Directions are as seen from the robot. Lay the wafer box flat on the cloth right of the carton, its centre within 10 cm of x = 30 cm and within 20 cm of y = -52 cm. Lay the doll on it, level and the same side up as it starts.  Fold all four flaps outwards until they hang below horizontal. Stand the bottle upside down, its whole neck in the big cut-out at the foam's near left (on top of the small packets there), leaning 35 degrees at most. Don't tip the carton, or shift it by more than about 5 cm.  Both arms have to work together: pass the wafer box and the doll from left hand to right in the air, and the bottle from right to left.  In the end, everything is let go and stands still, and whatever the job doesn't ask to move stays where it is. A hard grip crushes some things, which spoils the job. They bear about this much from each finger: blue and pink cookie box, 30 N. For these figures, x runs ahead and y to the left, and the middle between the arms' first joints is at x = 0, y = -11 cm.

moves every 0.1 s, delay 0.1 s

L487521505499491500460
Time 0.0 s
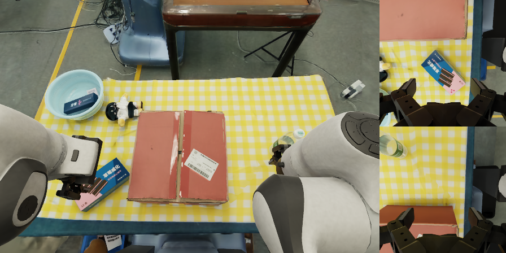C567 R556641266502600499498499400085e551555149 L432638272499600504495504400085e427556152

L474541509498482499460
L462561513496473498460
L455575515493469497460
L453581516486468495460
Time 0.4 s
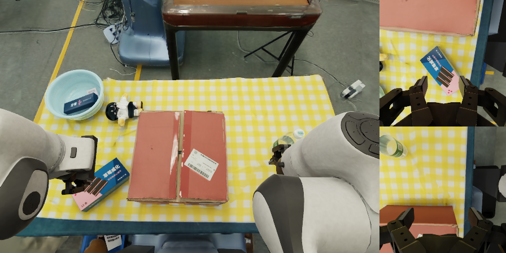C567 R556641266502600499498499400085e551555149 L426646274500600503511503401045e428554157

L455580518481468492460
L459576519475469488476
L462571523471470485491
L464569524469472484500
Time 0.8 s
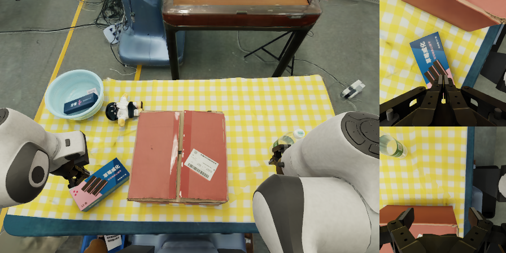C567 R556641266502600499498499400085e551555149 L412669276511598485542482411001e426549185

L465569524468474483500
L475568520475481487500
L483567517483487491499
L494547511490493495499
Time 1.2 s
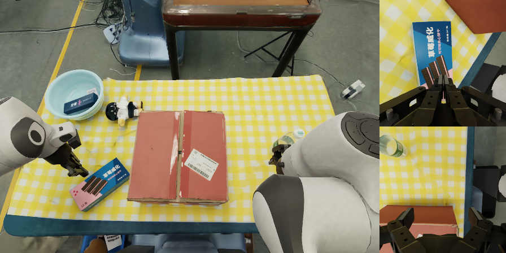C567 R556641266502600499498499400085e551555149 L403689281528589465556455430001e420553215

L500525507495497496499
L502507506499498497499
L502497506501499498499
L503495504501499498499
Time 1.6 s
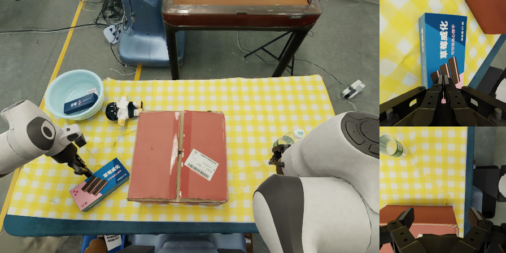C567 R556641266502600499498499400085e551555149 L402696282530587461556451434001e417558227

L504496502
L504497500
L503498499
L502498499
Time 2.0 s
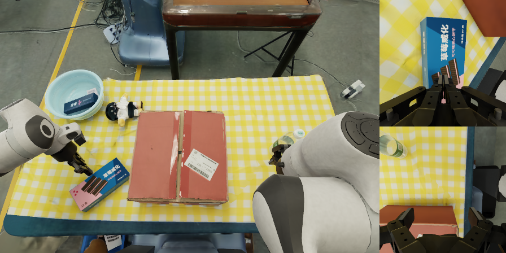C567 R556641266502600499498499400085e551555149 L403695283532587462557450434001e417558227

hold
hold
hold
hold
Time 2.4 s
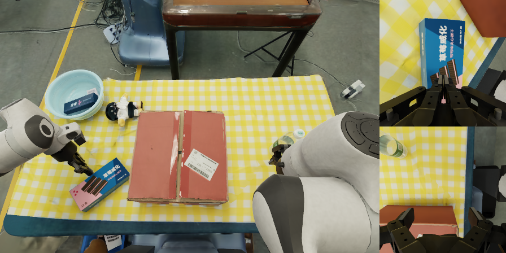C567 R556641266502600499498499400085e551555149 L403695283532587462556450434001e417558227

hold
L500512499
L501523500
L500529500
L499534500
L499532501
L499528502
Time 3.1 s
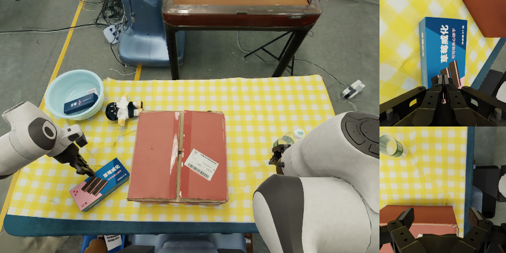C567 R556641266502600499498499400085e551555149 L403700282533586461556449434001e417559229

L499523503
L498519504
L497519504
L497519505
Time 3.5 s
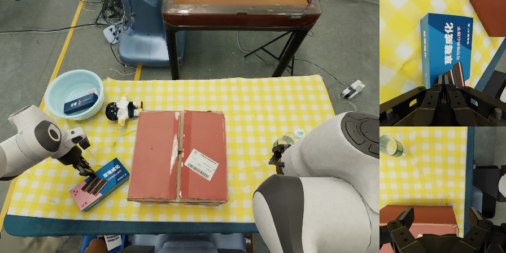C567 R556641266502600499498499400085e551555149 L404703281533586461556449434001e416561231

L497518504
L497516504
L498514504
L498513504
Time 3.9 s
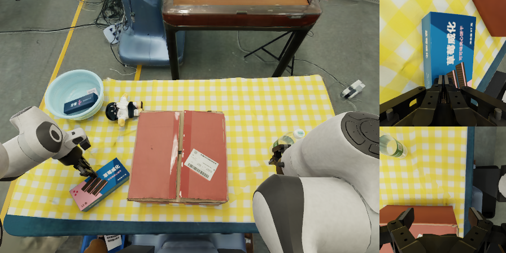C567 R556641266502600499498499400085e551555149 L404704281533586461556449434001e416561232

L498513504
L498512504
L498511504
L498511504
L498511504
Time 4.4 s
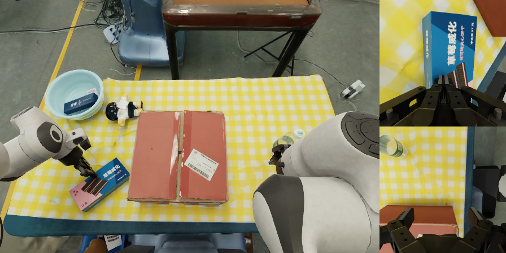C567 R556641266502600499498499400085e551555149 L404705281533586461556449434001e416562233

L498511504
L498511504
L498511504
L498511504
L498511504
L498511504
L498511504
L495511508
L491511511
L488512515
L486513518
L483515521
L482517522
L482520521
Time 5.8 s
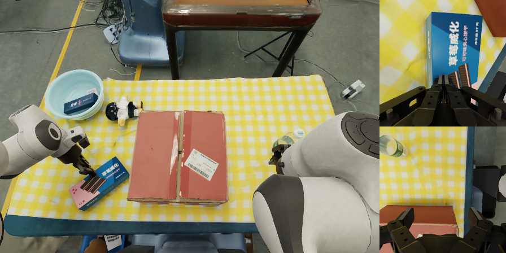C567 R556641266502600499498499400085e551555149 L401704284533586462556450434001e415563234

L484523518
L487524514
L491524509
L493522505
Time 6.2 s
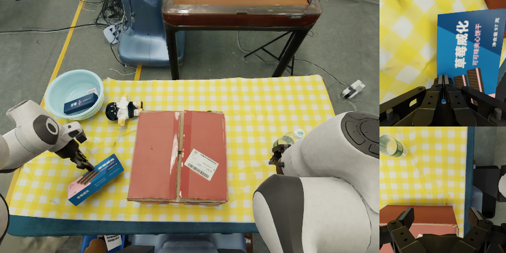C567 R556641266502600499498499400085e551555149 L397706290532587464556451433001e414566237

L495520502
L497517500
L498513500
L498505503
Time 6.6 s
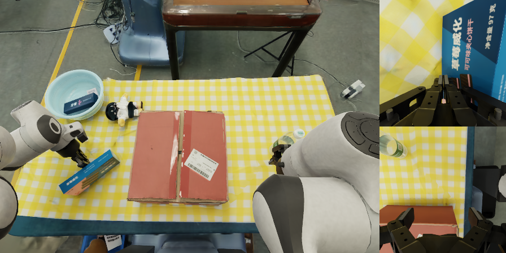C567 R556641266502600499498499400085e551555149 L396711291532587462556451434001e413569241

L497499506
L496495507
L496494506
L497494504
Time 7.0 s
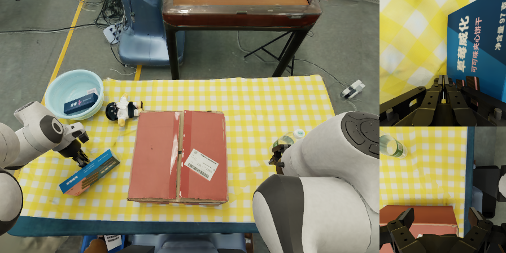C567 R556641266502600499498499400085e551555149 L395713292532587462556451434001e412571243

L498495502
L495488506501500500499
L491480511503500502499
L490465512507500505499
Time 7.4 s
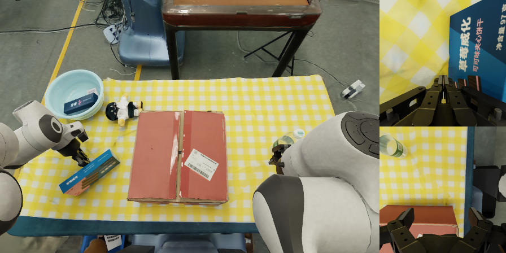C567 R556641266502600499498499400085e551555149 L394712293531588463557452433001e412570242

L490450510511501509499
L494435504515501514499
L497424495518500518499
L506423479518500520499
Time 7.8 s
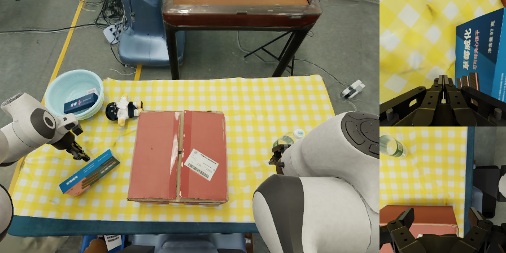C567 R556641266502600499498499400085e551555149 L391701301524594476560466427001e415563233

L516427468518500519499
L525441456518499518499
L531455449518499518499
L525472456513499513499
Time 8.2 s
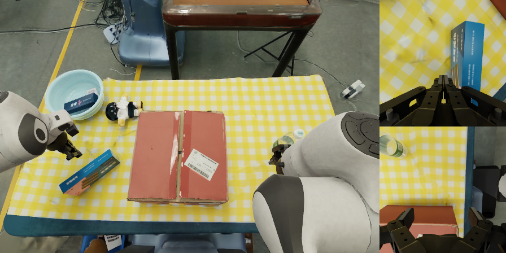C567 R556641266502600499498499400085e551555149 L394683296507600494564490423001e421552211

L518484467508499508499
L509491479504500505499
L502496489501500504499
L499498494500499504499
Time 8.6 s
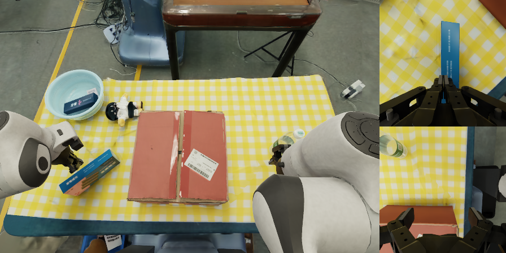C567 R556641266502600499498499400085e551555149 L399680289503600500564498423001e423548197

L499498495500499504499
L500498495500499503499
L501498496
L502497496
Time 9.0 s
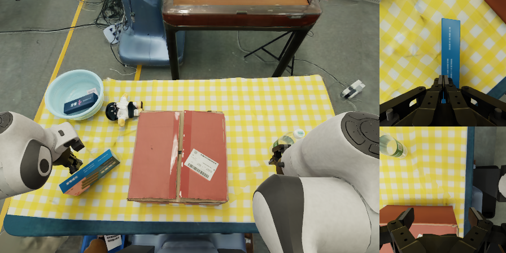C567 R556641266502600499498499400085e551555149 L399680288500600500564499423001e423548196

L501496497
L499497498
L499498499
hold
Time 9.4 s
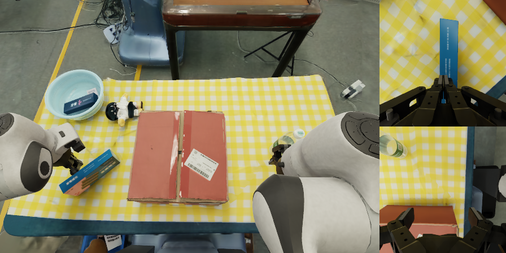C567 R556641266502600499498499400085e551555149 L399679287500600500564500423001e424548195

hold
hold
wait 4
L501509498500501500540
L502516495500501500540
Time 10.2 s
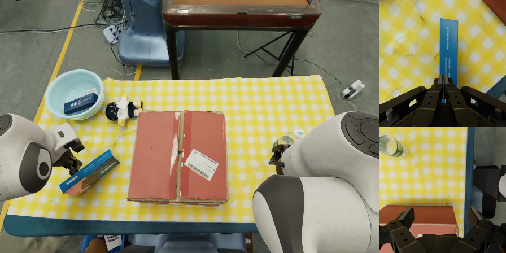C567 R556641266502600499498499400085e551555149 L399679287500600501564500424003e424548195

L503523494500502500540
L504529494500502500540
L503534496500502500534
L501539499500502500521
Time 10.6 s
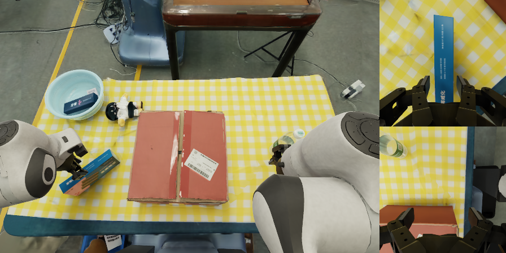C567 R556641266502600499498499400085e551555149 L401684284500600501564501423056e423548197

L499542502500502500508
L498544503
L498534504
L498523505
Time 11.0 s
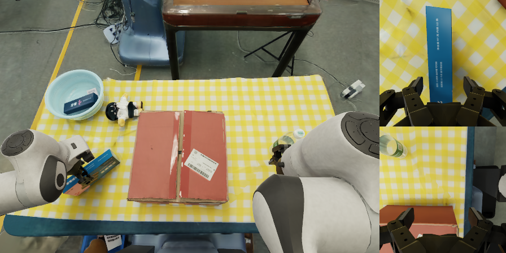C567 R556641266502600499498499400085e551555149 L401693283499600501563501422064e423549203

L499512506
L499505507
L499502508
L499502508
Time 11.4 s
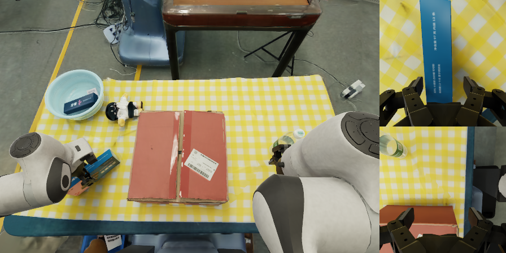C567 R556641266502600499498499400085e551555149 L401697283499600500563501422064e422550208

L499503507
L499504504
L499504502
L500504501
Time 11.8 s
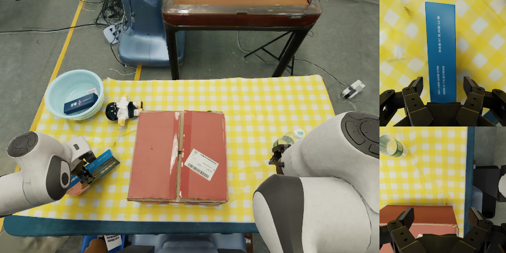C567 R556641266502600499498499400085e551555149 L401697285500600501562501422064e422550209

hold
hold
hold
L501498500
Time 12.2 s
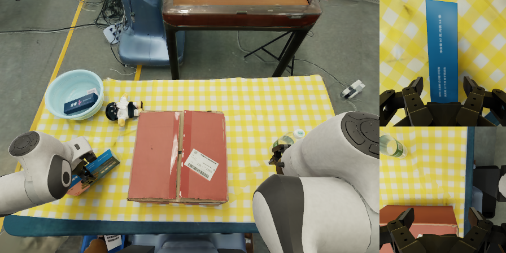C567 R556641266502600499498499400085e551555149 L401698285500600500563500422064e422551210

L501498500
L501498499
L501498499
L500498499
L500498499
L500498499
R494499504505495505481 L500498499500499500469
R488497507511489511481 L501498499500499500469
R482496510515484516482 L500498499500499500472
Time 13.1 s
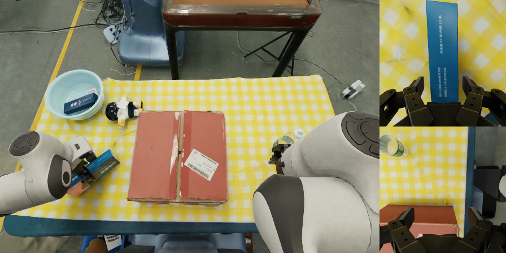C567 R555640268500600502501502400069e553556148 L401698285500600501562500422045e422551210

R479496507518482519500 L500498499500499500489
R478496504519481520500 L501498499
R476497503520480521500 L501498499
R475497503520480521500 L501484499
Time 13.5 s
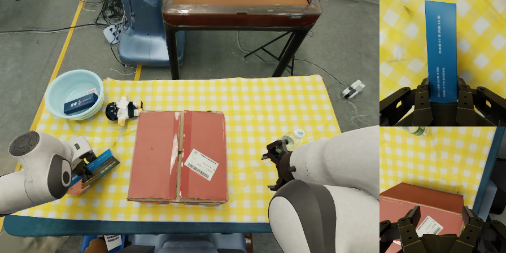C567 R551639272483597515515518403066e558558145 L401698285500600501562501422034e422551210

R475497503520480521500 L501470499
R474496504520481520500 L502454498499499499500
R474496504520481520500 L502442499
R474495505520481520500 L508429498498498496500
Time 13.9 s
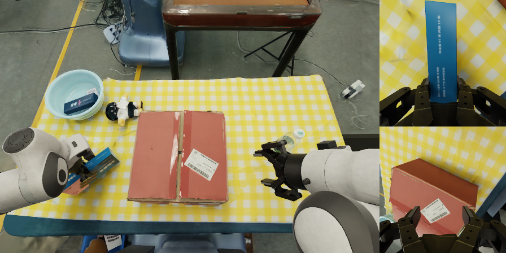C567 R546637275461588527527539412066e568562141 L401692285502600500563499422034e423549204

R474495505520480521500 L514420498496496493500
R474494505520480521500 L521416497494494490500
R473493505520481521500 L527415499494493487500
R473493505519481521500 L539422501491490482500
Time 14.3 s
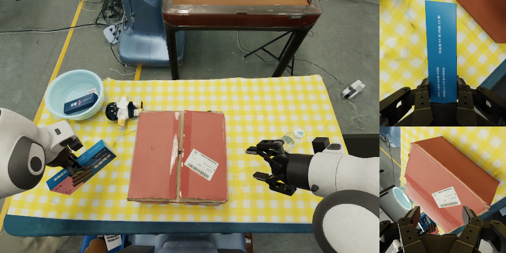C567 R540636278440573533534560428066e581565142 L406670285510599496565491425034e424548188

R473492505519481521500 L547429502489488477500
R473491506520481521500 L557443503485486472500
R474489507520481521500e554525528 L562454504483484469500
R476486509520481522500e553526533 L564466505481483467500
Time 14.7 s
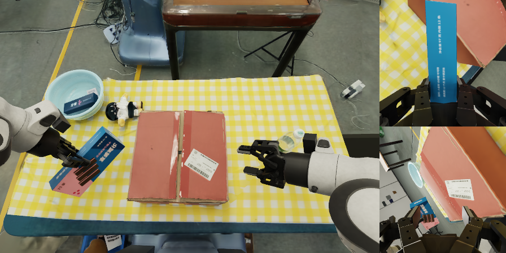C567 R533635280420552530533580450066e598571149 L425645284540591489568462437034e424548181

R477485511520482522500 L564476507480483466500
R479484511519481522500 L564485508479483465500
R479483510519481522500 L564490509478483465500
R479482510519480523500 L564491508478483465500
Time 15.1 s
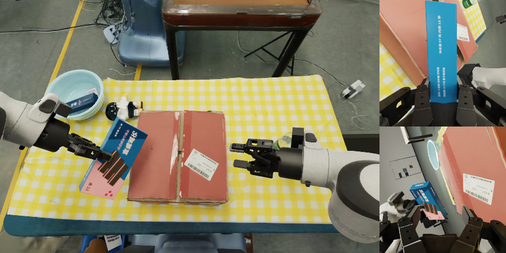C567 R527634283407532521525592471066e612578161 L446636284573567485556429457034e423548186

R479482511519481523500 L564492507478484465500
R480482511519481523500 L565492504478484465500
R480483511519481523500 L566491502478484465500
R472486508514486518500 L566491501478484464500
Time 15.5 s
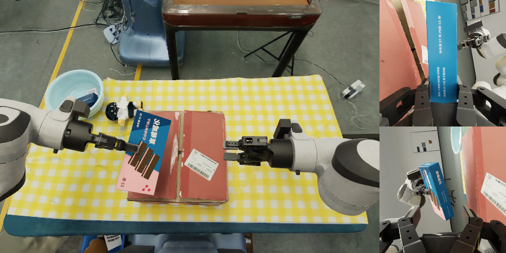C567 R521632285401513508513599490066e621586173 L465632287592537489533409477034e423548192

R464489505509492512500 L566491500478484464500
R456492502505496507500 L545496498484489475500
R452494500503499504500 L524502497489495486500
R451495499502500503500 L507503498494498494500
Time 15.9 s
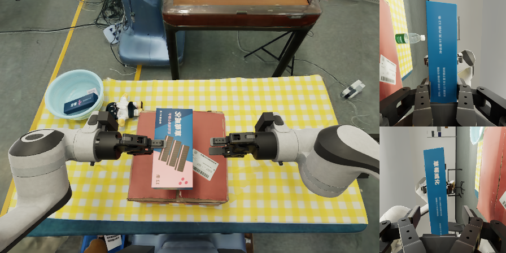C567 R509630288400503499503600499066e626594188 L484629286600503500503400497034e424548196

R449495497501500503500 L498500502496499497500
R463495496501500503500 L497500502497500498500
R478495497501501503500 L497501502497500498500
R491495498501502503500 L498501501497500498500
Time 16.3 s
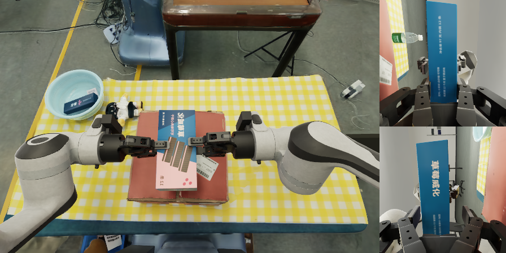C567 R498630287400503497503600499066e626595196 L484628286600501501501400498034e424548197

R499494499501502504500 L498502502
R501494498501502504500 L499503501
R501494498501502504500 L500502501
R500496498501502503500
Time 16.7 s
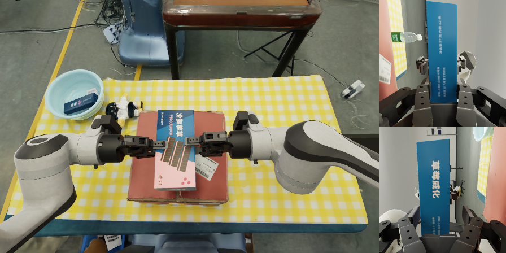C567 R496629288400502498502600499066e626596197 L484629286600500501500400501034e424548198

R500497497
R499498497 L501499501
R499499498 L501499501
hold
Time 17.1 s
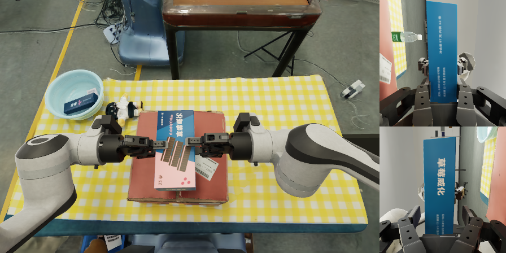C567 R496628287400499500499600500066e627598196 L484629287600500501500400501034e424548198

hold
R500502501
R500502501
R500502501
R500502501
R500502501
R500502501
R500502501
R500502501
R500502501
R500502501500499499468
R500502501500499499468
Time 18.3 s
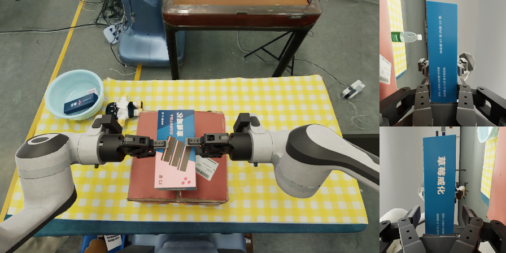C567 R496628287400499500499600500065e628599196 L484629287600500501500400500034e424548198

R500502501500499499469
R500502501500499499485
hold
hold
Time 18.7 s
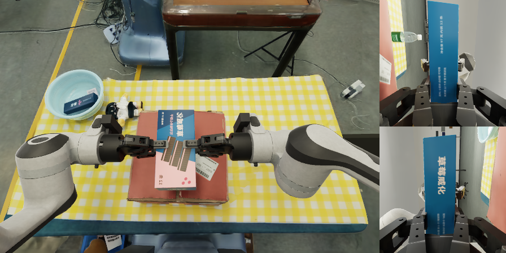C567 R496628287400500500500600500034e627598196 L484629287600500501500400501034e424548198

hold
hold
hold
hold
hold
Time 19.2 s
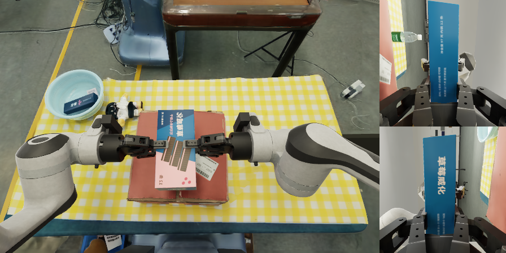C567 R496628287400500499500600500034e627598196 L484629287600500501500400501034e424548198

hold
hold
hold
L500499500500500501526
L500499500500500501526
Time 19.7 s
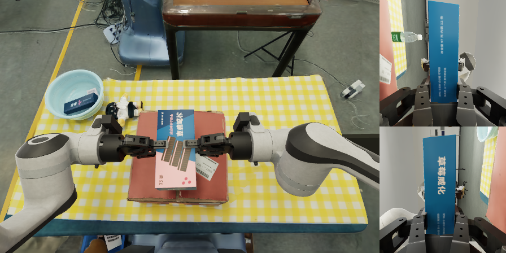C567 R496629287400500499500600500034e627597196 L484629287600500501500400501036e424548198

R526501500500501496500 L476501502500500503524
R552498499501501492500 L452504503499500506511
R569498497501500480500 L440516512498499518500
R576498493499501468500 L436526520496499529500
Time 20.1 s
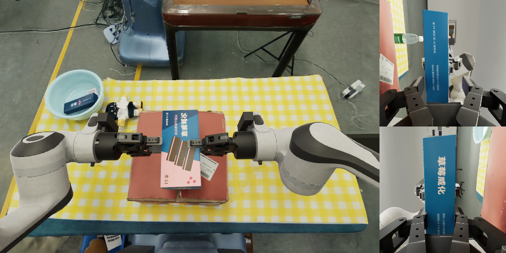C567 R502630288400505499504600502034e625594192 L479629288600503502503400500060e424548198

R571500489499501458500 L444532527495499538500
R562504487498501452500 L454534531495499542500
R556510487497501450500 L460534532496499544500
R555512490497501450500 L462534532497498544500
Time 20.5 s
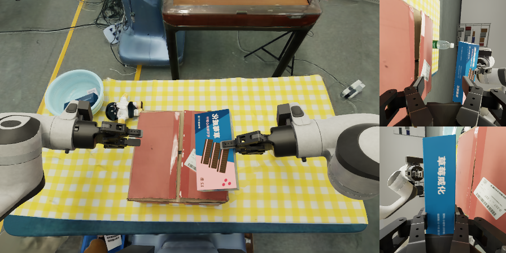C567 R524629286408539500539592504034e616578174 L462638297593536503536407505060e423548198

R558511492498501451500 L460536532499496544500
R561507493499502452500 L457537534501495544500
R565504494500502453500 L455539535505493543500
R567501494501502454500 L453540538508491542500
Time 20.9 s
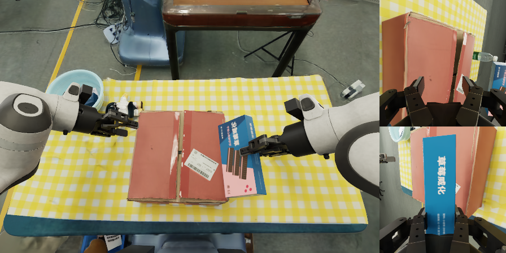C567 R542633283443582499582557504034e597563166 L450649310564576509576435509060e425548199

R569500493502502455500 L453542540512490540500
R571499493504502455500 L452545539515489539500
R573498492505500455500 L452549538517489537500
R574497492506499455500 L453552537519489536500
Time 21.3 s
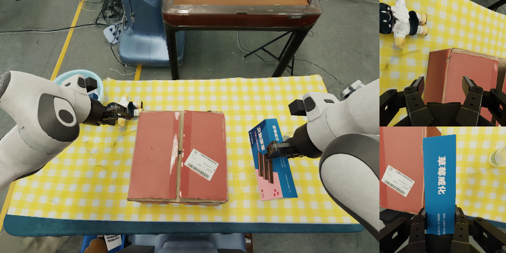C567 R562634281487599500599513508034e587558162 L437660323528592528594468513060e427549204

R575498490507498456500 L458555532517490532500
R552499491506499469500 L472546522513494522500
R552500489507498470500 L478543518510495516500
R535499492506500480500 L481538515509497513500
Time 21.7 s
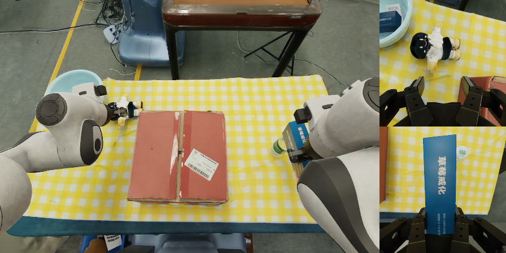C567 R581634279525597504596475513034e580556159 L428673332499590543598492520060e429552215

R547499492509497474500 L483550512507498511500
R558499492511494469500 L488564509506499508500
R571505490513491463500 L494554507503501505500
R574511485513490461500 L497539507502502504500
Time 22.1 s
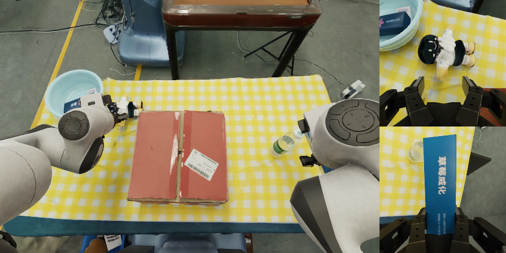C567 R598635279554583511582445517034e576556156 L424687333490587548597498524060e434557226

R569527483513490463500 L497520507501503503500
R561540482512490466500 L495504506502502502500
R545558485510491475500 L495497504502502502500
R533572489507493482500 L496496501
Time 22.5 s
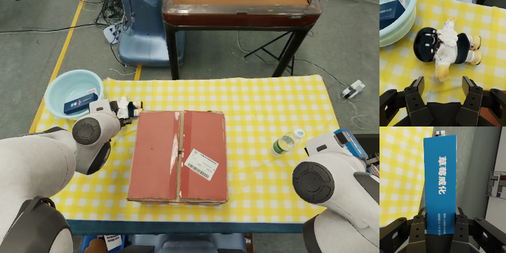C567 R619644275580554526551416518034e570554157 L424692335489587548597500523060e438562233

R519582495505496490500 L498499499
R511586501503498494500 L500501498
R506588505503499497500 L501502498
R504589508502499498500 L501503498
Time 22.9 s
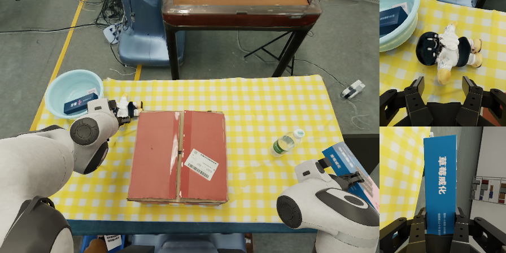C567 R624665271584546529543411517034e567550174 L423691335489586549598501522060e438561232

R504583511502499498500 L500503498
R506577511 L500502498
R505564511e470534603 L500502498
R503553510e480534578 L500502499
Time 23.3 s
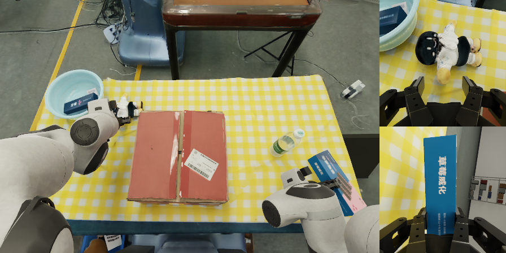C567 R625690271585543530539410518034e558554212 L423691335489586549598501521060e438561232

R500543509503499502500
R501536506504500503500
R502522504504501503500
R501512503504501503500
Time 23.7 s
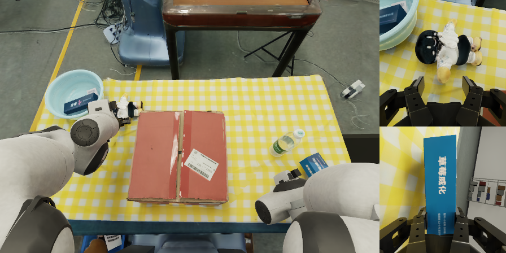C567 R625701273585542530538410519034e552561229 L424692335489586549598501521060e438562233

R500505503504501503500
R499501503504501504500
R499500502504501504500
R499500502504501504500
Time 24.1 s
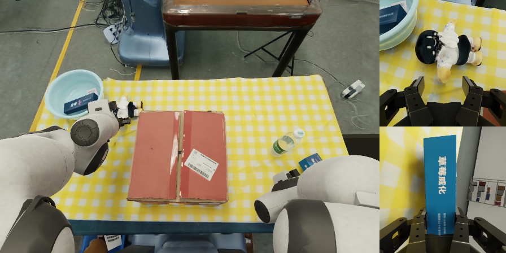C567 R626703273585542530538409519034e552564233 L423692335489586549598501521060e438562233

R499500501504501504500
R499499500503500503500
R498498500
R498497500
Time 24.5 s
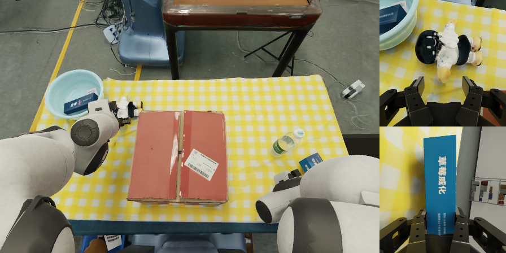C567 R626704273584543531540410516034e553564232 L423692335489586549598501521060e438562233

R497496500
R497496500
R498497499
R499498497
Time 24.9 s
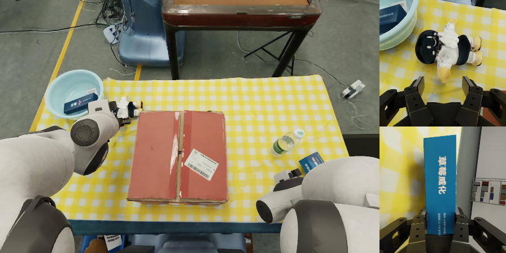C567 R626703274584544532541410515034e553563232 L423692335489586549598501521060e438562233

R499499496
R499500496
R500500497
hold
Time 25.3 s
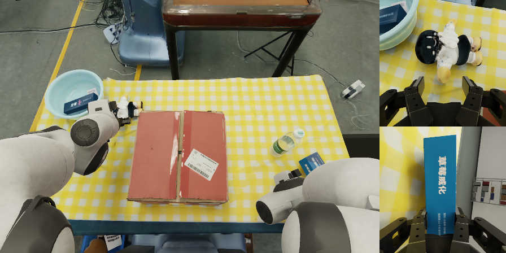C567 R625703273584544532542410515034e553563231 L423692335489586549598501521060e438562233

hold
R501498501
R501498501
R501498501499500499540 L499510504500501500500
R501498501499500499540 L499520508500502500500
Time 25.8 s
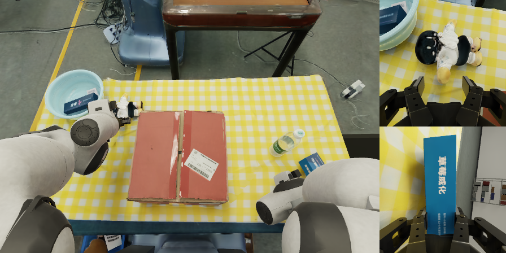C567 R625703273584544532542410515035e553563231 L424692335489586549598501521060e438562234

R501499500499500499540 L499527512
R501500500500501499537 L498531515499503500500
R491499496500501500524 L497530515
R481499492500501500511 L497526516
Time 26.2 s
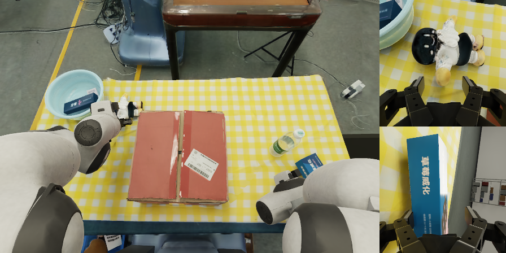C567 R625703274584544532541410516084e553562230 L423699337489587549598501520060e439566238

R471495488499501501500 L497522515
R464491485499502503500 L498519514
R469470487498504511500 L499518514
R477451490497507519500 L499518513
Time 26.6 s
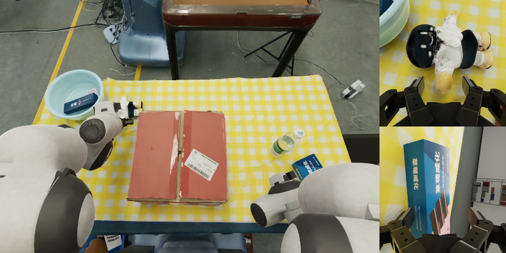C567 R619702272584545531542411517085e553560225 L422704340489587548598501519060e439571244

R484435492496509527500 L499513511
R488424492497510532500 L499509508
R491441492500507525500 L500504505
R491463492502503517500 L500501504
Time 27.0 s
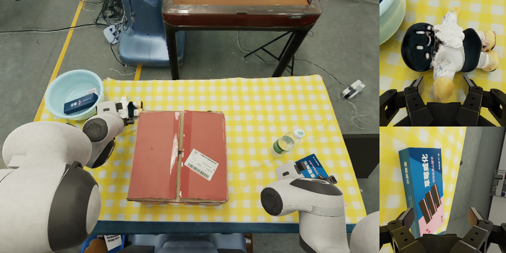C567 R616683271573566520563425518085e562550196 L422708343489587548598502518060e439574247

R490488491502501509500 L501500503
R490505493500502505500 L501500502
R493511496499502503500
R497510499499502503500
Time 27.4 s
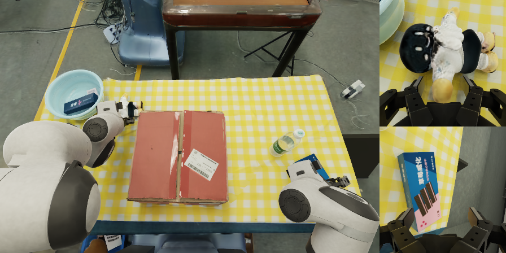C567 R614678269568569522568428516085e566549178 L422708343490587549598501519060e438574248

R499507502
R500506503
R502503503
R503501504
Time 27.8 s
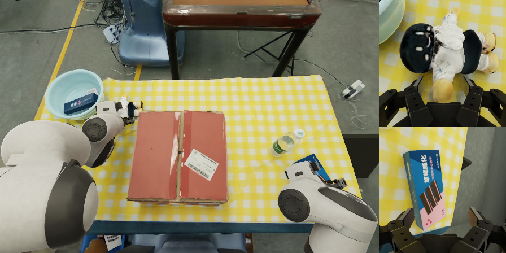C567 R613680268567571521570430516085e566549180 L422708343490587549598500519060e438574248

R503499505
R502499504
R501499502
hold
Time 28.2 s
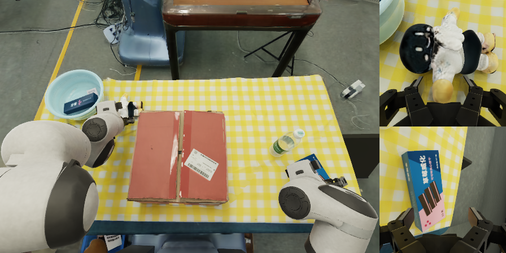C567 R614680269567571521569430516085e566548181 L422708343490587549598501519060e438574248

hold
hold
R486493502499496503477 L500500500500500500460
R473487504498491507477 L500499500500500500460
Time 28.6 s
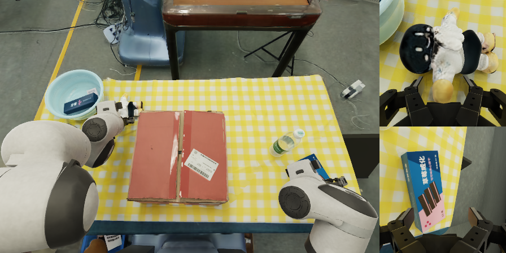C567 R613680269567571521570430515084e566548181 L422708343490587549598501518057e438574248

R461480506497486509478 L500499500500500500460
R455472506497483511493 L500499500500500500460
R453468503498482511500 L500500499500500500475
R451467499499482512500 L500500499500500500479
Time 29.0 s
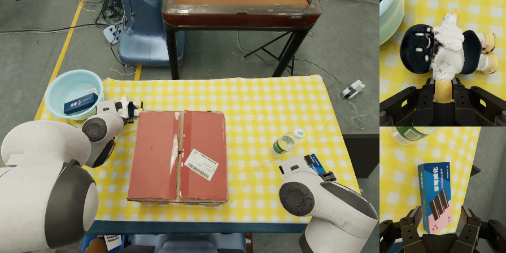C567 R604678273558578524574437525062e566549176 L422708344490587549598501518021e438574248

R450468497499481512500 L500490489500500500479
R449470496499481512500 L500481479500500500479
R449471496498481512500 L500464472
R449472496498481512500 L499449467
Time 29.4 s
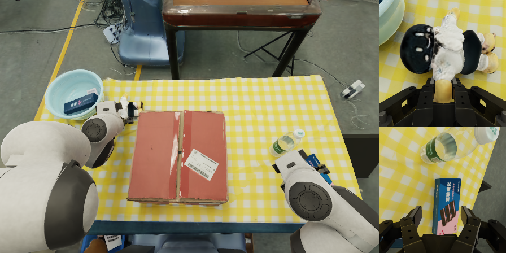C567 R591670276543585530576448538062e569552163 L422707342490586549598501518021e438573246

R451473496498481511500 L498428474
R452474495498481511500 L496415480
R452475494497481511500 L495407486498500499490
R453476494497481512500 L494404489
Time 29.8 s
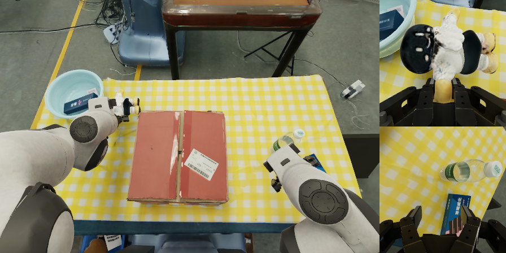C567 R575662279526590534575458552062e577557154 L421687339490586550598501518021e434561232

R454475495497480512500 L493406490
R455474497498480512500 L492409490499502499490
R456473498498480512500 L495413488499504500490
R457473499497481513500 L499415488499506500490
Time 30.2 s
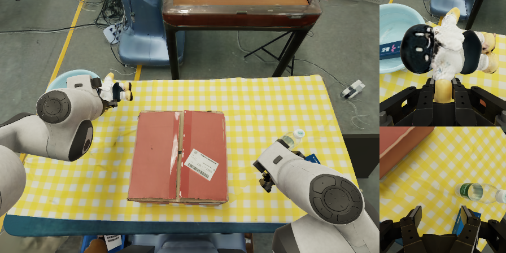C567 R561656280510593535570469565062e585562151 L420660340492586550599500516021e427552212

R457473499497480513500 L510419481499513500490
R457473499497480513500 L519422475499520500490
R457473499497480513500 L534444462499529500490
R457474498497480513500 L545464452499536500490
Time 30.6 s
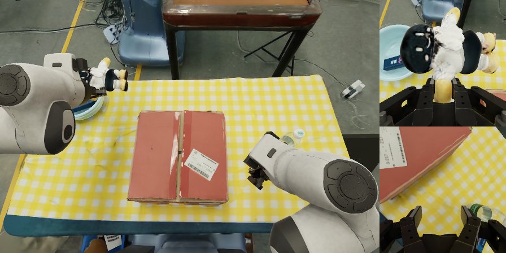C567 R547649282493594532562479576062e594565155 L424637336500586551600501498021e424548196

R457474498497480513500 L552488443499540499490
R458474498497480513500 L554505438498542499490
R458474498497479513500 L555512435498543499490
R458473498497479513500 L555513435499543499490
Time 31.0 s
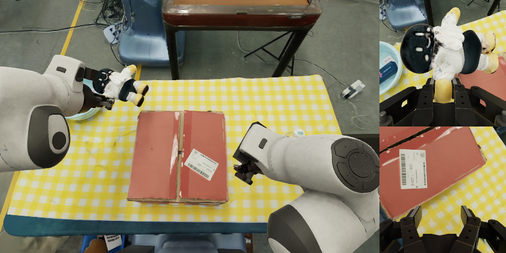C567 R536643284479594528553487584062e600567161 L438635325517586547593502462021e419548185

R458473498497479514500 L556510436499543498490
R459473498497479514500 L556509437499544498490
R459473498498479514500 L555508437499544497490
R460473497498479514500 L554508438499544497490
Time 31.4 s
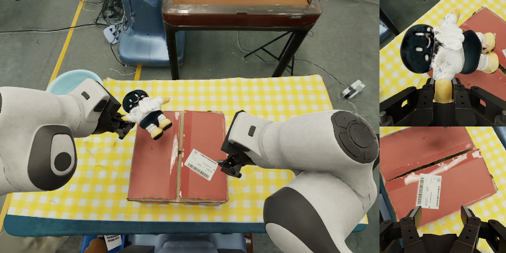C567 R520636287463591520538495592062e606568173 L457640306537587532563502422021e410550178

R467490496498484511500 L554508439499543497490
R475507496499488508500 L554508439499543497490
R481521496499492505500 L537505455500530498490
R484529497500494504500 L520501471500518498490
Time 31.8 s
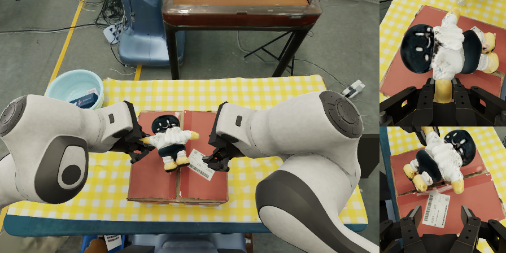C567 R511635288454588514529500596062e608569182 L474643291547587513525501403021e404552178

R484534498501495502500 L504499485499508498490
R484538499502495501500 L497497490499503498490
R489530499502495499500 L495497492498501497490
R495520498503495499500e492493506 L496496492498501497490
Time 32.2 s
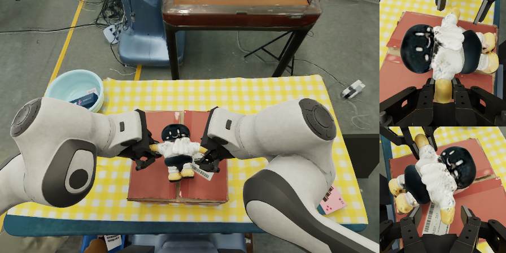C567 R506642288451586513529502596062e607569187 L475644289547587511519502402021e403552179

R500511497503495499500 L498496492
R502506497503496499500 L500497493e497502493
R502504495502496500500 L502498495
R502504495502496500500 L502500497
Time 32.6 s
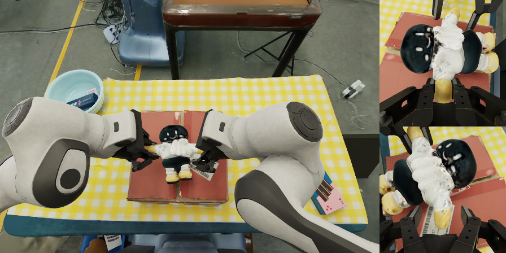C567 R505645289452587513528501596062e605567190 L474642287550586509518500402021e401553177

R502503495502497501500 L501502499
R502503496 L500502501
R501501496 L499502502
R500500497 L498502503
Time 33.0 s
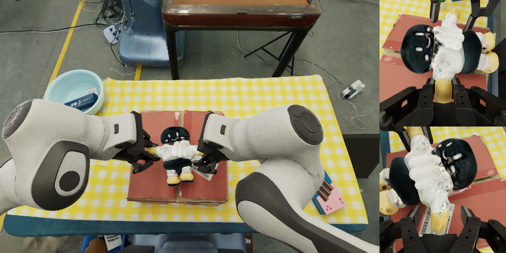C567 R505646288452587513525499597062e605567189 L475642286551586508518499402021e400553177

R499498498 L497502503
R498497499 L497502503
R499497499 L498502503
R499497499 L499502502
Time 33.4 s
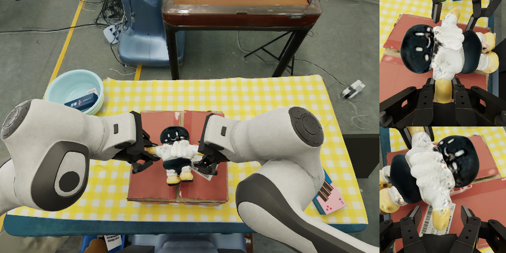C567 R505646288452587513525499597062e605567188 L475642287550586509518500402021e401553176

R500498500 L500502502
L500502502
L500502502
L500502502
L501501502
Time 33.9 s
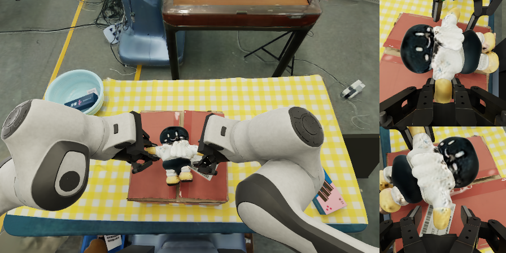C567 R505646288452587513525499597062e605567188 L474643287550586509518499402021e401553176

L501500502
L501498502
L501498502
L500498502
L500498502
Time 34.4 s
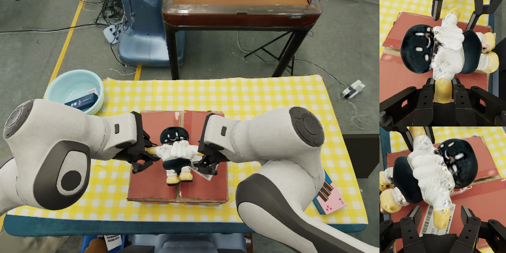C567 R505646288451586513525499597062e605567188 L475643287550586509518500402021e402553177

hold
hold
hold
hold
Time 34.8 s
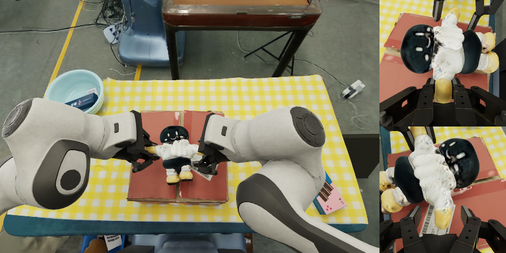C567 R505646288451586513525499597062e606567188 L475643287550586509518500402021e402553177

hold
R500501499499500499460
R500500500499500499460
R500500500500500499460
R500499501500500500460
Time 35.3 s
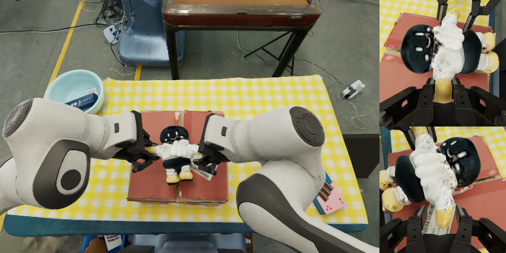C567 R505646287452587513525500597029e606567188 L475643287550586509518500402021e402553177

R500499501500500500471
R499500500500500500479
R498500499500500500484
R498500499500500500484
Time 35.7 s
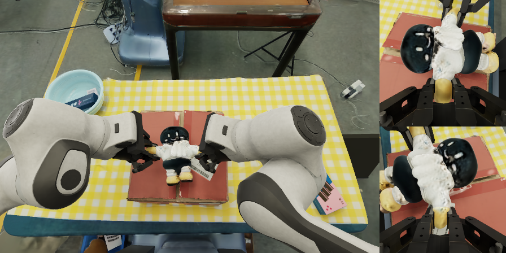C567 R506646288452586513525500597016e606567188 L475643287550586508517500402021e402553177

R498500499500500500484
R498500499
R498500499
R498500499
R498500499
R498500499
R498500499
L500500501501499500540
L500500501501499500540
L490481499499498500540
L479463494497497500540
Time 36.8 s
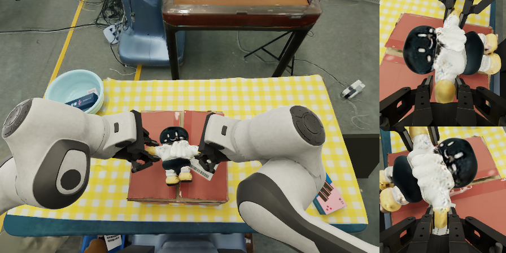C567 R505646288451586512525500597016e606567188 L474642288550586510519500402046e402553176

R529499501 L483467491489490497539
R557499502 L489477487483484495526
R582496501 L499496485478480493513
R597491500502499501490 L509512485474478492500
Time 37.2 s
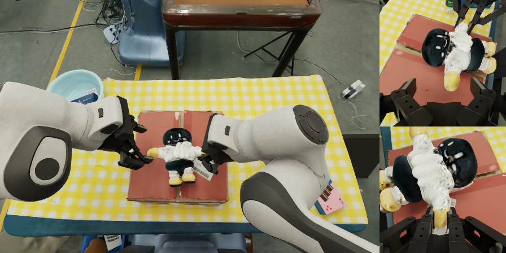C567 R511647287453588511526502597016e607569185 L471634290552585509532490406085e402553175

R600488498503497502490 L514520486472477491500
R597486497503496503490 L515526489471477491500
R594487497503496503490 L515528491471476491500
R592489498503496502490 L515528492471476491500
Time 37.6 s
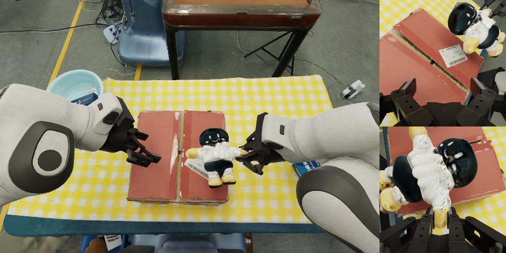C567 R538644286452587510525502597016e614577170 L474637288560580503553463423085e404552177

R592490499503496501490 L516526491471477491500
R593491499503496500490 L517525491472477491500
R594492499503497499490 L518524491472477491500
R595492499503497499490 L518524491472476490500
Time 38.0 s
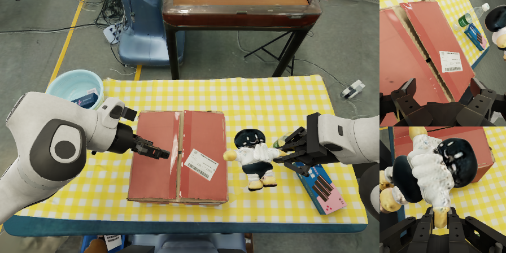C567 R564641284451586510523502597016e617584160 L478644289567574499565440453085e409550184

R596493498503497499490 L518524491472476490500
R597493498502497499490 L518524492473476490500
R597498498502497500490e511516502 L513518492481484494500
R597503498502496500490e513516507 L508512492489492497500
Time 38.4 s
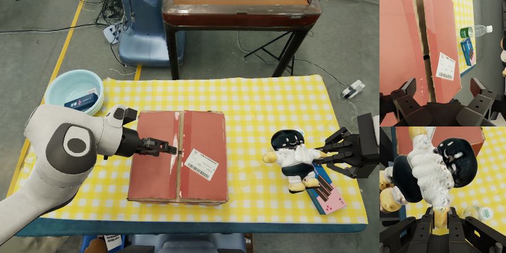C567 R590639282451587509522502598016e618587156 L483650289575566499566426489085e412549189

R593516498502496500490 L505506492495498498500
R589528500502496500490 L504501492497500498500
R578545501502497500490 L504500492
R569557502502497500490 L505500491
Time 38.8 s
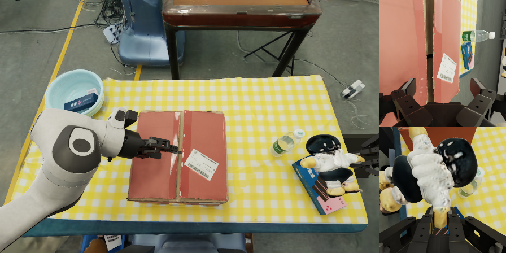C567 R619646280451587509520501598016e621592158 L484652289575566499566425498085e414549190

R557568501502497500490 L505500491
R548574502502497500490 L504500492
R542578504503498500490 L502499494
R540580504504498500490e519545510 L500498496
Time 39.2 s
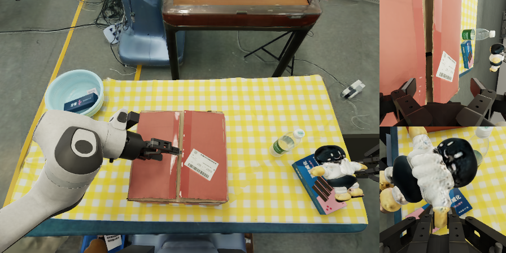C567 R632668279450587506518504598016e626600162 L485653287576565498565424498085e414549191

R538578504504498500490e518546510 L500497498
R537575504504499500490 L500497499
R530562505505499500490 L500497499
R526550505505500499490 L500497499
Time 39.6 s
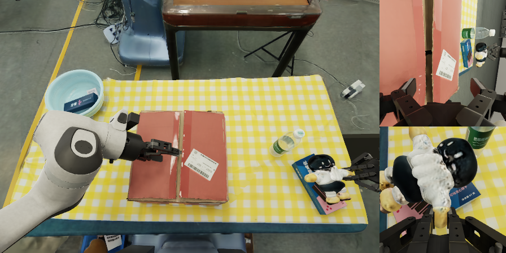C567 R638692279449586505517504599016e630610165 L485653287576565497565424499085e414549191

R521538504504500498490 L500497500
R520530503504500497490 L499498500
R519519501503499497490
R519510501503499497490
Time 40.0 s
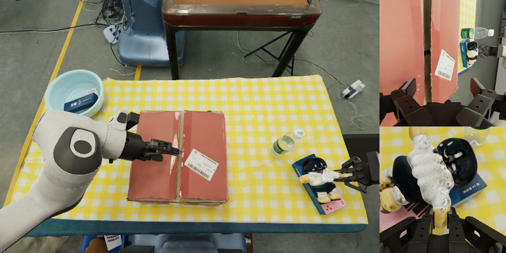C567 R639701280448585506517503598016e632616166 L485652287576565497565424498085e413549190

R520505500503499497490
R519504500503499497490
R519504500503499497490
R519504500503499497490
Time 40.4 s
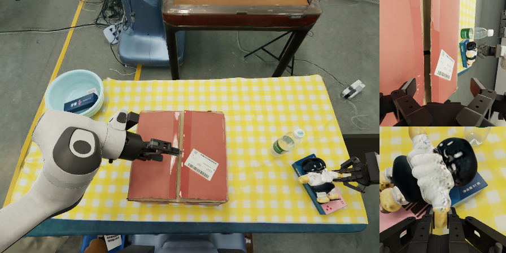C567 R639702280448585507516502599016e632617167 L485652287576564497564424498085e413549190

R518504500502500497490
R514505499501500497490
R509505499
R504505499e500505499
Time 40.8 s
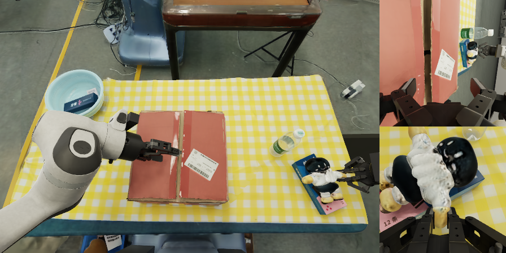C567 R643702280450586508516500599016e632617167 L485652287576564497564424498085e413549190

R501504499e500505499
R500503499
R500502499
R500502499
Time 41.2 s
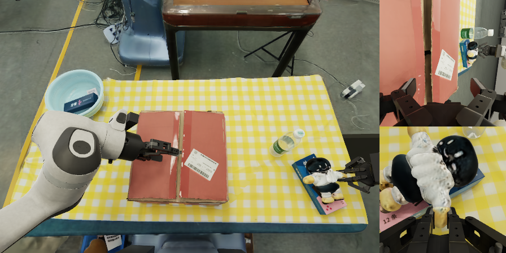C567 R644703280451587508516500599016e632618167 L485652287576564497564423498085e413549190

R500502499
R500502499
R499502499
R499502499
R499502499
R499502499
R499502499
R499502499500500500540
R499502499500500500540
R507487498500500500540
R512469498500501502536
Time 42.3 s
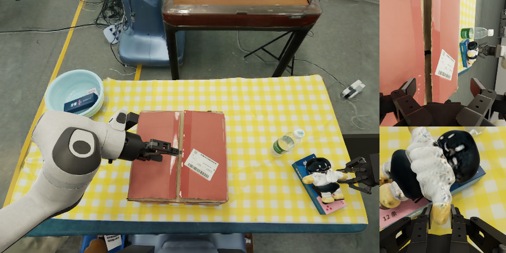C567 R645704279452587508516500599039e632618167 L485652287576564497564423498085e413549190

R505449503498508500523
R494432508495514498510
R469426515491525496500
R448427516487531494500e482442488
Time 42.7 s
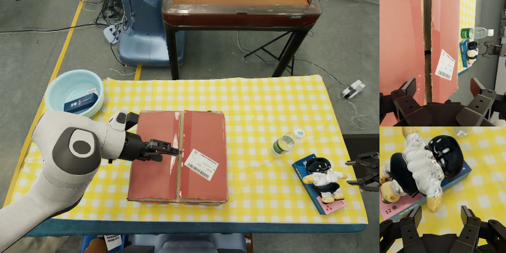C567 R649694283454588513525499597062e631616166 L485652287576564497564423498085e413549190

R432432516484535492500e477431491
R425438514483537491500
R424443512482539490500
R427448510482540489500
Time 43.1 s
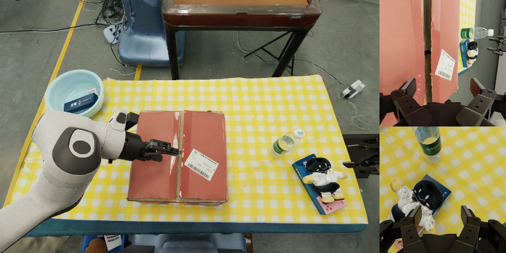C567 R633671295467592519560505580062e628602167 L485652287576564497564423498085e413549190

R428453509481541489500
R429459509480542488500
R430470511479543488500
R431480514479543487500
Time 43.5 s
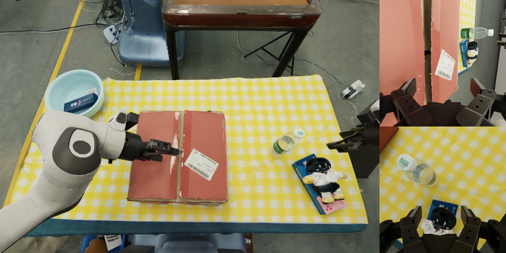C567 R614655303482597517587508549062e619584174 L485652287576564497564424498085e413549190

R432494516479544487500
R434504516480544486500
R455508509484533489500
R478508502489521491500
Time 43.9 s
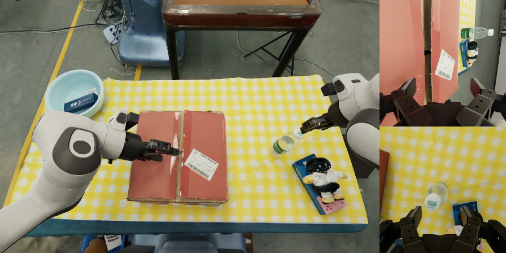C567 R594652311495600506599504512062e608569187 L485652287576564497564424498085e413549190

R496506494493512495500
R503506489495509498500
R501507488496507501500
R496508488496506501500
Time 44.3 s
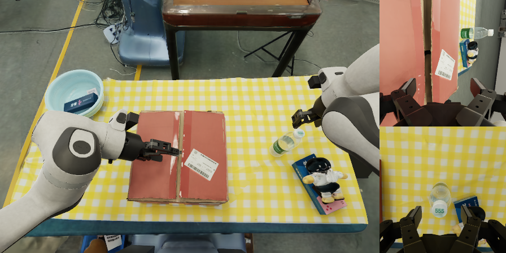C567 R594652312500600503600500505062e601564193 L485652287576564497564424498085e413549190

R494506490496505500500
R493505491497503499500
R495504493497501498500
R497503495
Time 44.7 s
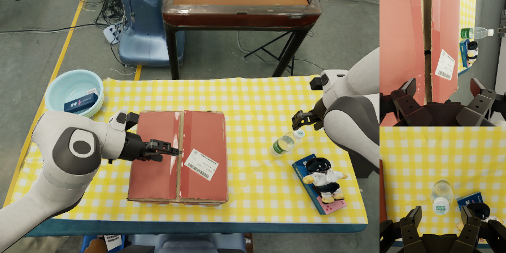C567 R593653310499600500600501501062e600563193 L485652287576564497564424498085e413549190

R499501498
hold
hold
hold
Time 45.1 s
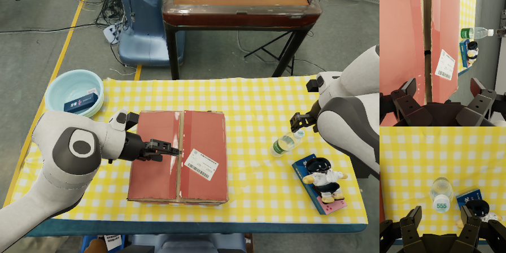C567 R593654309501600499600499501062e597561193 L485652287576564497564424498085e413549190

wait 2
R498499501
R498499501
R499508502
R500517502
R500524501
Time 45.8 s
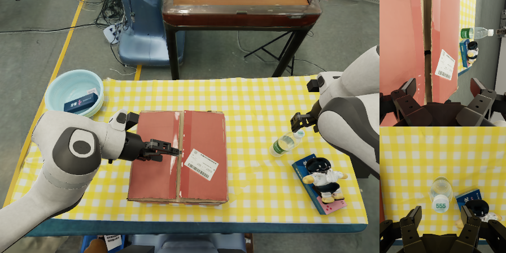C567 R593654309501600499600499500062e597561193 L485652287576564497564424498085e413549190

R499528501
R498529501
R498527502
R499520503
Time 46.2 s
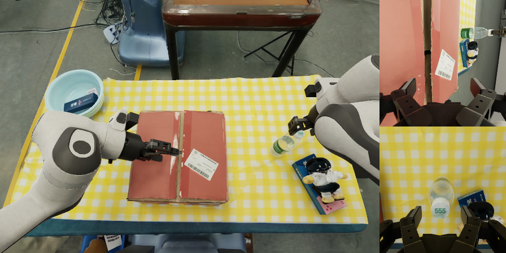C567 R593661308499600499600501500062e598562195 L485652287576564497564424498085e413549190

R500513503
R500508504
R501505504
R501505504
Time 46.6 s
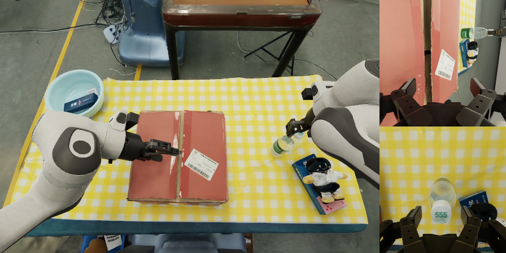C567 R593663308499600499600501500062e598562196 L485652287576564497564424498085e413549190

R501505504
R500505503
R499504503
R499502502
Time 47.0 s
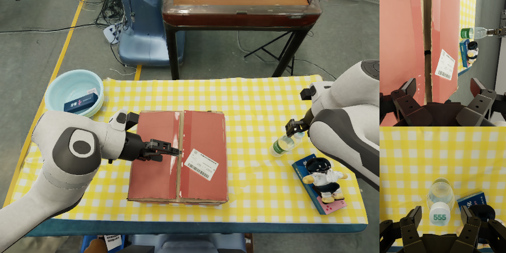C567 R593665309501600499600499502062e599563196 L485652287576564497564424498085e413549190

hold
hold
R501498501
R502498500
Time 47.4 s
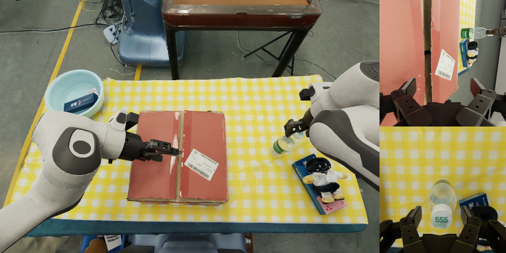C567 R593665309499600500600501501062e600564196 L485652287576564497564424498085e413549190

R502498500
R502498500
R502498500
R502498500
R501498500
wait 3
R500499499500500499460 L510509498
R500499499500500499460 L519519496
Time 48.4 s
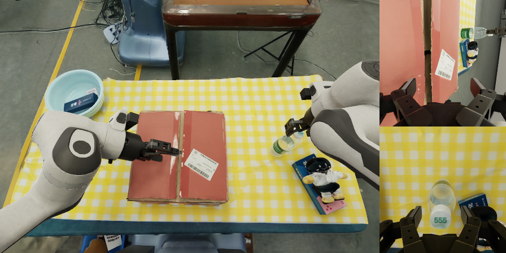C567 R593665310499600500600501501061e601564196 L485652286576564497564424498085e414549191

R500499498500500499460 L526525496
R500499498500500499460 L530528499
R500486498500500499470 L528526502
R501474498500500499470 L524522504
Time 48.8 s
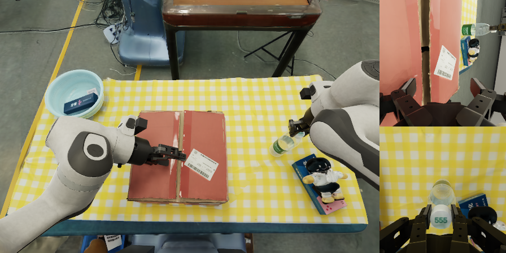C567 R593664310499600500600501501030e600564196 L490657284576564495564423498085e416548193

R505458501499500499470 L522516506502498500500
R508448504 L523513507502498500500
R513439512 L525510508502498500500
R517433518 L527509508
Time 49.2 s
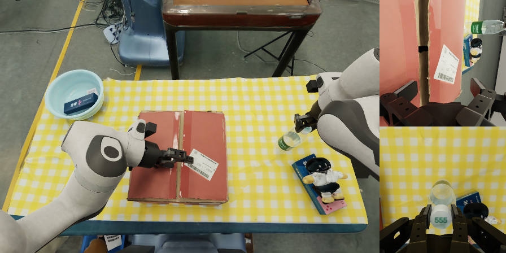C567 R594654311502600501600498500030e599563194 L496661283576565496565424499085e421548197

R521430522 L528507508
R500500500500500500490 L500500500500500500500
R500500500 L500500500
R494515493 L497500500
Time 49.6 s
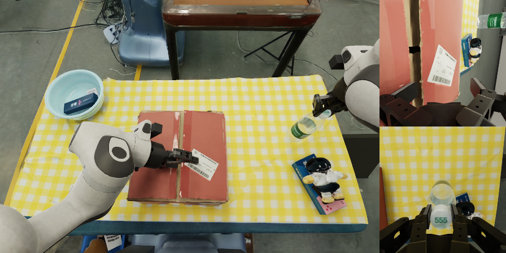C567 R599639315502600502600498499030e598562195 L499662283576565496565424499085e423548198

R498509495 L497500500
R501504498 L497500500
R501504499e502501499 L497500500
R500504499e502501499 L497500500
R500504499 L497500500
R500504499 L497500500
R507481507 L497497502501499502500
R515459515499500501490 L498493503502498504500
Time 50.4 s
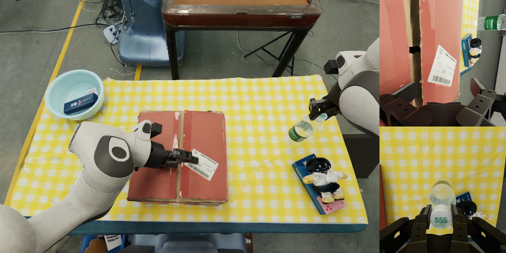C567 R599641314502600501600498499030e598562195 L498662283576565496565424498085e422548197

R522437523499499502490 L502495503502498505500
R524423529498498503490 L506497502502498504500
R515440523498497504490 L511500500502499504500
R506462515498497504490 L513503498501499504500
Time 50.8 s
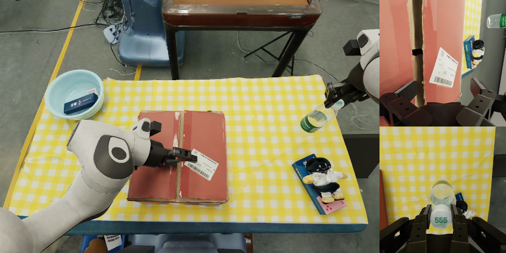C567 R606624321503600501600497497030e598563199 L498661284574568497568426498085e422548197

R499483506498497503490 L517504498501499503500
R497495500498497503490 L519505497
R497498498498497503490 L521506497
R497497498498497503490 L523506498
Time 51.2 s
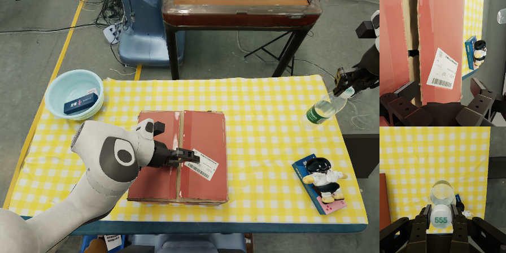C567 R606620322502600501600498498030e597563203 L500662284572569498569428496085e422548197

R498497498498497502490 L521506499
R499496500 L518506500
R499497500 L515505502
R499498500 L514505502
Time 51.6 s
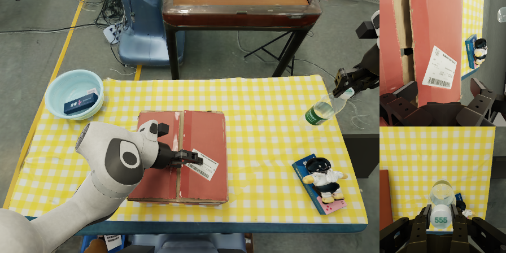C567 R606620322500600499600500500030e597563203 L502662283572570498570428496085e423548197

L514504502
L514504502
L512504502
L509503503
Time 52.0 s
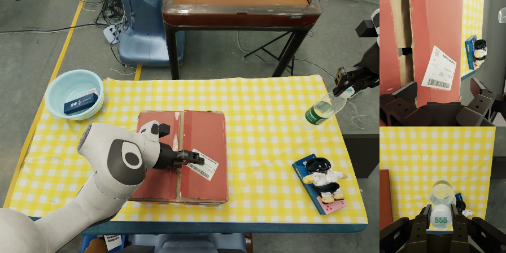C567 R606619322500600499600500501030e597563204 L503662283572569498569428497085e424548197

L506501503
L503501502
L502502502
L502502501
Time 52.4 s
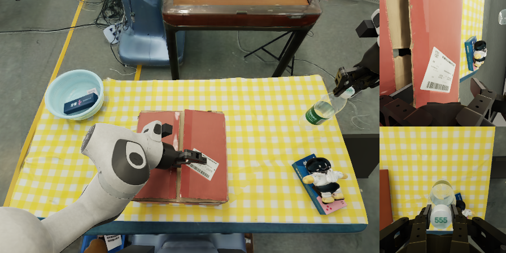C567 R606619322500600499600500501030e597563204 L505663283572569499569428498085e425548198

L502502501
L502502501
L502502501
L502502501
L502502501
L502502501
L502502501
L502502501
L505490501
L509478501
L518463501
L523450500500501502500
L532441500501501505500
L539436499502501506500
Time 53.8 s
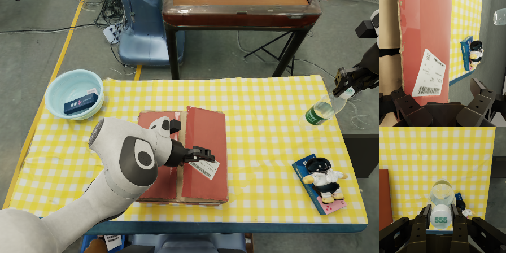C567 R606620322500600499600500501030e597563203 L512656283571571497571429500085e426548197

L551442497503501508500
L559451497503501510500
L565470498503501511500
L568486503503500512500
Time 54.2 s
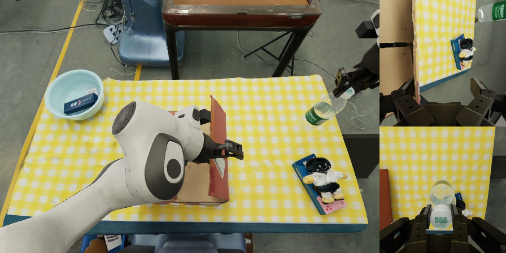C567 R606620322500600499600500500030e597563203 L532639280565576497576435499085e429548196

L568506509503500510500
L569519514503500509500
L567528516503500507500
L567530517503499505500
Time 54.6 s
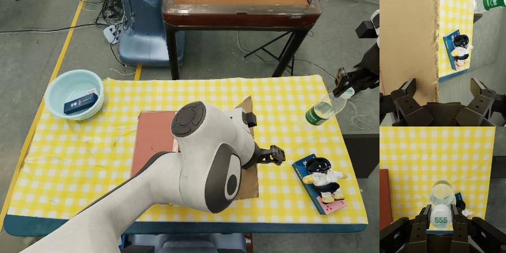C567 R606620322500600499600500501030e597563203 L555643277559581496581441498085e443550201

L515516520503499513500
L463501522504499521500
L417485524504499528500
L390472521503499530500
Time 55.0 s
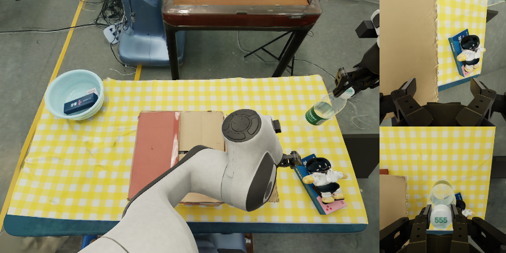C567 R606620322500600499600500501030e597563203 L559654280543590498590457497085e452553205

L380470515502499533500
L377475509502499536500
L384491504503499542500
L392504504504499547500
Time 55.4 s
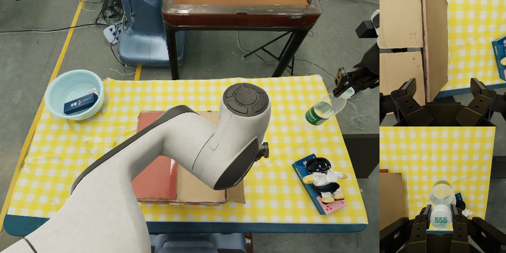C567 R606620322500600499600500501030e597563203 L528649283508600498600492496085e445551204

L404516505504499550500
L413522508505499552500
L426526513505499544500
L436529516505499537500
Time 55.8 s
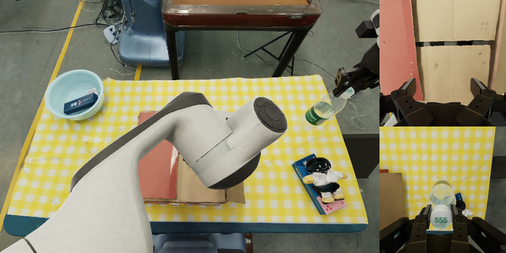C567 R606620322500600499600500501030e597563203 L503658281460592499592540495085e448552205

L448524518505499524500
L454516517504499514500
L460504516504499507500
L459497515505499504500
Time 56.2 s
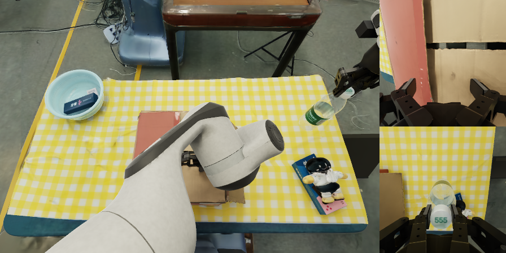C567 R606620322500600499600500501030e597563203 L496668282445583499583555494085e456555209

L454494515505499503500
L451493514505499502500
L448490511505499501500
L446488509504500501500
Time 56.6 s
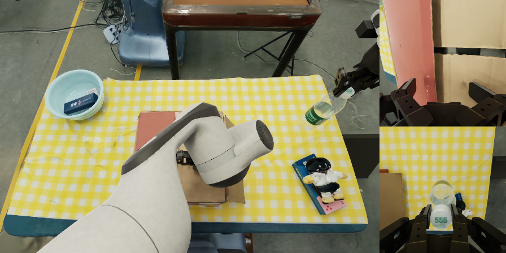C567 R606620322500600499600500501030e597563203 L490670284442582499582558495085e455555210

L445486508504500500500
L446486507504501500500
L452474506504501499500
L459464505503502499500
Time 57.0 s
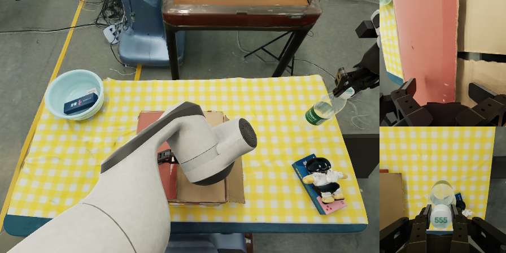C567 R606620322500600499600500501030e597563203 L479670285442581499581558498085e450553208

L461451505503502499500
L459441504503502499500
L446433504502502499500
L435430504502502497500
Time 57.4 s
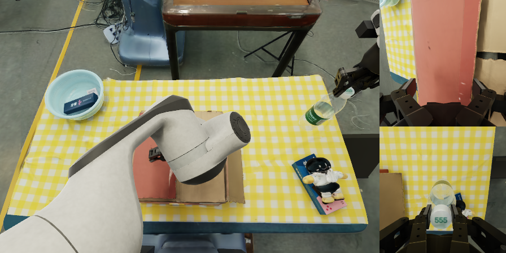C567 R606620322500600499600500501030e597563203 L475659285443582500582557498085e441550204

L418433504502502496500
L406439502502501495500e430493445
L395455499501501496500e434497442
L389469497502501497500
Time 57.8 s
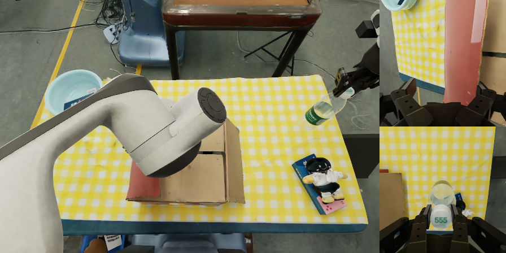C567 R606620322500600499600500501030e597563203 L461645288447585500585553498085e429548197

L388489495502502499500
L393505494503502499500
L399521494503503499500
L402530494503503500500
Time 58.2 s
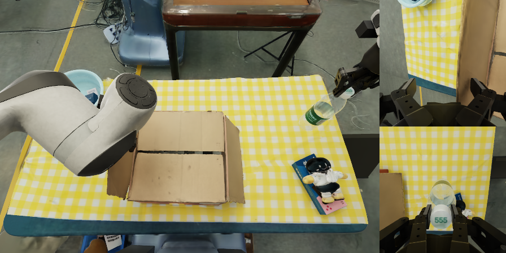C567 R606620322500600499600500501030e597563203 L429642289450586499586550499085e417548186

L456515495500512497500
L509498496497521495500e488504480
L554481499496529494500e493502485
L578474500495532493500
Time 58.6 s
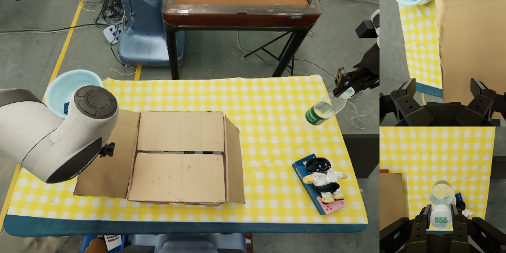C567 R606620322500600499600500501030e597563203 L424648290453588503587547484085e414549184

L584480499493534491500
L581487500492535490500
L576497501490536490500
L574504504490537490500
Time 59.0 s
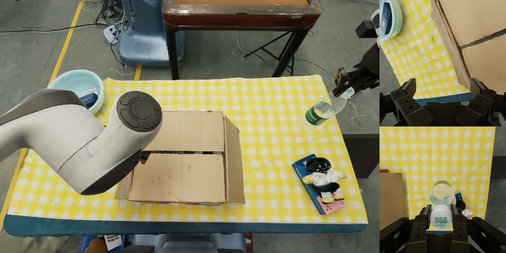C567 R606620322500600499600500501030e597563203 L455644288465593511579536450085e416548186

L574510506489537491500
L576512508489538491500
L577512509489538492500
L577512511490538492500
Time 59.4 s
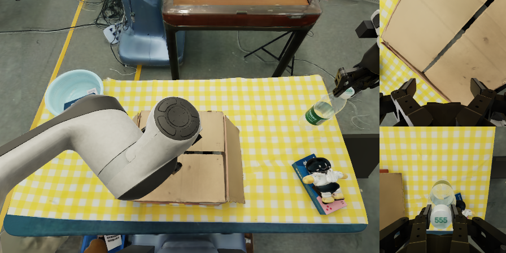C567 R606620322500600499600500501030e597563203 L482648287480597511556521419085e423548192

L577511513490538491500
L577510514490538491500
L574511516491537491500
L572513517492536492500
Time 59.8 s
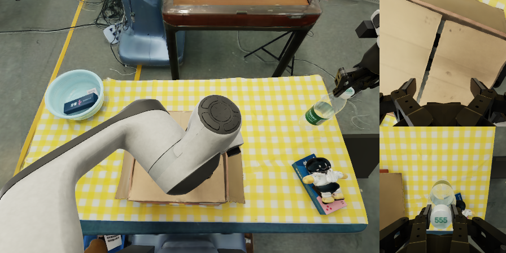C567 R606620322500600499600500501030e597563203 L506653286493600506526508404085e434549199

L550523518495526494500
L529533517497517496500
L508525516499509498500
L496512514500505499500
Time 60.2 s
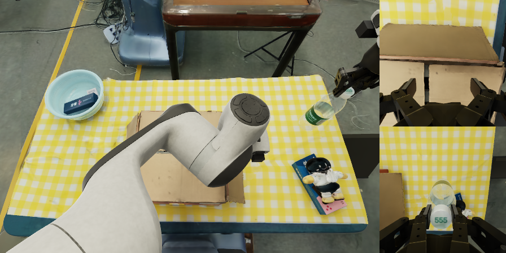C567 R606620322500600499600500501030e597563203 L525664287499600500499500400085e450553206

L491496512
L490486511
L490483510501501497500
L489484509
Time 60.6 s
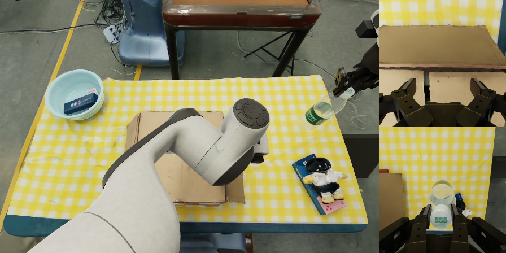C567 R606620322500600499600500501030e597563203 L526666288499600500497500400085e453554208

L489486507
L490490504
L493494499
L496499495
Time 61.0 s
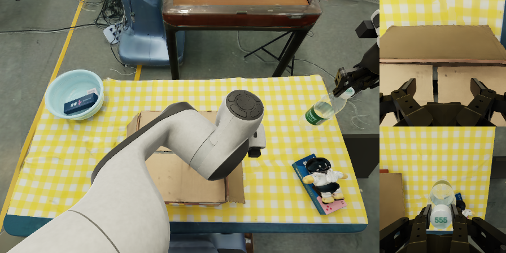C567 R606620322500600499600500501030e597563203 L524662292501600501497501400085e451553208

L497503493
L499504494
L500503496
L502501498
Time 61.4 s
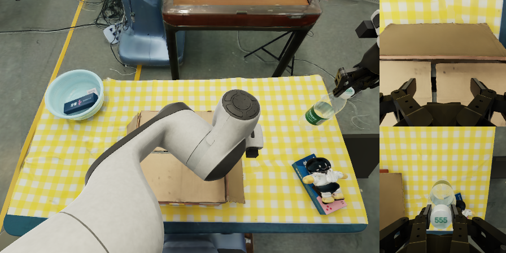C567 R606620322500600499600500501030e597563203 L522663290501600500497500400085e450553207

L503499499
L502499500
hold
hold
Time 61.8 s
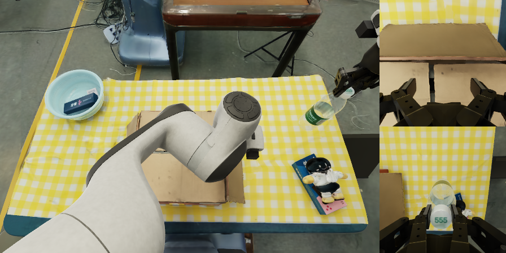C567 R606620322500600499600500501030e597563203 L523663289501600500497500400085e450553207

L500499502
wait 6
L501506502500499501460
L502513503500499501460
L503518504500499501460
L504524505500499501460
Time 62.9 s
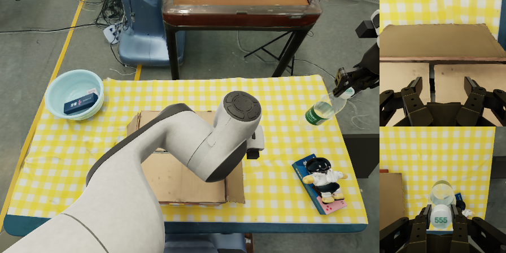C567 R606620322500600499600500501030e597563203 L523663289501600500497500400058e450553207

L504525505501500501462
L504523506501500500472
L504521506501500500488
L504518505
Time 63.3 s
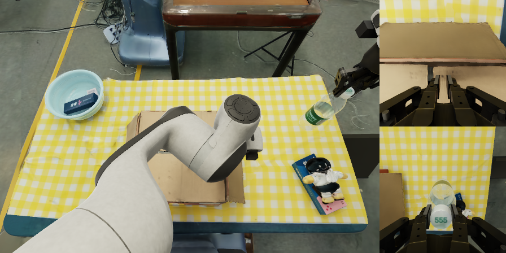C567 R606620322500600499600500501030e597563203 L523668289500600499498499400012e452554208

L504517505
L503517505
L503515505
L503513504
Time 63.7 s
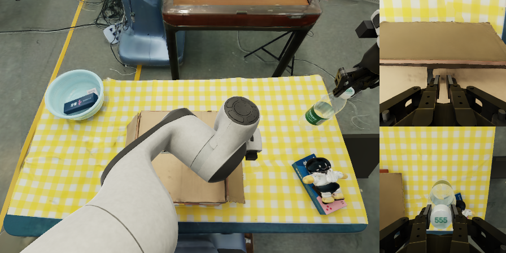C567 R606620322500600499600500501030e597563203 L523670290499600499498499400012e454555209

L503511504
L503510504
L503509504
L503509504
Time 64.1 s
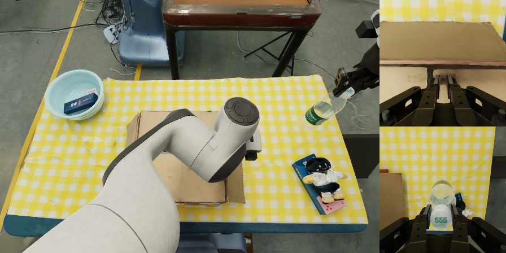C567 R606620322500600499600500501030e597563203 L523671290500600499498499400012e454555209

L502509503
L501507502
L501507502
L501507502
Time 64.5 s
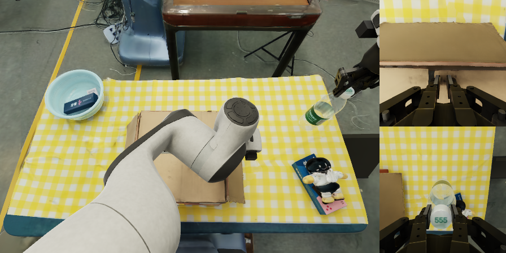C567 R606620322500600499600500501030e597563203 L524671290500600499498499400012e454555210

L501507502
L501507502
L501507502
L501507502
L501507502
L501507502
L501507502
L501506506
L501504510
L501503514
L502502518
L502502517
L502502513
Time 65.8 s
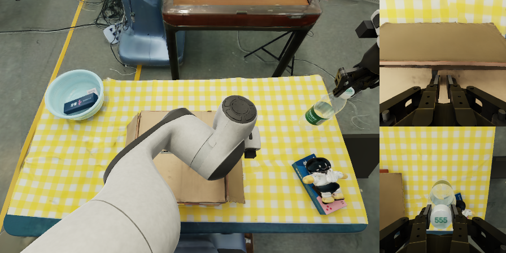C567 R606620322500600499600500501030e597563203 L523671293501600500498500400012e455555210

L502497510
L502492511
L502484514
L502477516
L502469519
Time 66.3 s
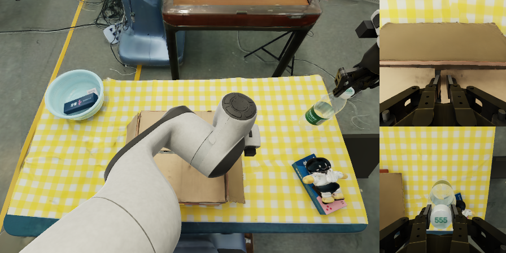C567 R606620322500600499600500501030e597563203 L524670293500600499498499400012e455555211

L502463522
L502457525
L501453527
L499449532
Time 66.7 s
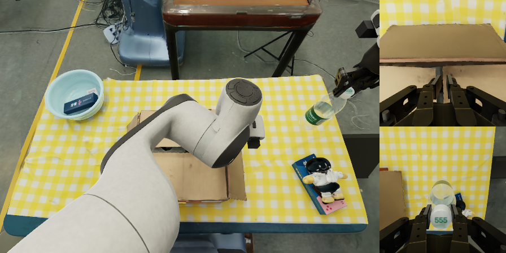C567 R606620322500600499600500501030e597563203 L525663296501600498498498400012e455555211

L498447536
L498447543508501500500
L498449549512501501500
L498455557524501501500
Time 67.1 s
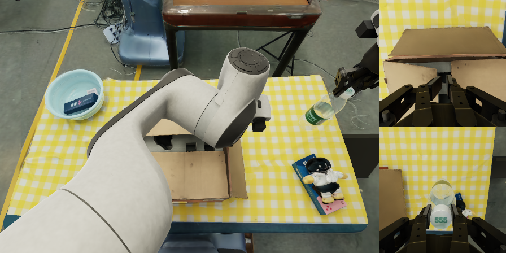C567 R606620322500600499600500501030e597563203 L525647306503600501498501400012e454555212

L497460562534501503500
L498472566540500503500
L498481563541498502500
L497497560532498501500
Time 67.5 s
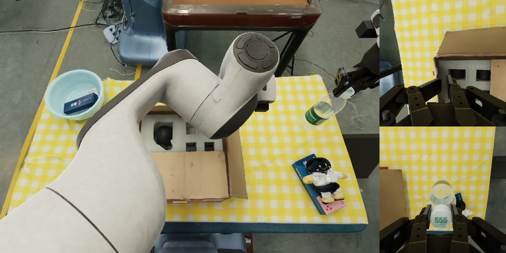C567 R606620322500600499600500501030e597563203 L526637327503593537496537407012e454556213

L497509561524498501500
L497529564516498501500
L497545568511498503500
L494553557505498504500
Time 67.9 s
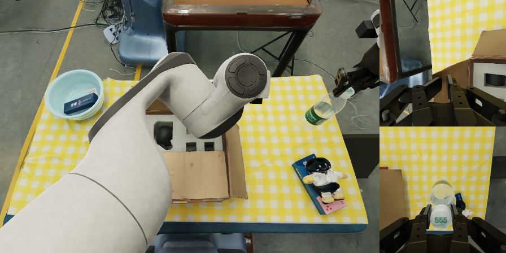C567 R606620322500600499600500501030e597563203 L525641343505584553498554416012e458559217

L492550546500498503500
L481528507490499502500
L468506473483500501500
L456487446477501501500
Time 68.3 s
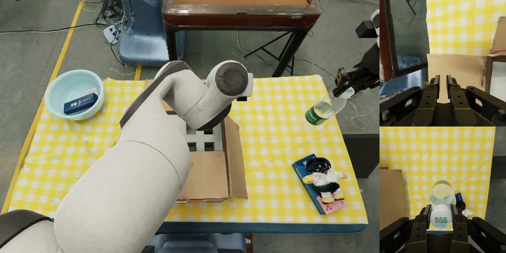C567 R606620322500600499600500501030e597563203 L520658351501588548498548412012e462564224

L447476428473501501500
L441475416470501500500
L439479412469501500500
L438491414465501500500
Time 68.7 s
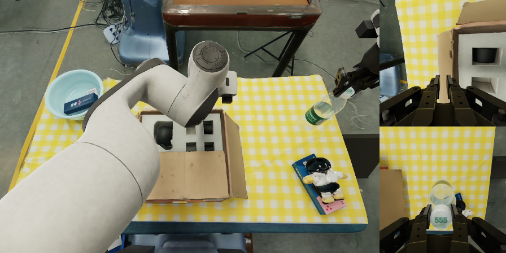C567 R606620322500600499600500501030e597563203 L507655336500597525498525403012e454559221

L438501417461501500500
L441510424458501500500
L444516432456501500500
L446519438455501501500
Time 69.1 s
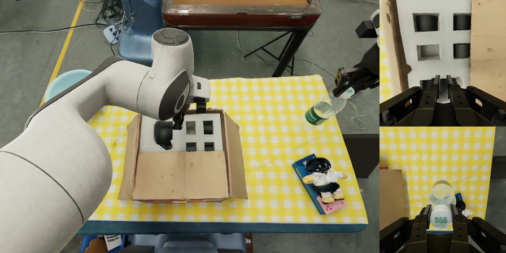C567 R606620322500600499600500501030e597563203 L486656309500598479497479402012e445555218

L447520443454501502500
L464514466468500502500
L481508485481500502500
L495501498492500502500
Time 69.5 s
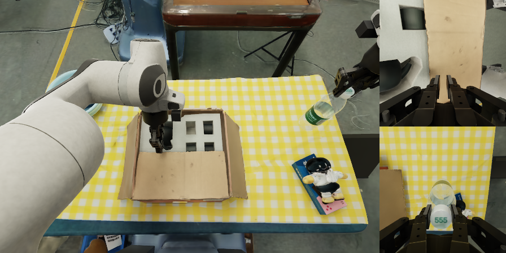C567 R606620322500600499600500501030e597563203 L472663295500584445497445416012e445558224

L501493500496501502500
L502488499
L501488499
L499492499
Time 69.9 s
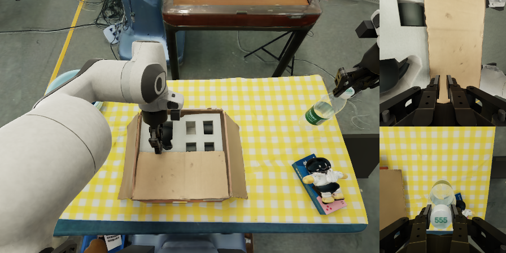C567 R606620322500600499600500501030e597563203 L473663295500582443497443418012e446560227

L498496499
L497500499
L497502499
L497502500
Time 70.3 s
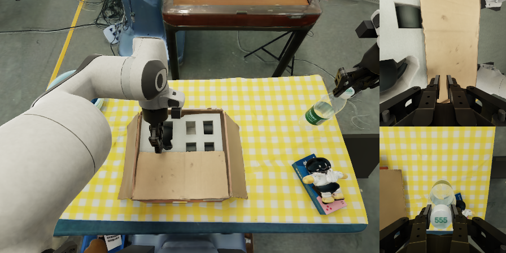C567 R606620322500600499600500501030e597563203 L473661295499582443497443418012e447560227

L498502500
L499502499
hold
hold
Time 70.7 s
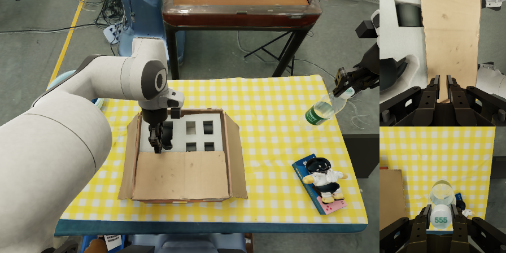C567 R606620322500600499600500501030e597563203 L473661295499582442497442418012e447560227

hold
hold
hold
hold
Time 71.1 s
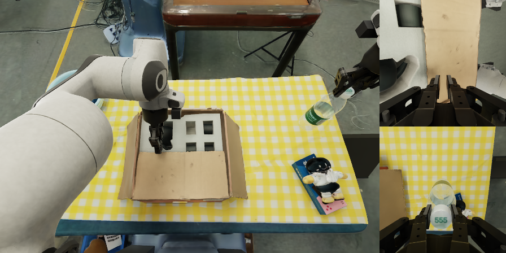C567 R606620322500600499600500501030e597563203 L473661295499582442498442418012e447560227

L499506499501500500540
R500500501 L499513497501500500540
R500500501 L500519496501500500540
R500500501 L500523495501500500540
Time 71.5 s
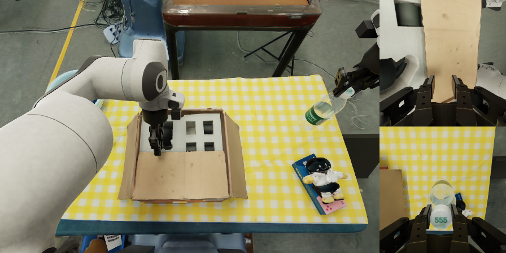C567 R606620322500600499600500501030e597563203 L473663294499581442498442419041e447560227

R500500501 L501524493501500500540
R500500501 L502522491501500500531
R500499501 L503516487502500499518
R500500501 L503511483
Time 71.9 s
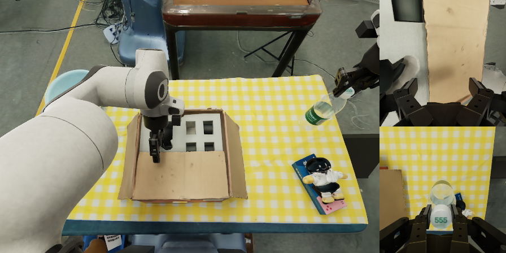C567 R606620322500600499600500501030e597563203 L472668292498581442499441419082e448560227

R500500501 L503506479
R501499500 L502502475
R501499500 L502494473
L502488474
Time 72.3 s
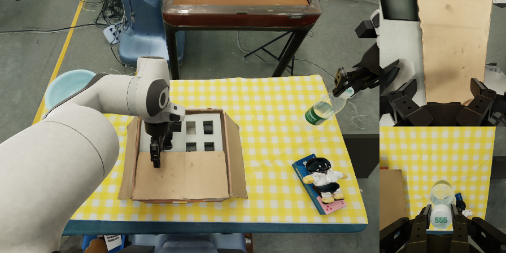C567 R606620322500600499600500501030e597563203 L472671287498581442499442419085e447559225

L501478479
L501470485
L499461484
L498454482
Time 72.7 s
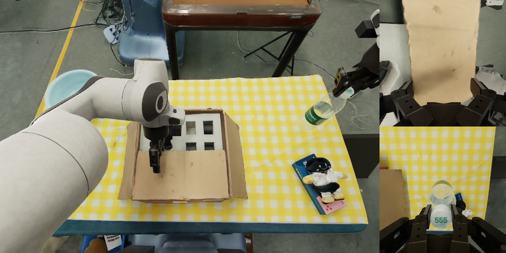C567 R606620322500600499600500501030e597563203 L473665284499582442499442418085e444556220

L498447471
L497444461
L497445445
L496448432504501500500
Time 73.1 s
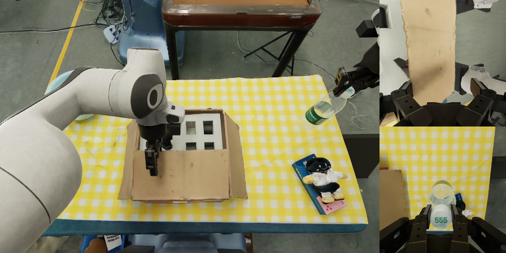C567 R606619322500600499600500500030e597563203 L474650277499581441499441419085e437552210

L495459419506501500500
L493470409508501499500
L492494405510501499500
L490514405512501499500
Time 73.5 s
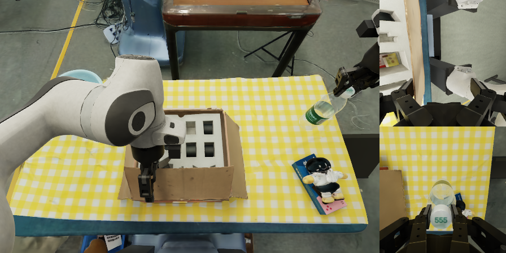C567 R606619322500600499600500500030e597563203 L474639255499583444499444417085e424548191

L491541415514501499500e445517412
L491559425515500499500e454521422
R481502488500500513490 L492541465515496486500
R463503476500500526490 L494515502514492473500
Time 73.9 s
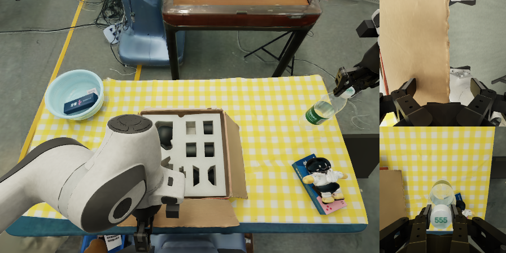C567 R606619322500600499600500500030e597563203 L473648234498587451497451413085e411551174

R447504466500500538490 L497487533513488461500
R440505459501500544490 L499470547513487454500
R437506456501499547490 L500465550513487452500
R433505456502499548490 L502466548513488453500
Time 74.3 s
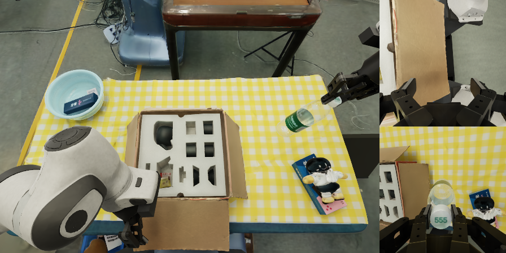C567 R592621312465593498593535499030e605568195 L471646244536586464492464407085e401556164

R430503457502500549490 L504467546513489454500
R428501458503501549490 L505468546513489455500
R427499458502501549490 L505468547513489455500
R428497457502501549490 L505466547513489455500e475508516
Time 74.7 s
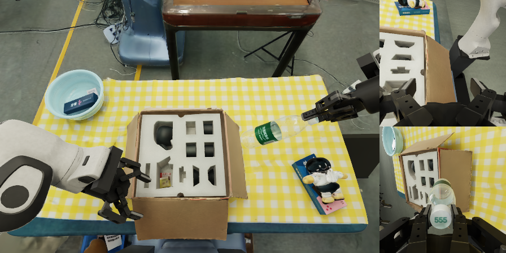C567 R574623301428569497569572499030e617580184 L471637259574564478491478403085e393560163

R428494455502502549490 L505465548513489455500e473507524
R430492455502502549490 L504465550513489456500
R432492454503502549490e530590454 L501466554513488457500
R434492453503502549490e524592457 L500467557512488458500
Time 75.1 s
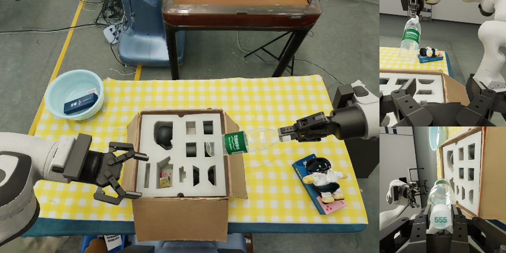C567 R555625290405532497532595497030e627597174 L472627271597524492494492401085e384563170

R435490465503502537490 L499478544509491472500
R435487476504503525490 L500487529506495485500
R435485487504503514490 L499492516504497494500
R436487493503503507490e502502510 L498492510504497497500
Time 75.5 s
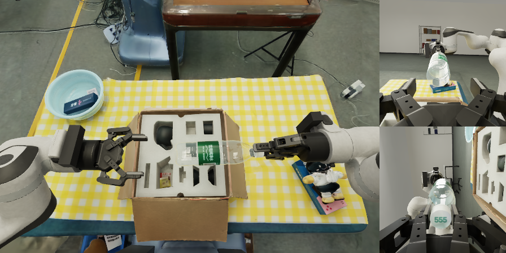C567 R536625283400503497503600497030e632613170 L473623280600501499499497400085e377566179

R444490496502502503490e501491514 L497495507504497498500
R453494497502502501490 L497496505504498498500
R462497498 L498498504503498499500
R467499498502503500490 L498500503
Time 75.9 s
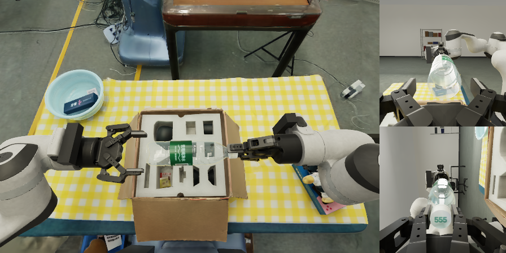C567 R521622282400500496500600498030e633615175 L472621281600499501501500400085e378565180

R478500498501503500490 L499501502
R487500497501503500490
R495500497501503500490
R498499498502503500490
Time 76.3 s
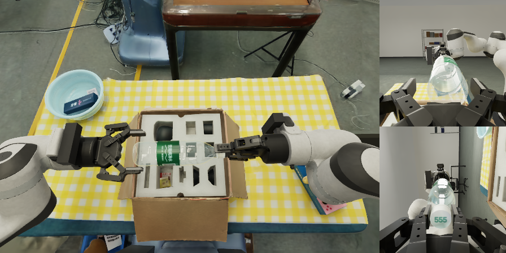C567 R516622282400500496500600498030e633615178 L472621282600499502502500400085e379564180

R499499498502503500490
R499499498501503500490
R499501497
R500503497
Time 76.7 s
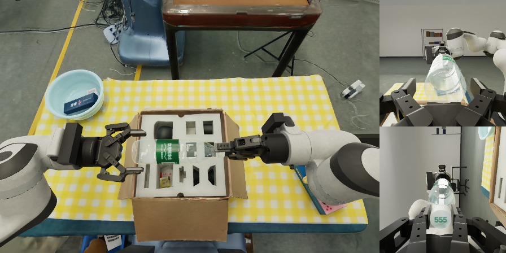C567 R516621282400499498499600499030e633615178 L472621282600500501501500400085e379564180

R500504497
R500504499
R500502500
hold
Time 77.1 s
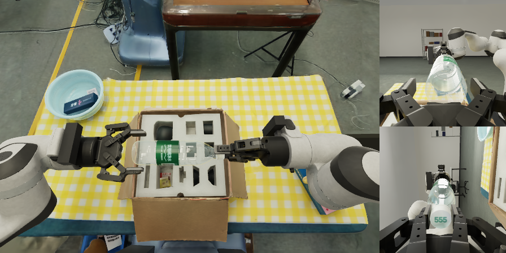C567 R516622281400500499500600499030e633613176 L472621282600500501501500400085e379564180

hold
hold
hold
hold
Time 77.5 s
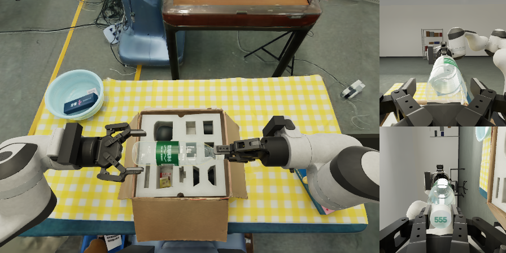C567 R516623281400501499501600499030e632612176 L472621282600500501501500400085e379564180

L500499499499500500460
L500499499499500500460
L500499499499500500460
L500499499499500500460
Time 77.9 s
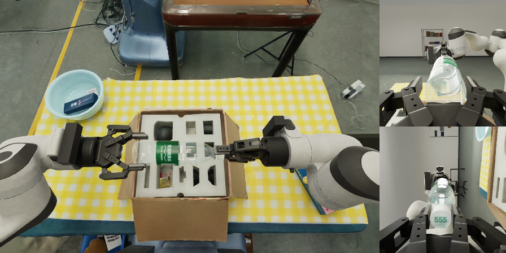C567 R516623281400501500501600499030e632612176 L472621282600499502502500400060e379564180

L500499499499501500460
L500499499499501500460
L500499499499501500460
hold
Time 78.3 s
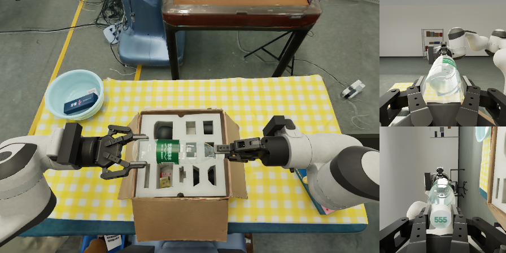C567 R516623281400501500501600499030e632612176 L472621282600499502502500400055e379564180

hold
hold
hold
hold
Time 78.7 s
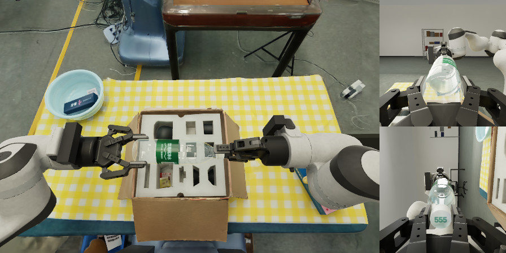C567 R516622282400501499501600499030e632612176 L472621282600499502502499400055e379564180

hold
L501500498
hold
R500500499500500501540
R500500499500500501540
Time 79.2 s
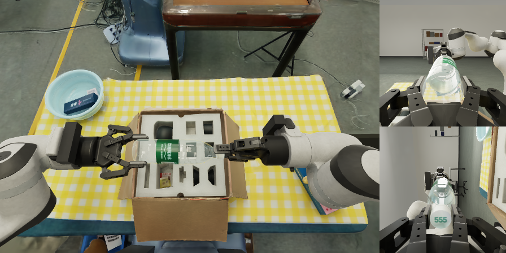C567 R516622282400500499500600499030e632612176 L472621282600499502502499400055e379564180

R518500500500500501540 L495497498501500503490
R537500501500500501540 L487496499501500507490
R556500503500501500533 L490495499501499519490
R568502504501503500520e495497466 L494495500501498530490
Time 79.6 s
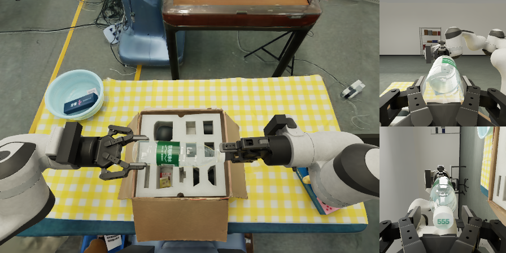C567 R520621281400499496499600499077e632613174 L471620281600505499499499400055e382563177

R572505503501503498507 L501496500501497538490
R570508501500503497500 L505498501501497542490
R548510501500502496500 L506501502501497542490
R528511502500501496500 L506503503502497542490
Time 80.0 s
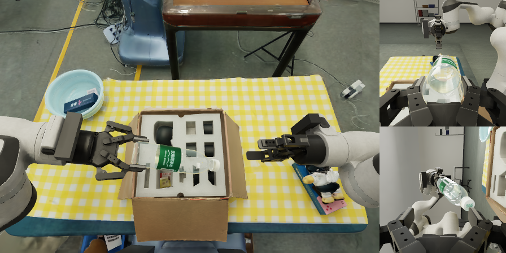C567 R540619281400496498496600500085e631613167 L474618278590543497498499400055e390560168

R510511502499501495500 L504505504502497542490
R502511501499500495500 L503507505502497542490
R501511501499500495500 L501510506502497542490
R502511501499500495500 L501513507501498542490
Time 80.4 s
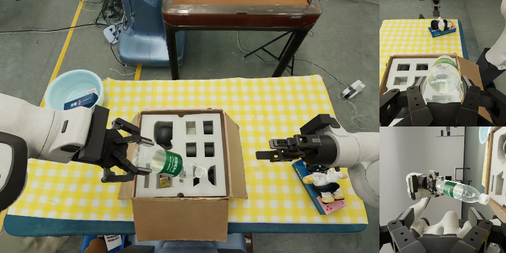C567 R542620281400496498496600500085e631613165 L476617276564577500500501400055e399557163

R503510502499501495500 L500515507499499542490
R503507502499501496500 L501516508498499542490
R503505502499501497500 L501516510498499542490
R502503501 L503515510498500542490
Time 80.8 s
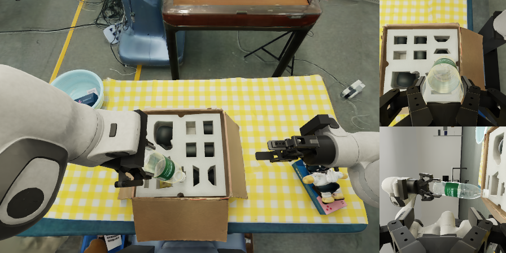C567 R543622281400498498498600501085e631613165 L476619274531595502501502400055e407554163

R501502501 L503512511498500530490
L504510512497500517490
L501508513497500507490
L496507511497500503490
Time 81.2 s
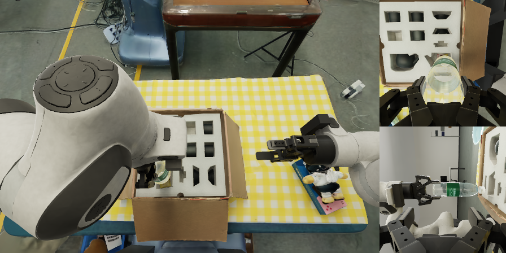C567 R543623282400500499500600500085e631612165 L478621275502600502501502400055e416551169

R500498499 L496506509
R500498499 L498505507
R500498499 L500505506
R500498499 L502505505
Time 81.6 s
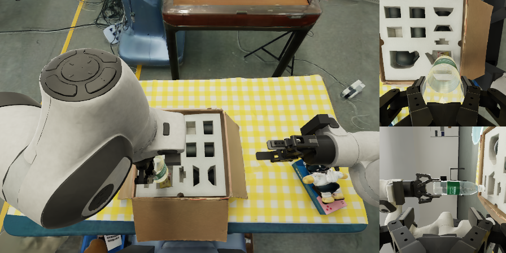C567 R543623282400501499501600500085e630611165 L476622276501600501502501400055e417550171

R500498499 L502503503
R500498499 L501502502
R499498499
R499498499
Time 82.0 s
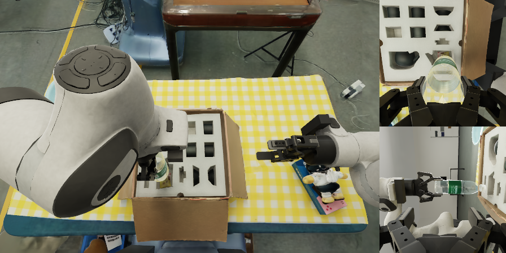C567 R543623282400501499501600500085e630611165 L477623277500600500501500400055e419549173

R499498499 L499498498
R499498499 L499498498
L499499498
L499499498
L500499498
L500499498
L500499498
L501510499
L502522500
L502537500
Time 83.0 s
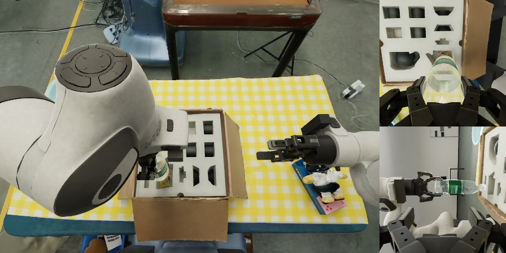C567 R543622282400501499501600500085e630611165 L477623277500600499500499400055e419549173

L503549501
L503557502
L503560503
L503551504
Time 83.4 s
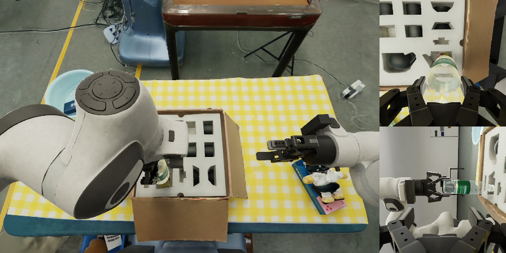C567 R543623282400501499501600500085e630611165 L476636276500600500500500400055e419549174

L504540504
L503531504
L502527503
L501522502
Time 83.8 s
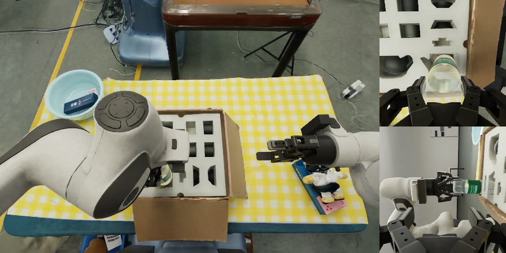C567 R543622282400501499501600500085e630611165 L477644277500600500500500400055e421549176

L501518502
L501514502
L501512502
L501510502
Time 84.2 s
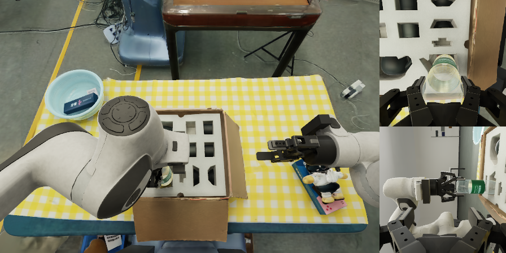C567 R543622282400500499500600500085e630612165 L477647277500600500500500400055e421549176

L501507502
L501506502
L501506502
L501505502
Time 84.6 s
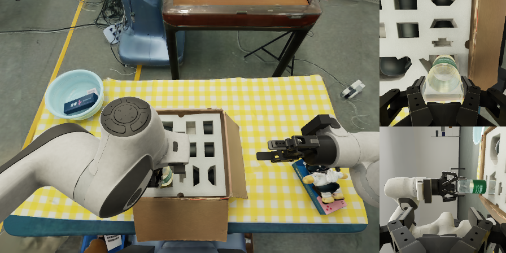C567 R543622282400500499500600500085e630612165 L477648277500600500500500400055e421548177

L501505502
L501505502
L501504502
L501504501
L501504501
L501504501
L501504501
L501504501
L501504501
L501504501500500500530
L501504501500500500530
L501490501500500500530
L501474502500500500521
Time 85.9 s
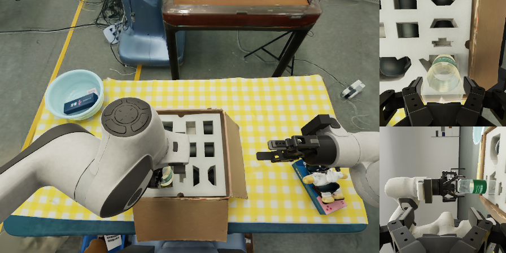C567 R543622282400500499500600500085e630612165 L477649277500600500500500400071e421548177

L500455502501500500508
L499441501
L483436498
L467435496
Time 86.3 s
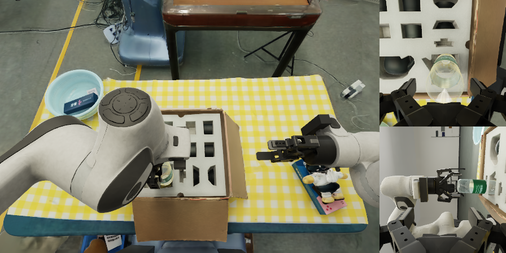C567 R543622282400500499500600500085e630612165 L477640279500600500501500400085e421549176

L449439494
L438443492
L452457491
L471469490
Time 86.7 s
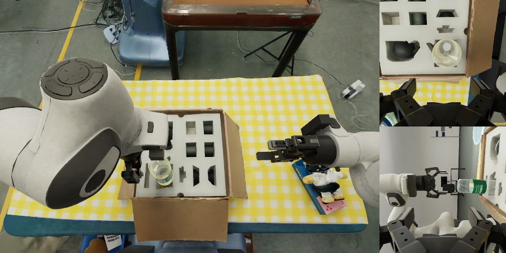C567 R543622282400500499500600500085e630612165 L463628280500600500501500400085e417550171

L489480489
L497486490
L498488491
L498488491
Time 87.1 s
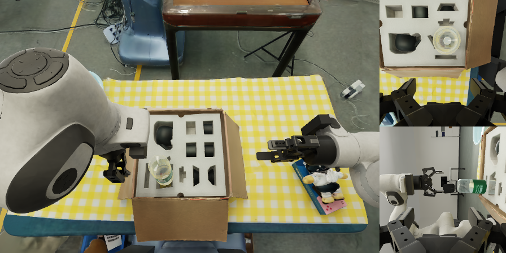C567 R543622282400500499500600500085e630612165 L460625279501600500502500400085e415551168

L499488492
L499489494
L499491496
L499496498
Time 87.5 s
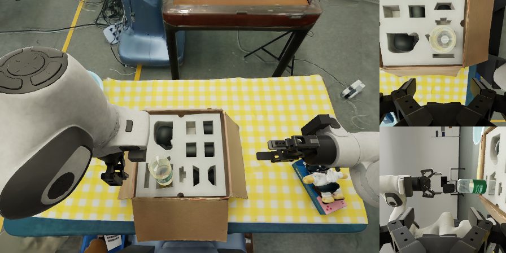C567 R543622282400500499500600500085e630612165 L460623277500600500500500400085e415551167

hold
L500502501
L501504501
L501504501
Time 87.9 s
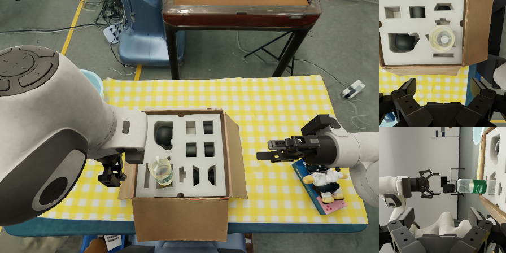C567 R543622282400500499500600500085e630612165 L460622277500600501500501400085e414552166

L501504501
L501503501
L500503502
L500502502
L500502502
L501501503
L501501503
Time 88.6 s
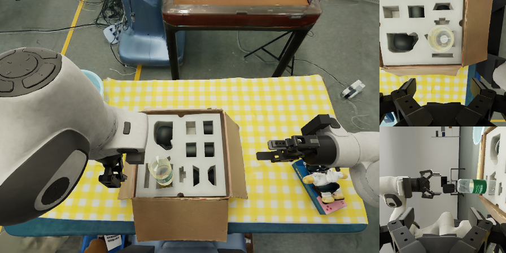C567 R543622282400500499500600500085e630612165 L460622277500600500500500400085e414552166

L500500503
L500499502
L501498502
L501498502
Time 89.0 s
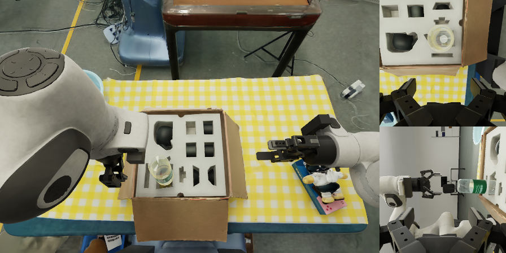C567 R543622282400500499500600500085e630612165 L460623277500600500500500400085e414552166

L501498502
L501498502
hold
hold
hold
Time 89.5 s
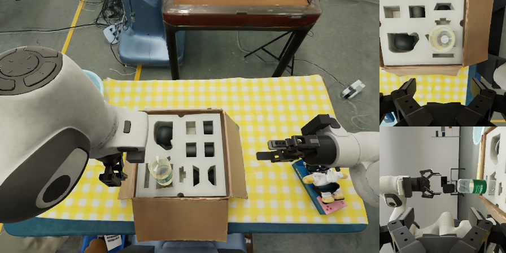C567 R543622282400500499500600500085e630612165 L460622277500600501500501400085e414552166

hold
hold
hold
hold
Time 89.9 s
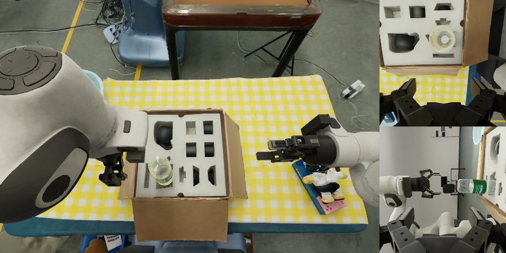C567 R543622282400500499500600500085e630612165 L460622277500600501500501400085e414552166

hold
hold
hold
hold
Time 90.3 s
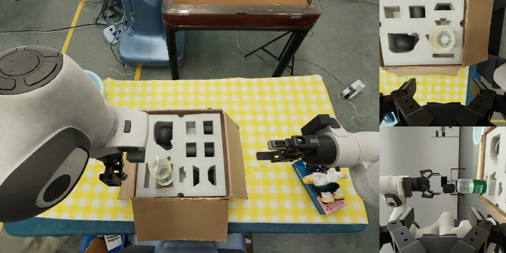C567 R543622282400500499500600500085e630612165 L460622277500600500500500400085e414552166

hold
hold
hold
hold
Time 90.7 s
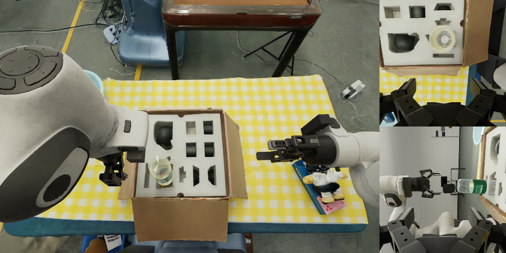C567 R543622282400500499500600500085e630612165 L460622277500600501500501400085e414552166

done
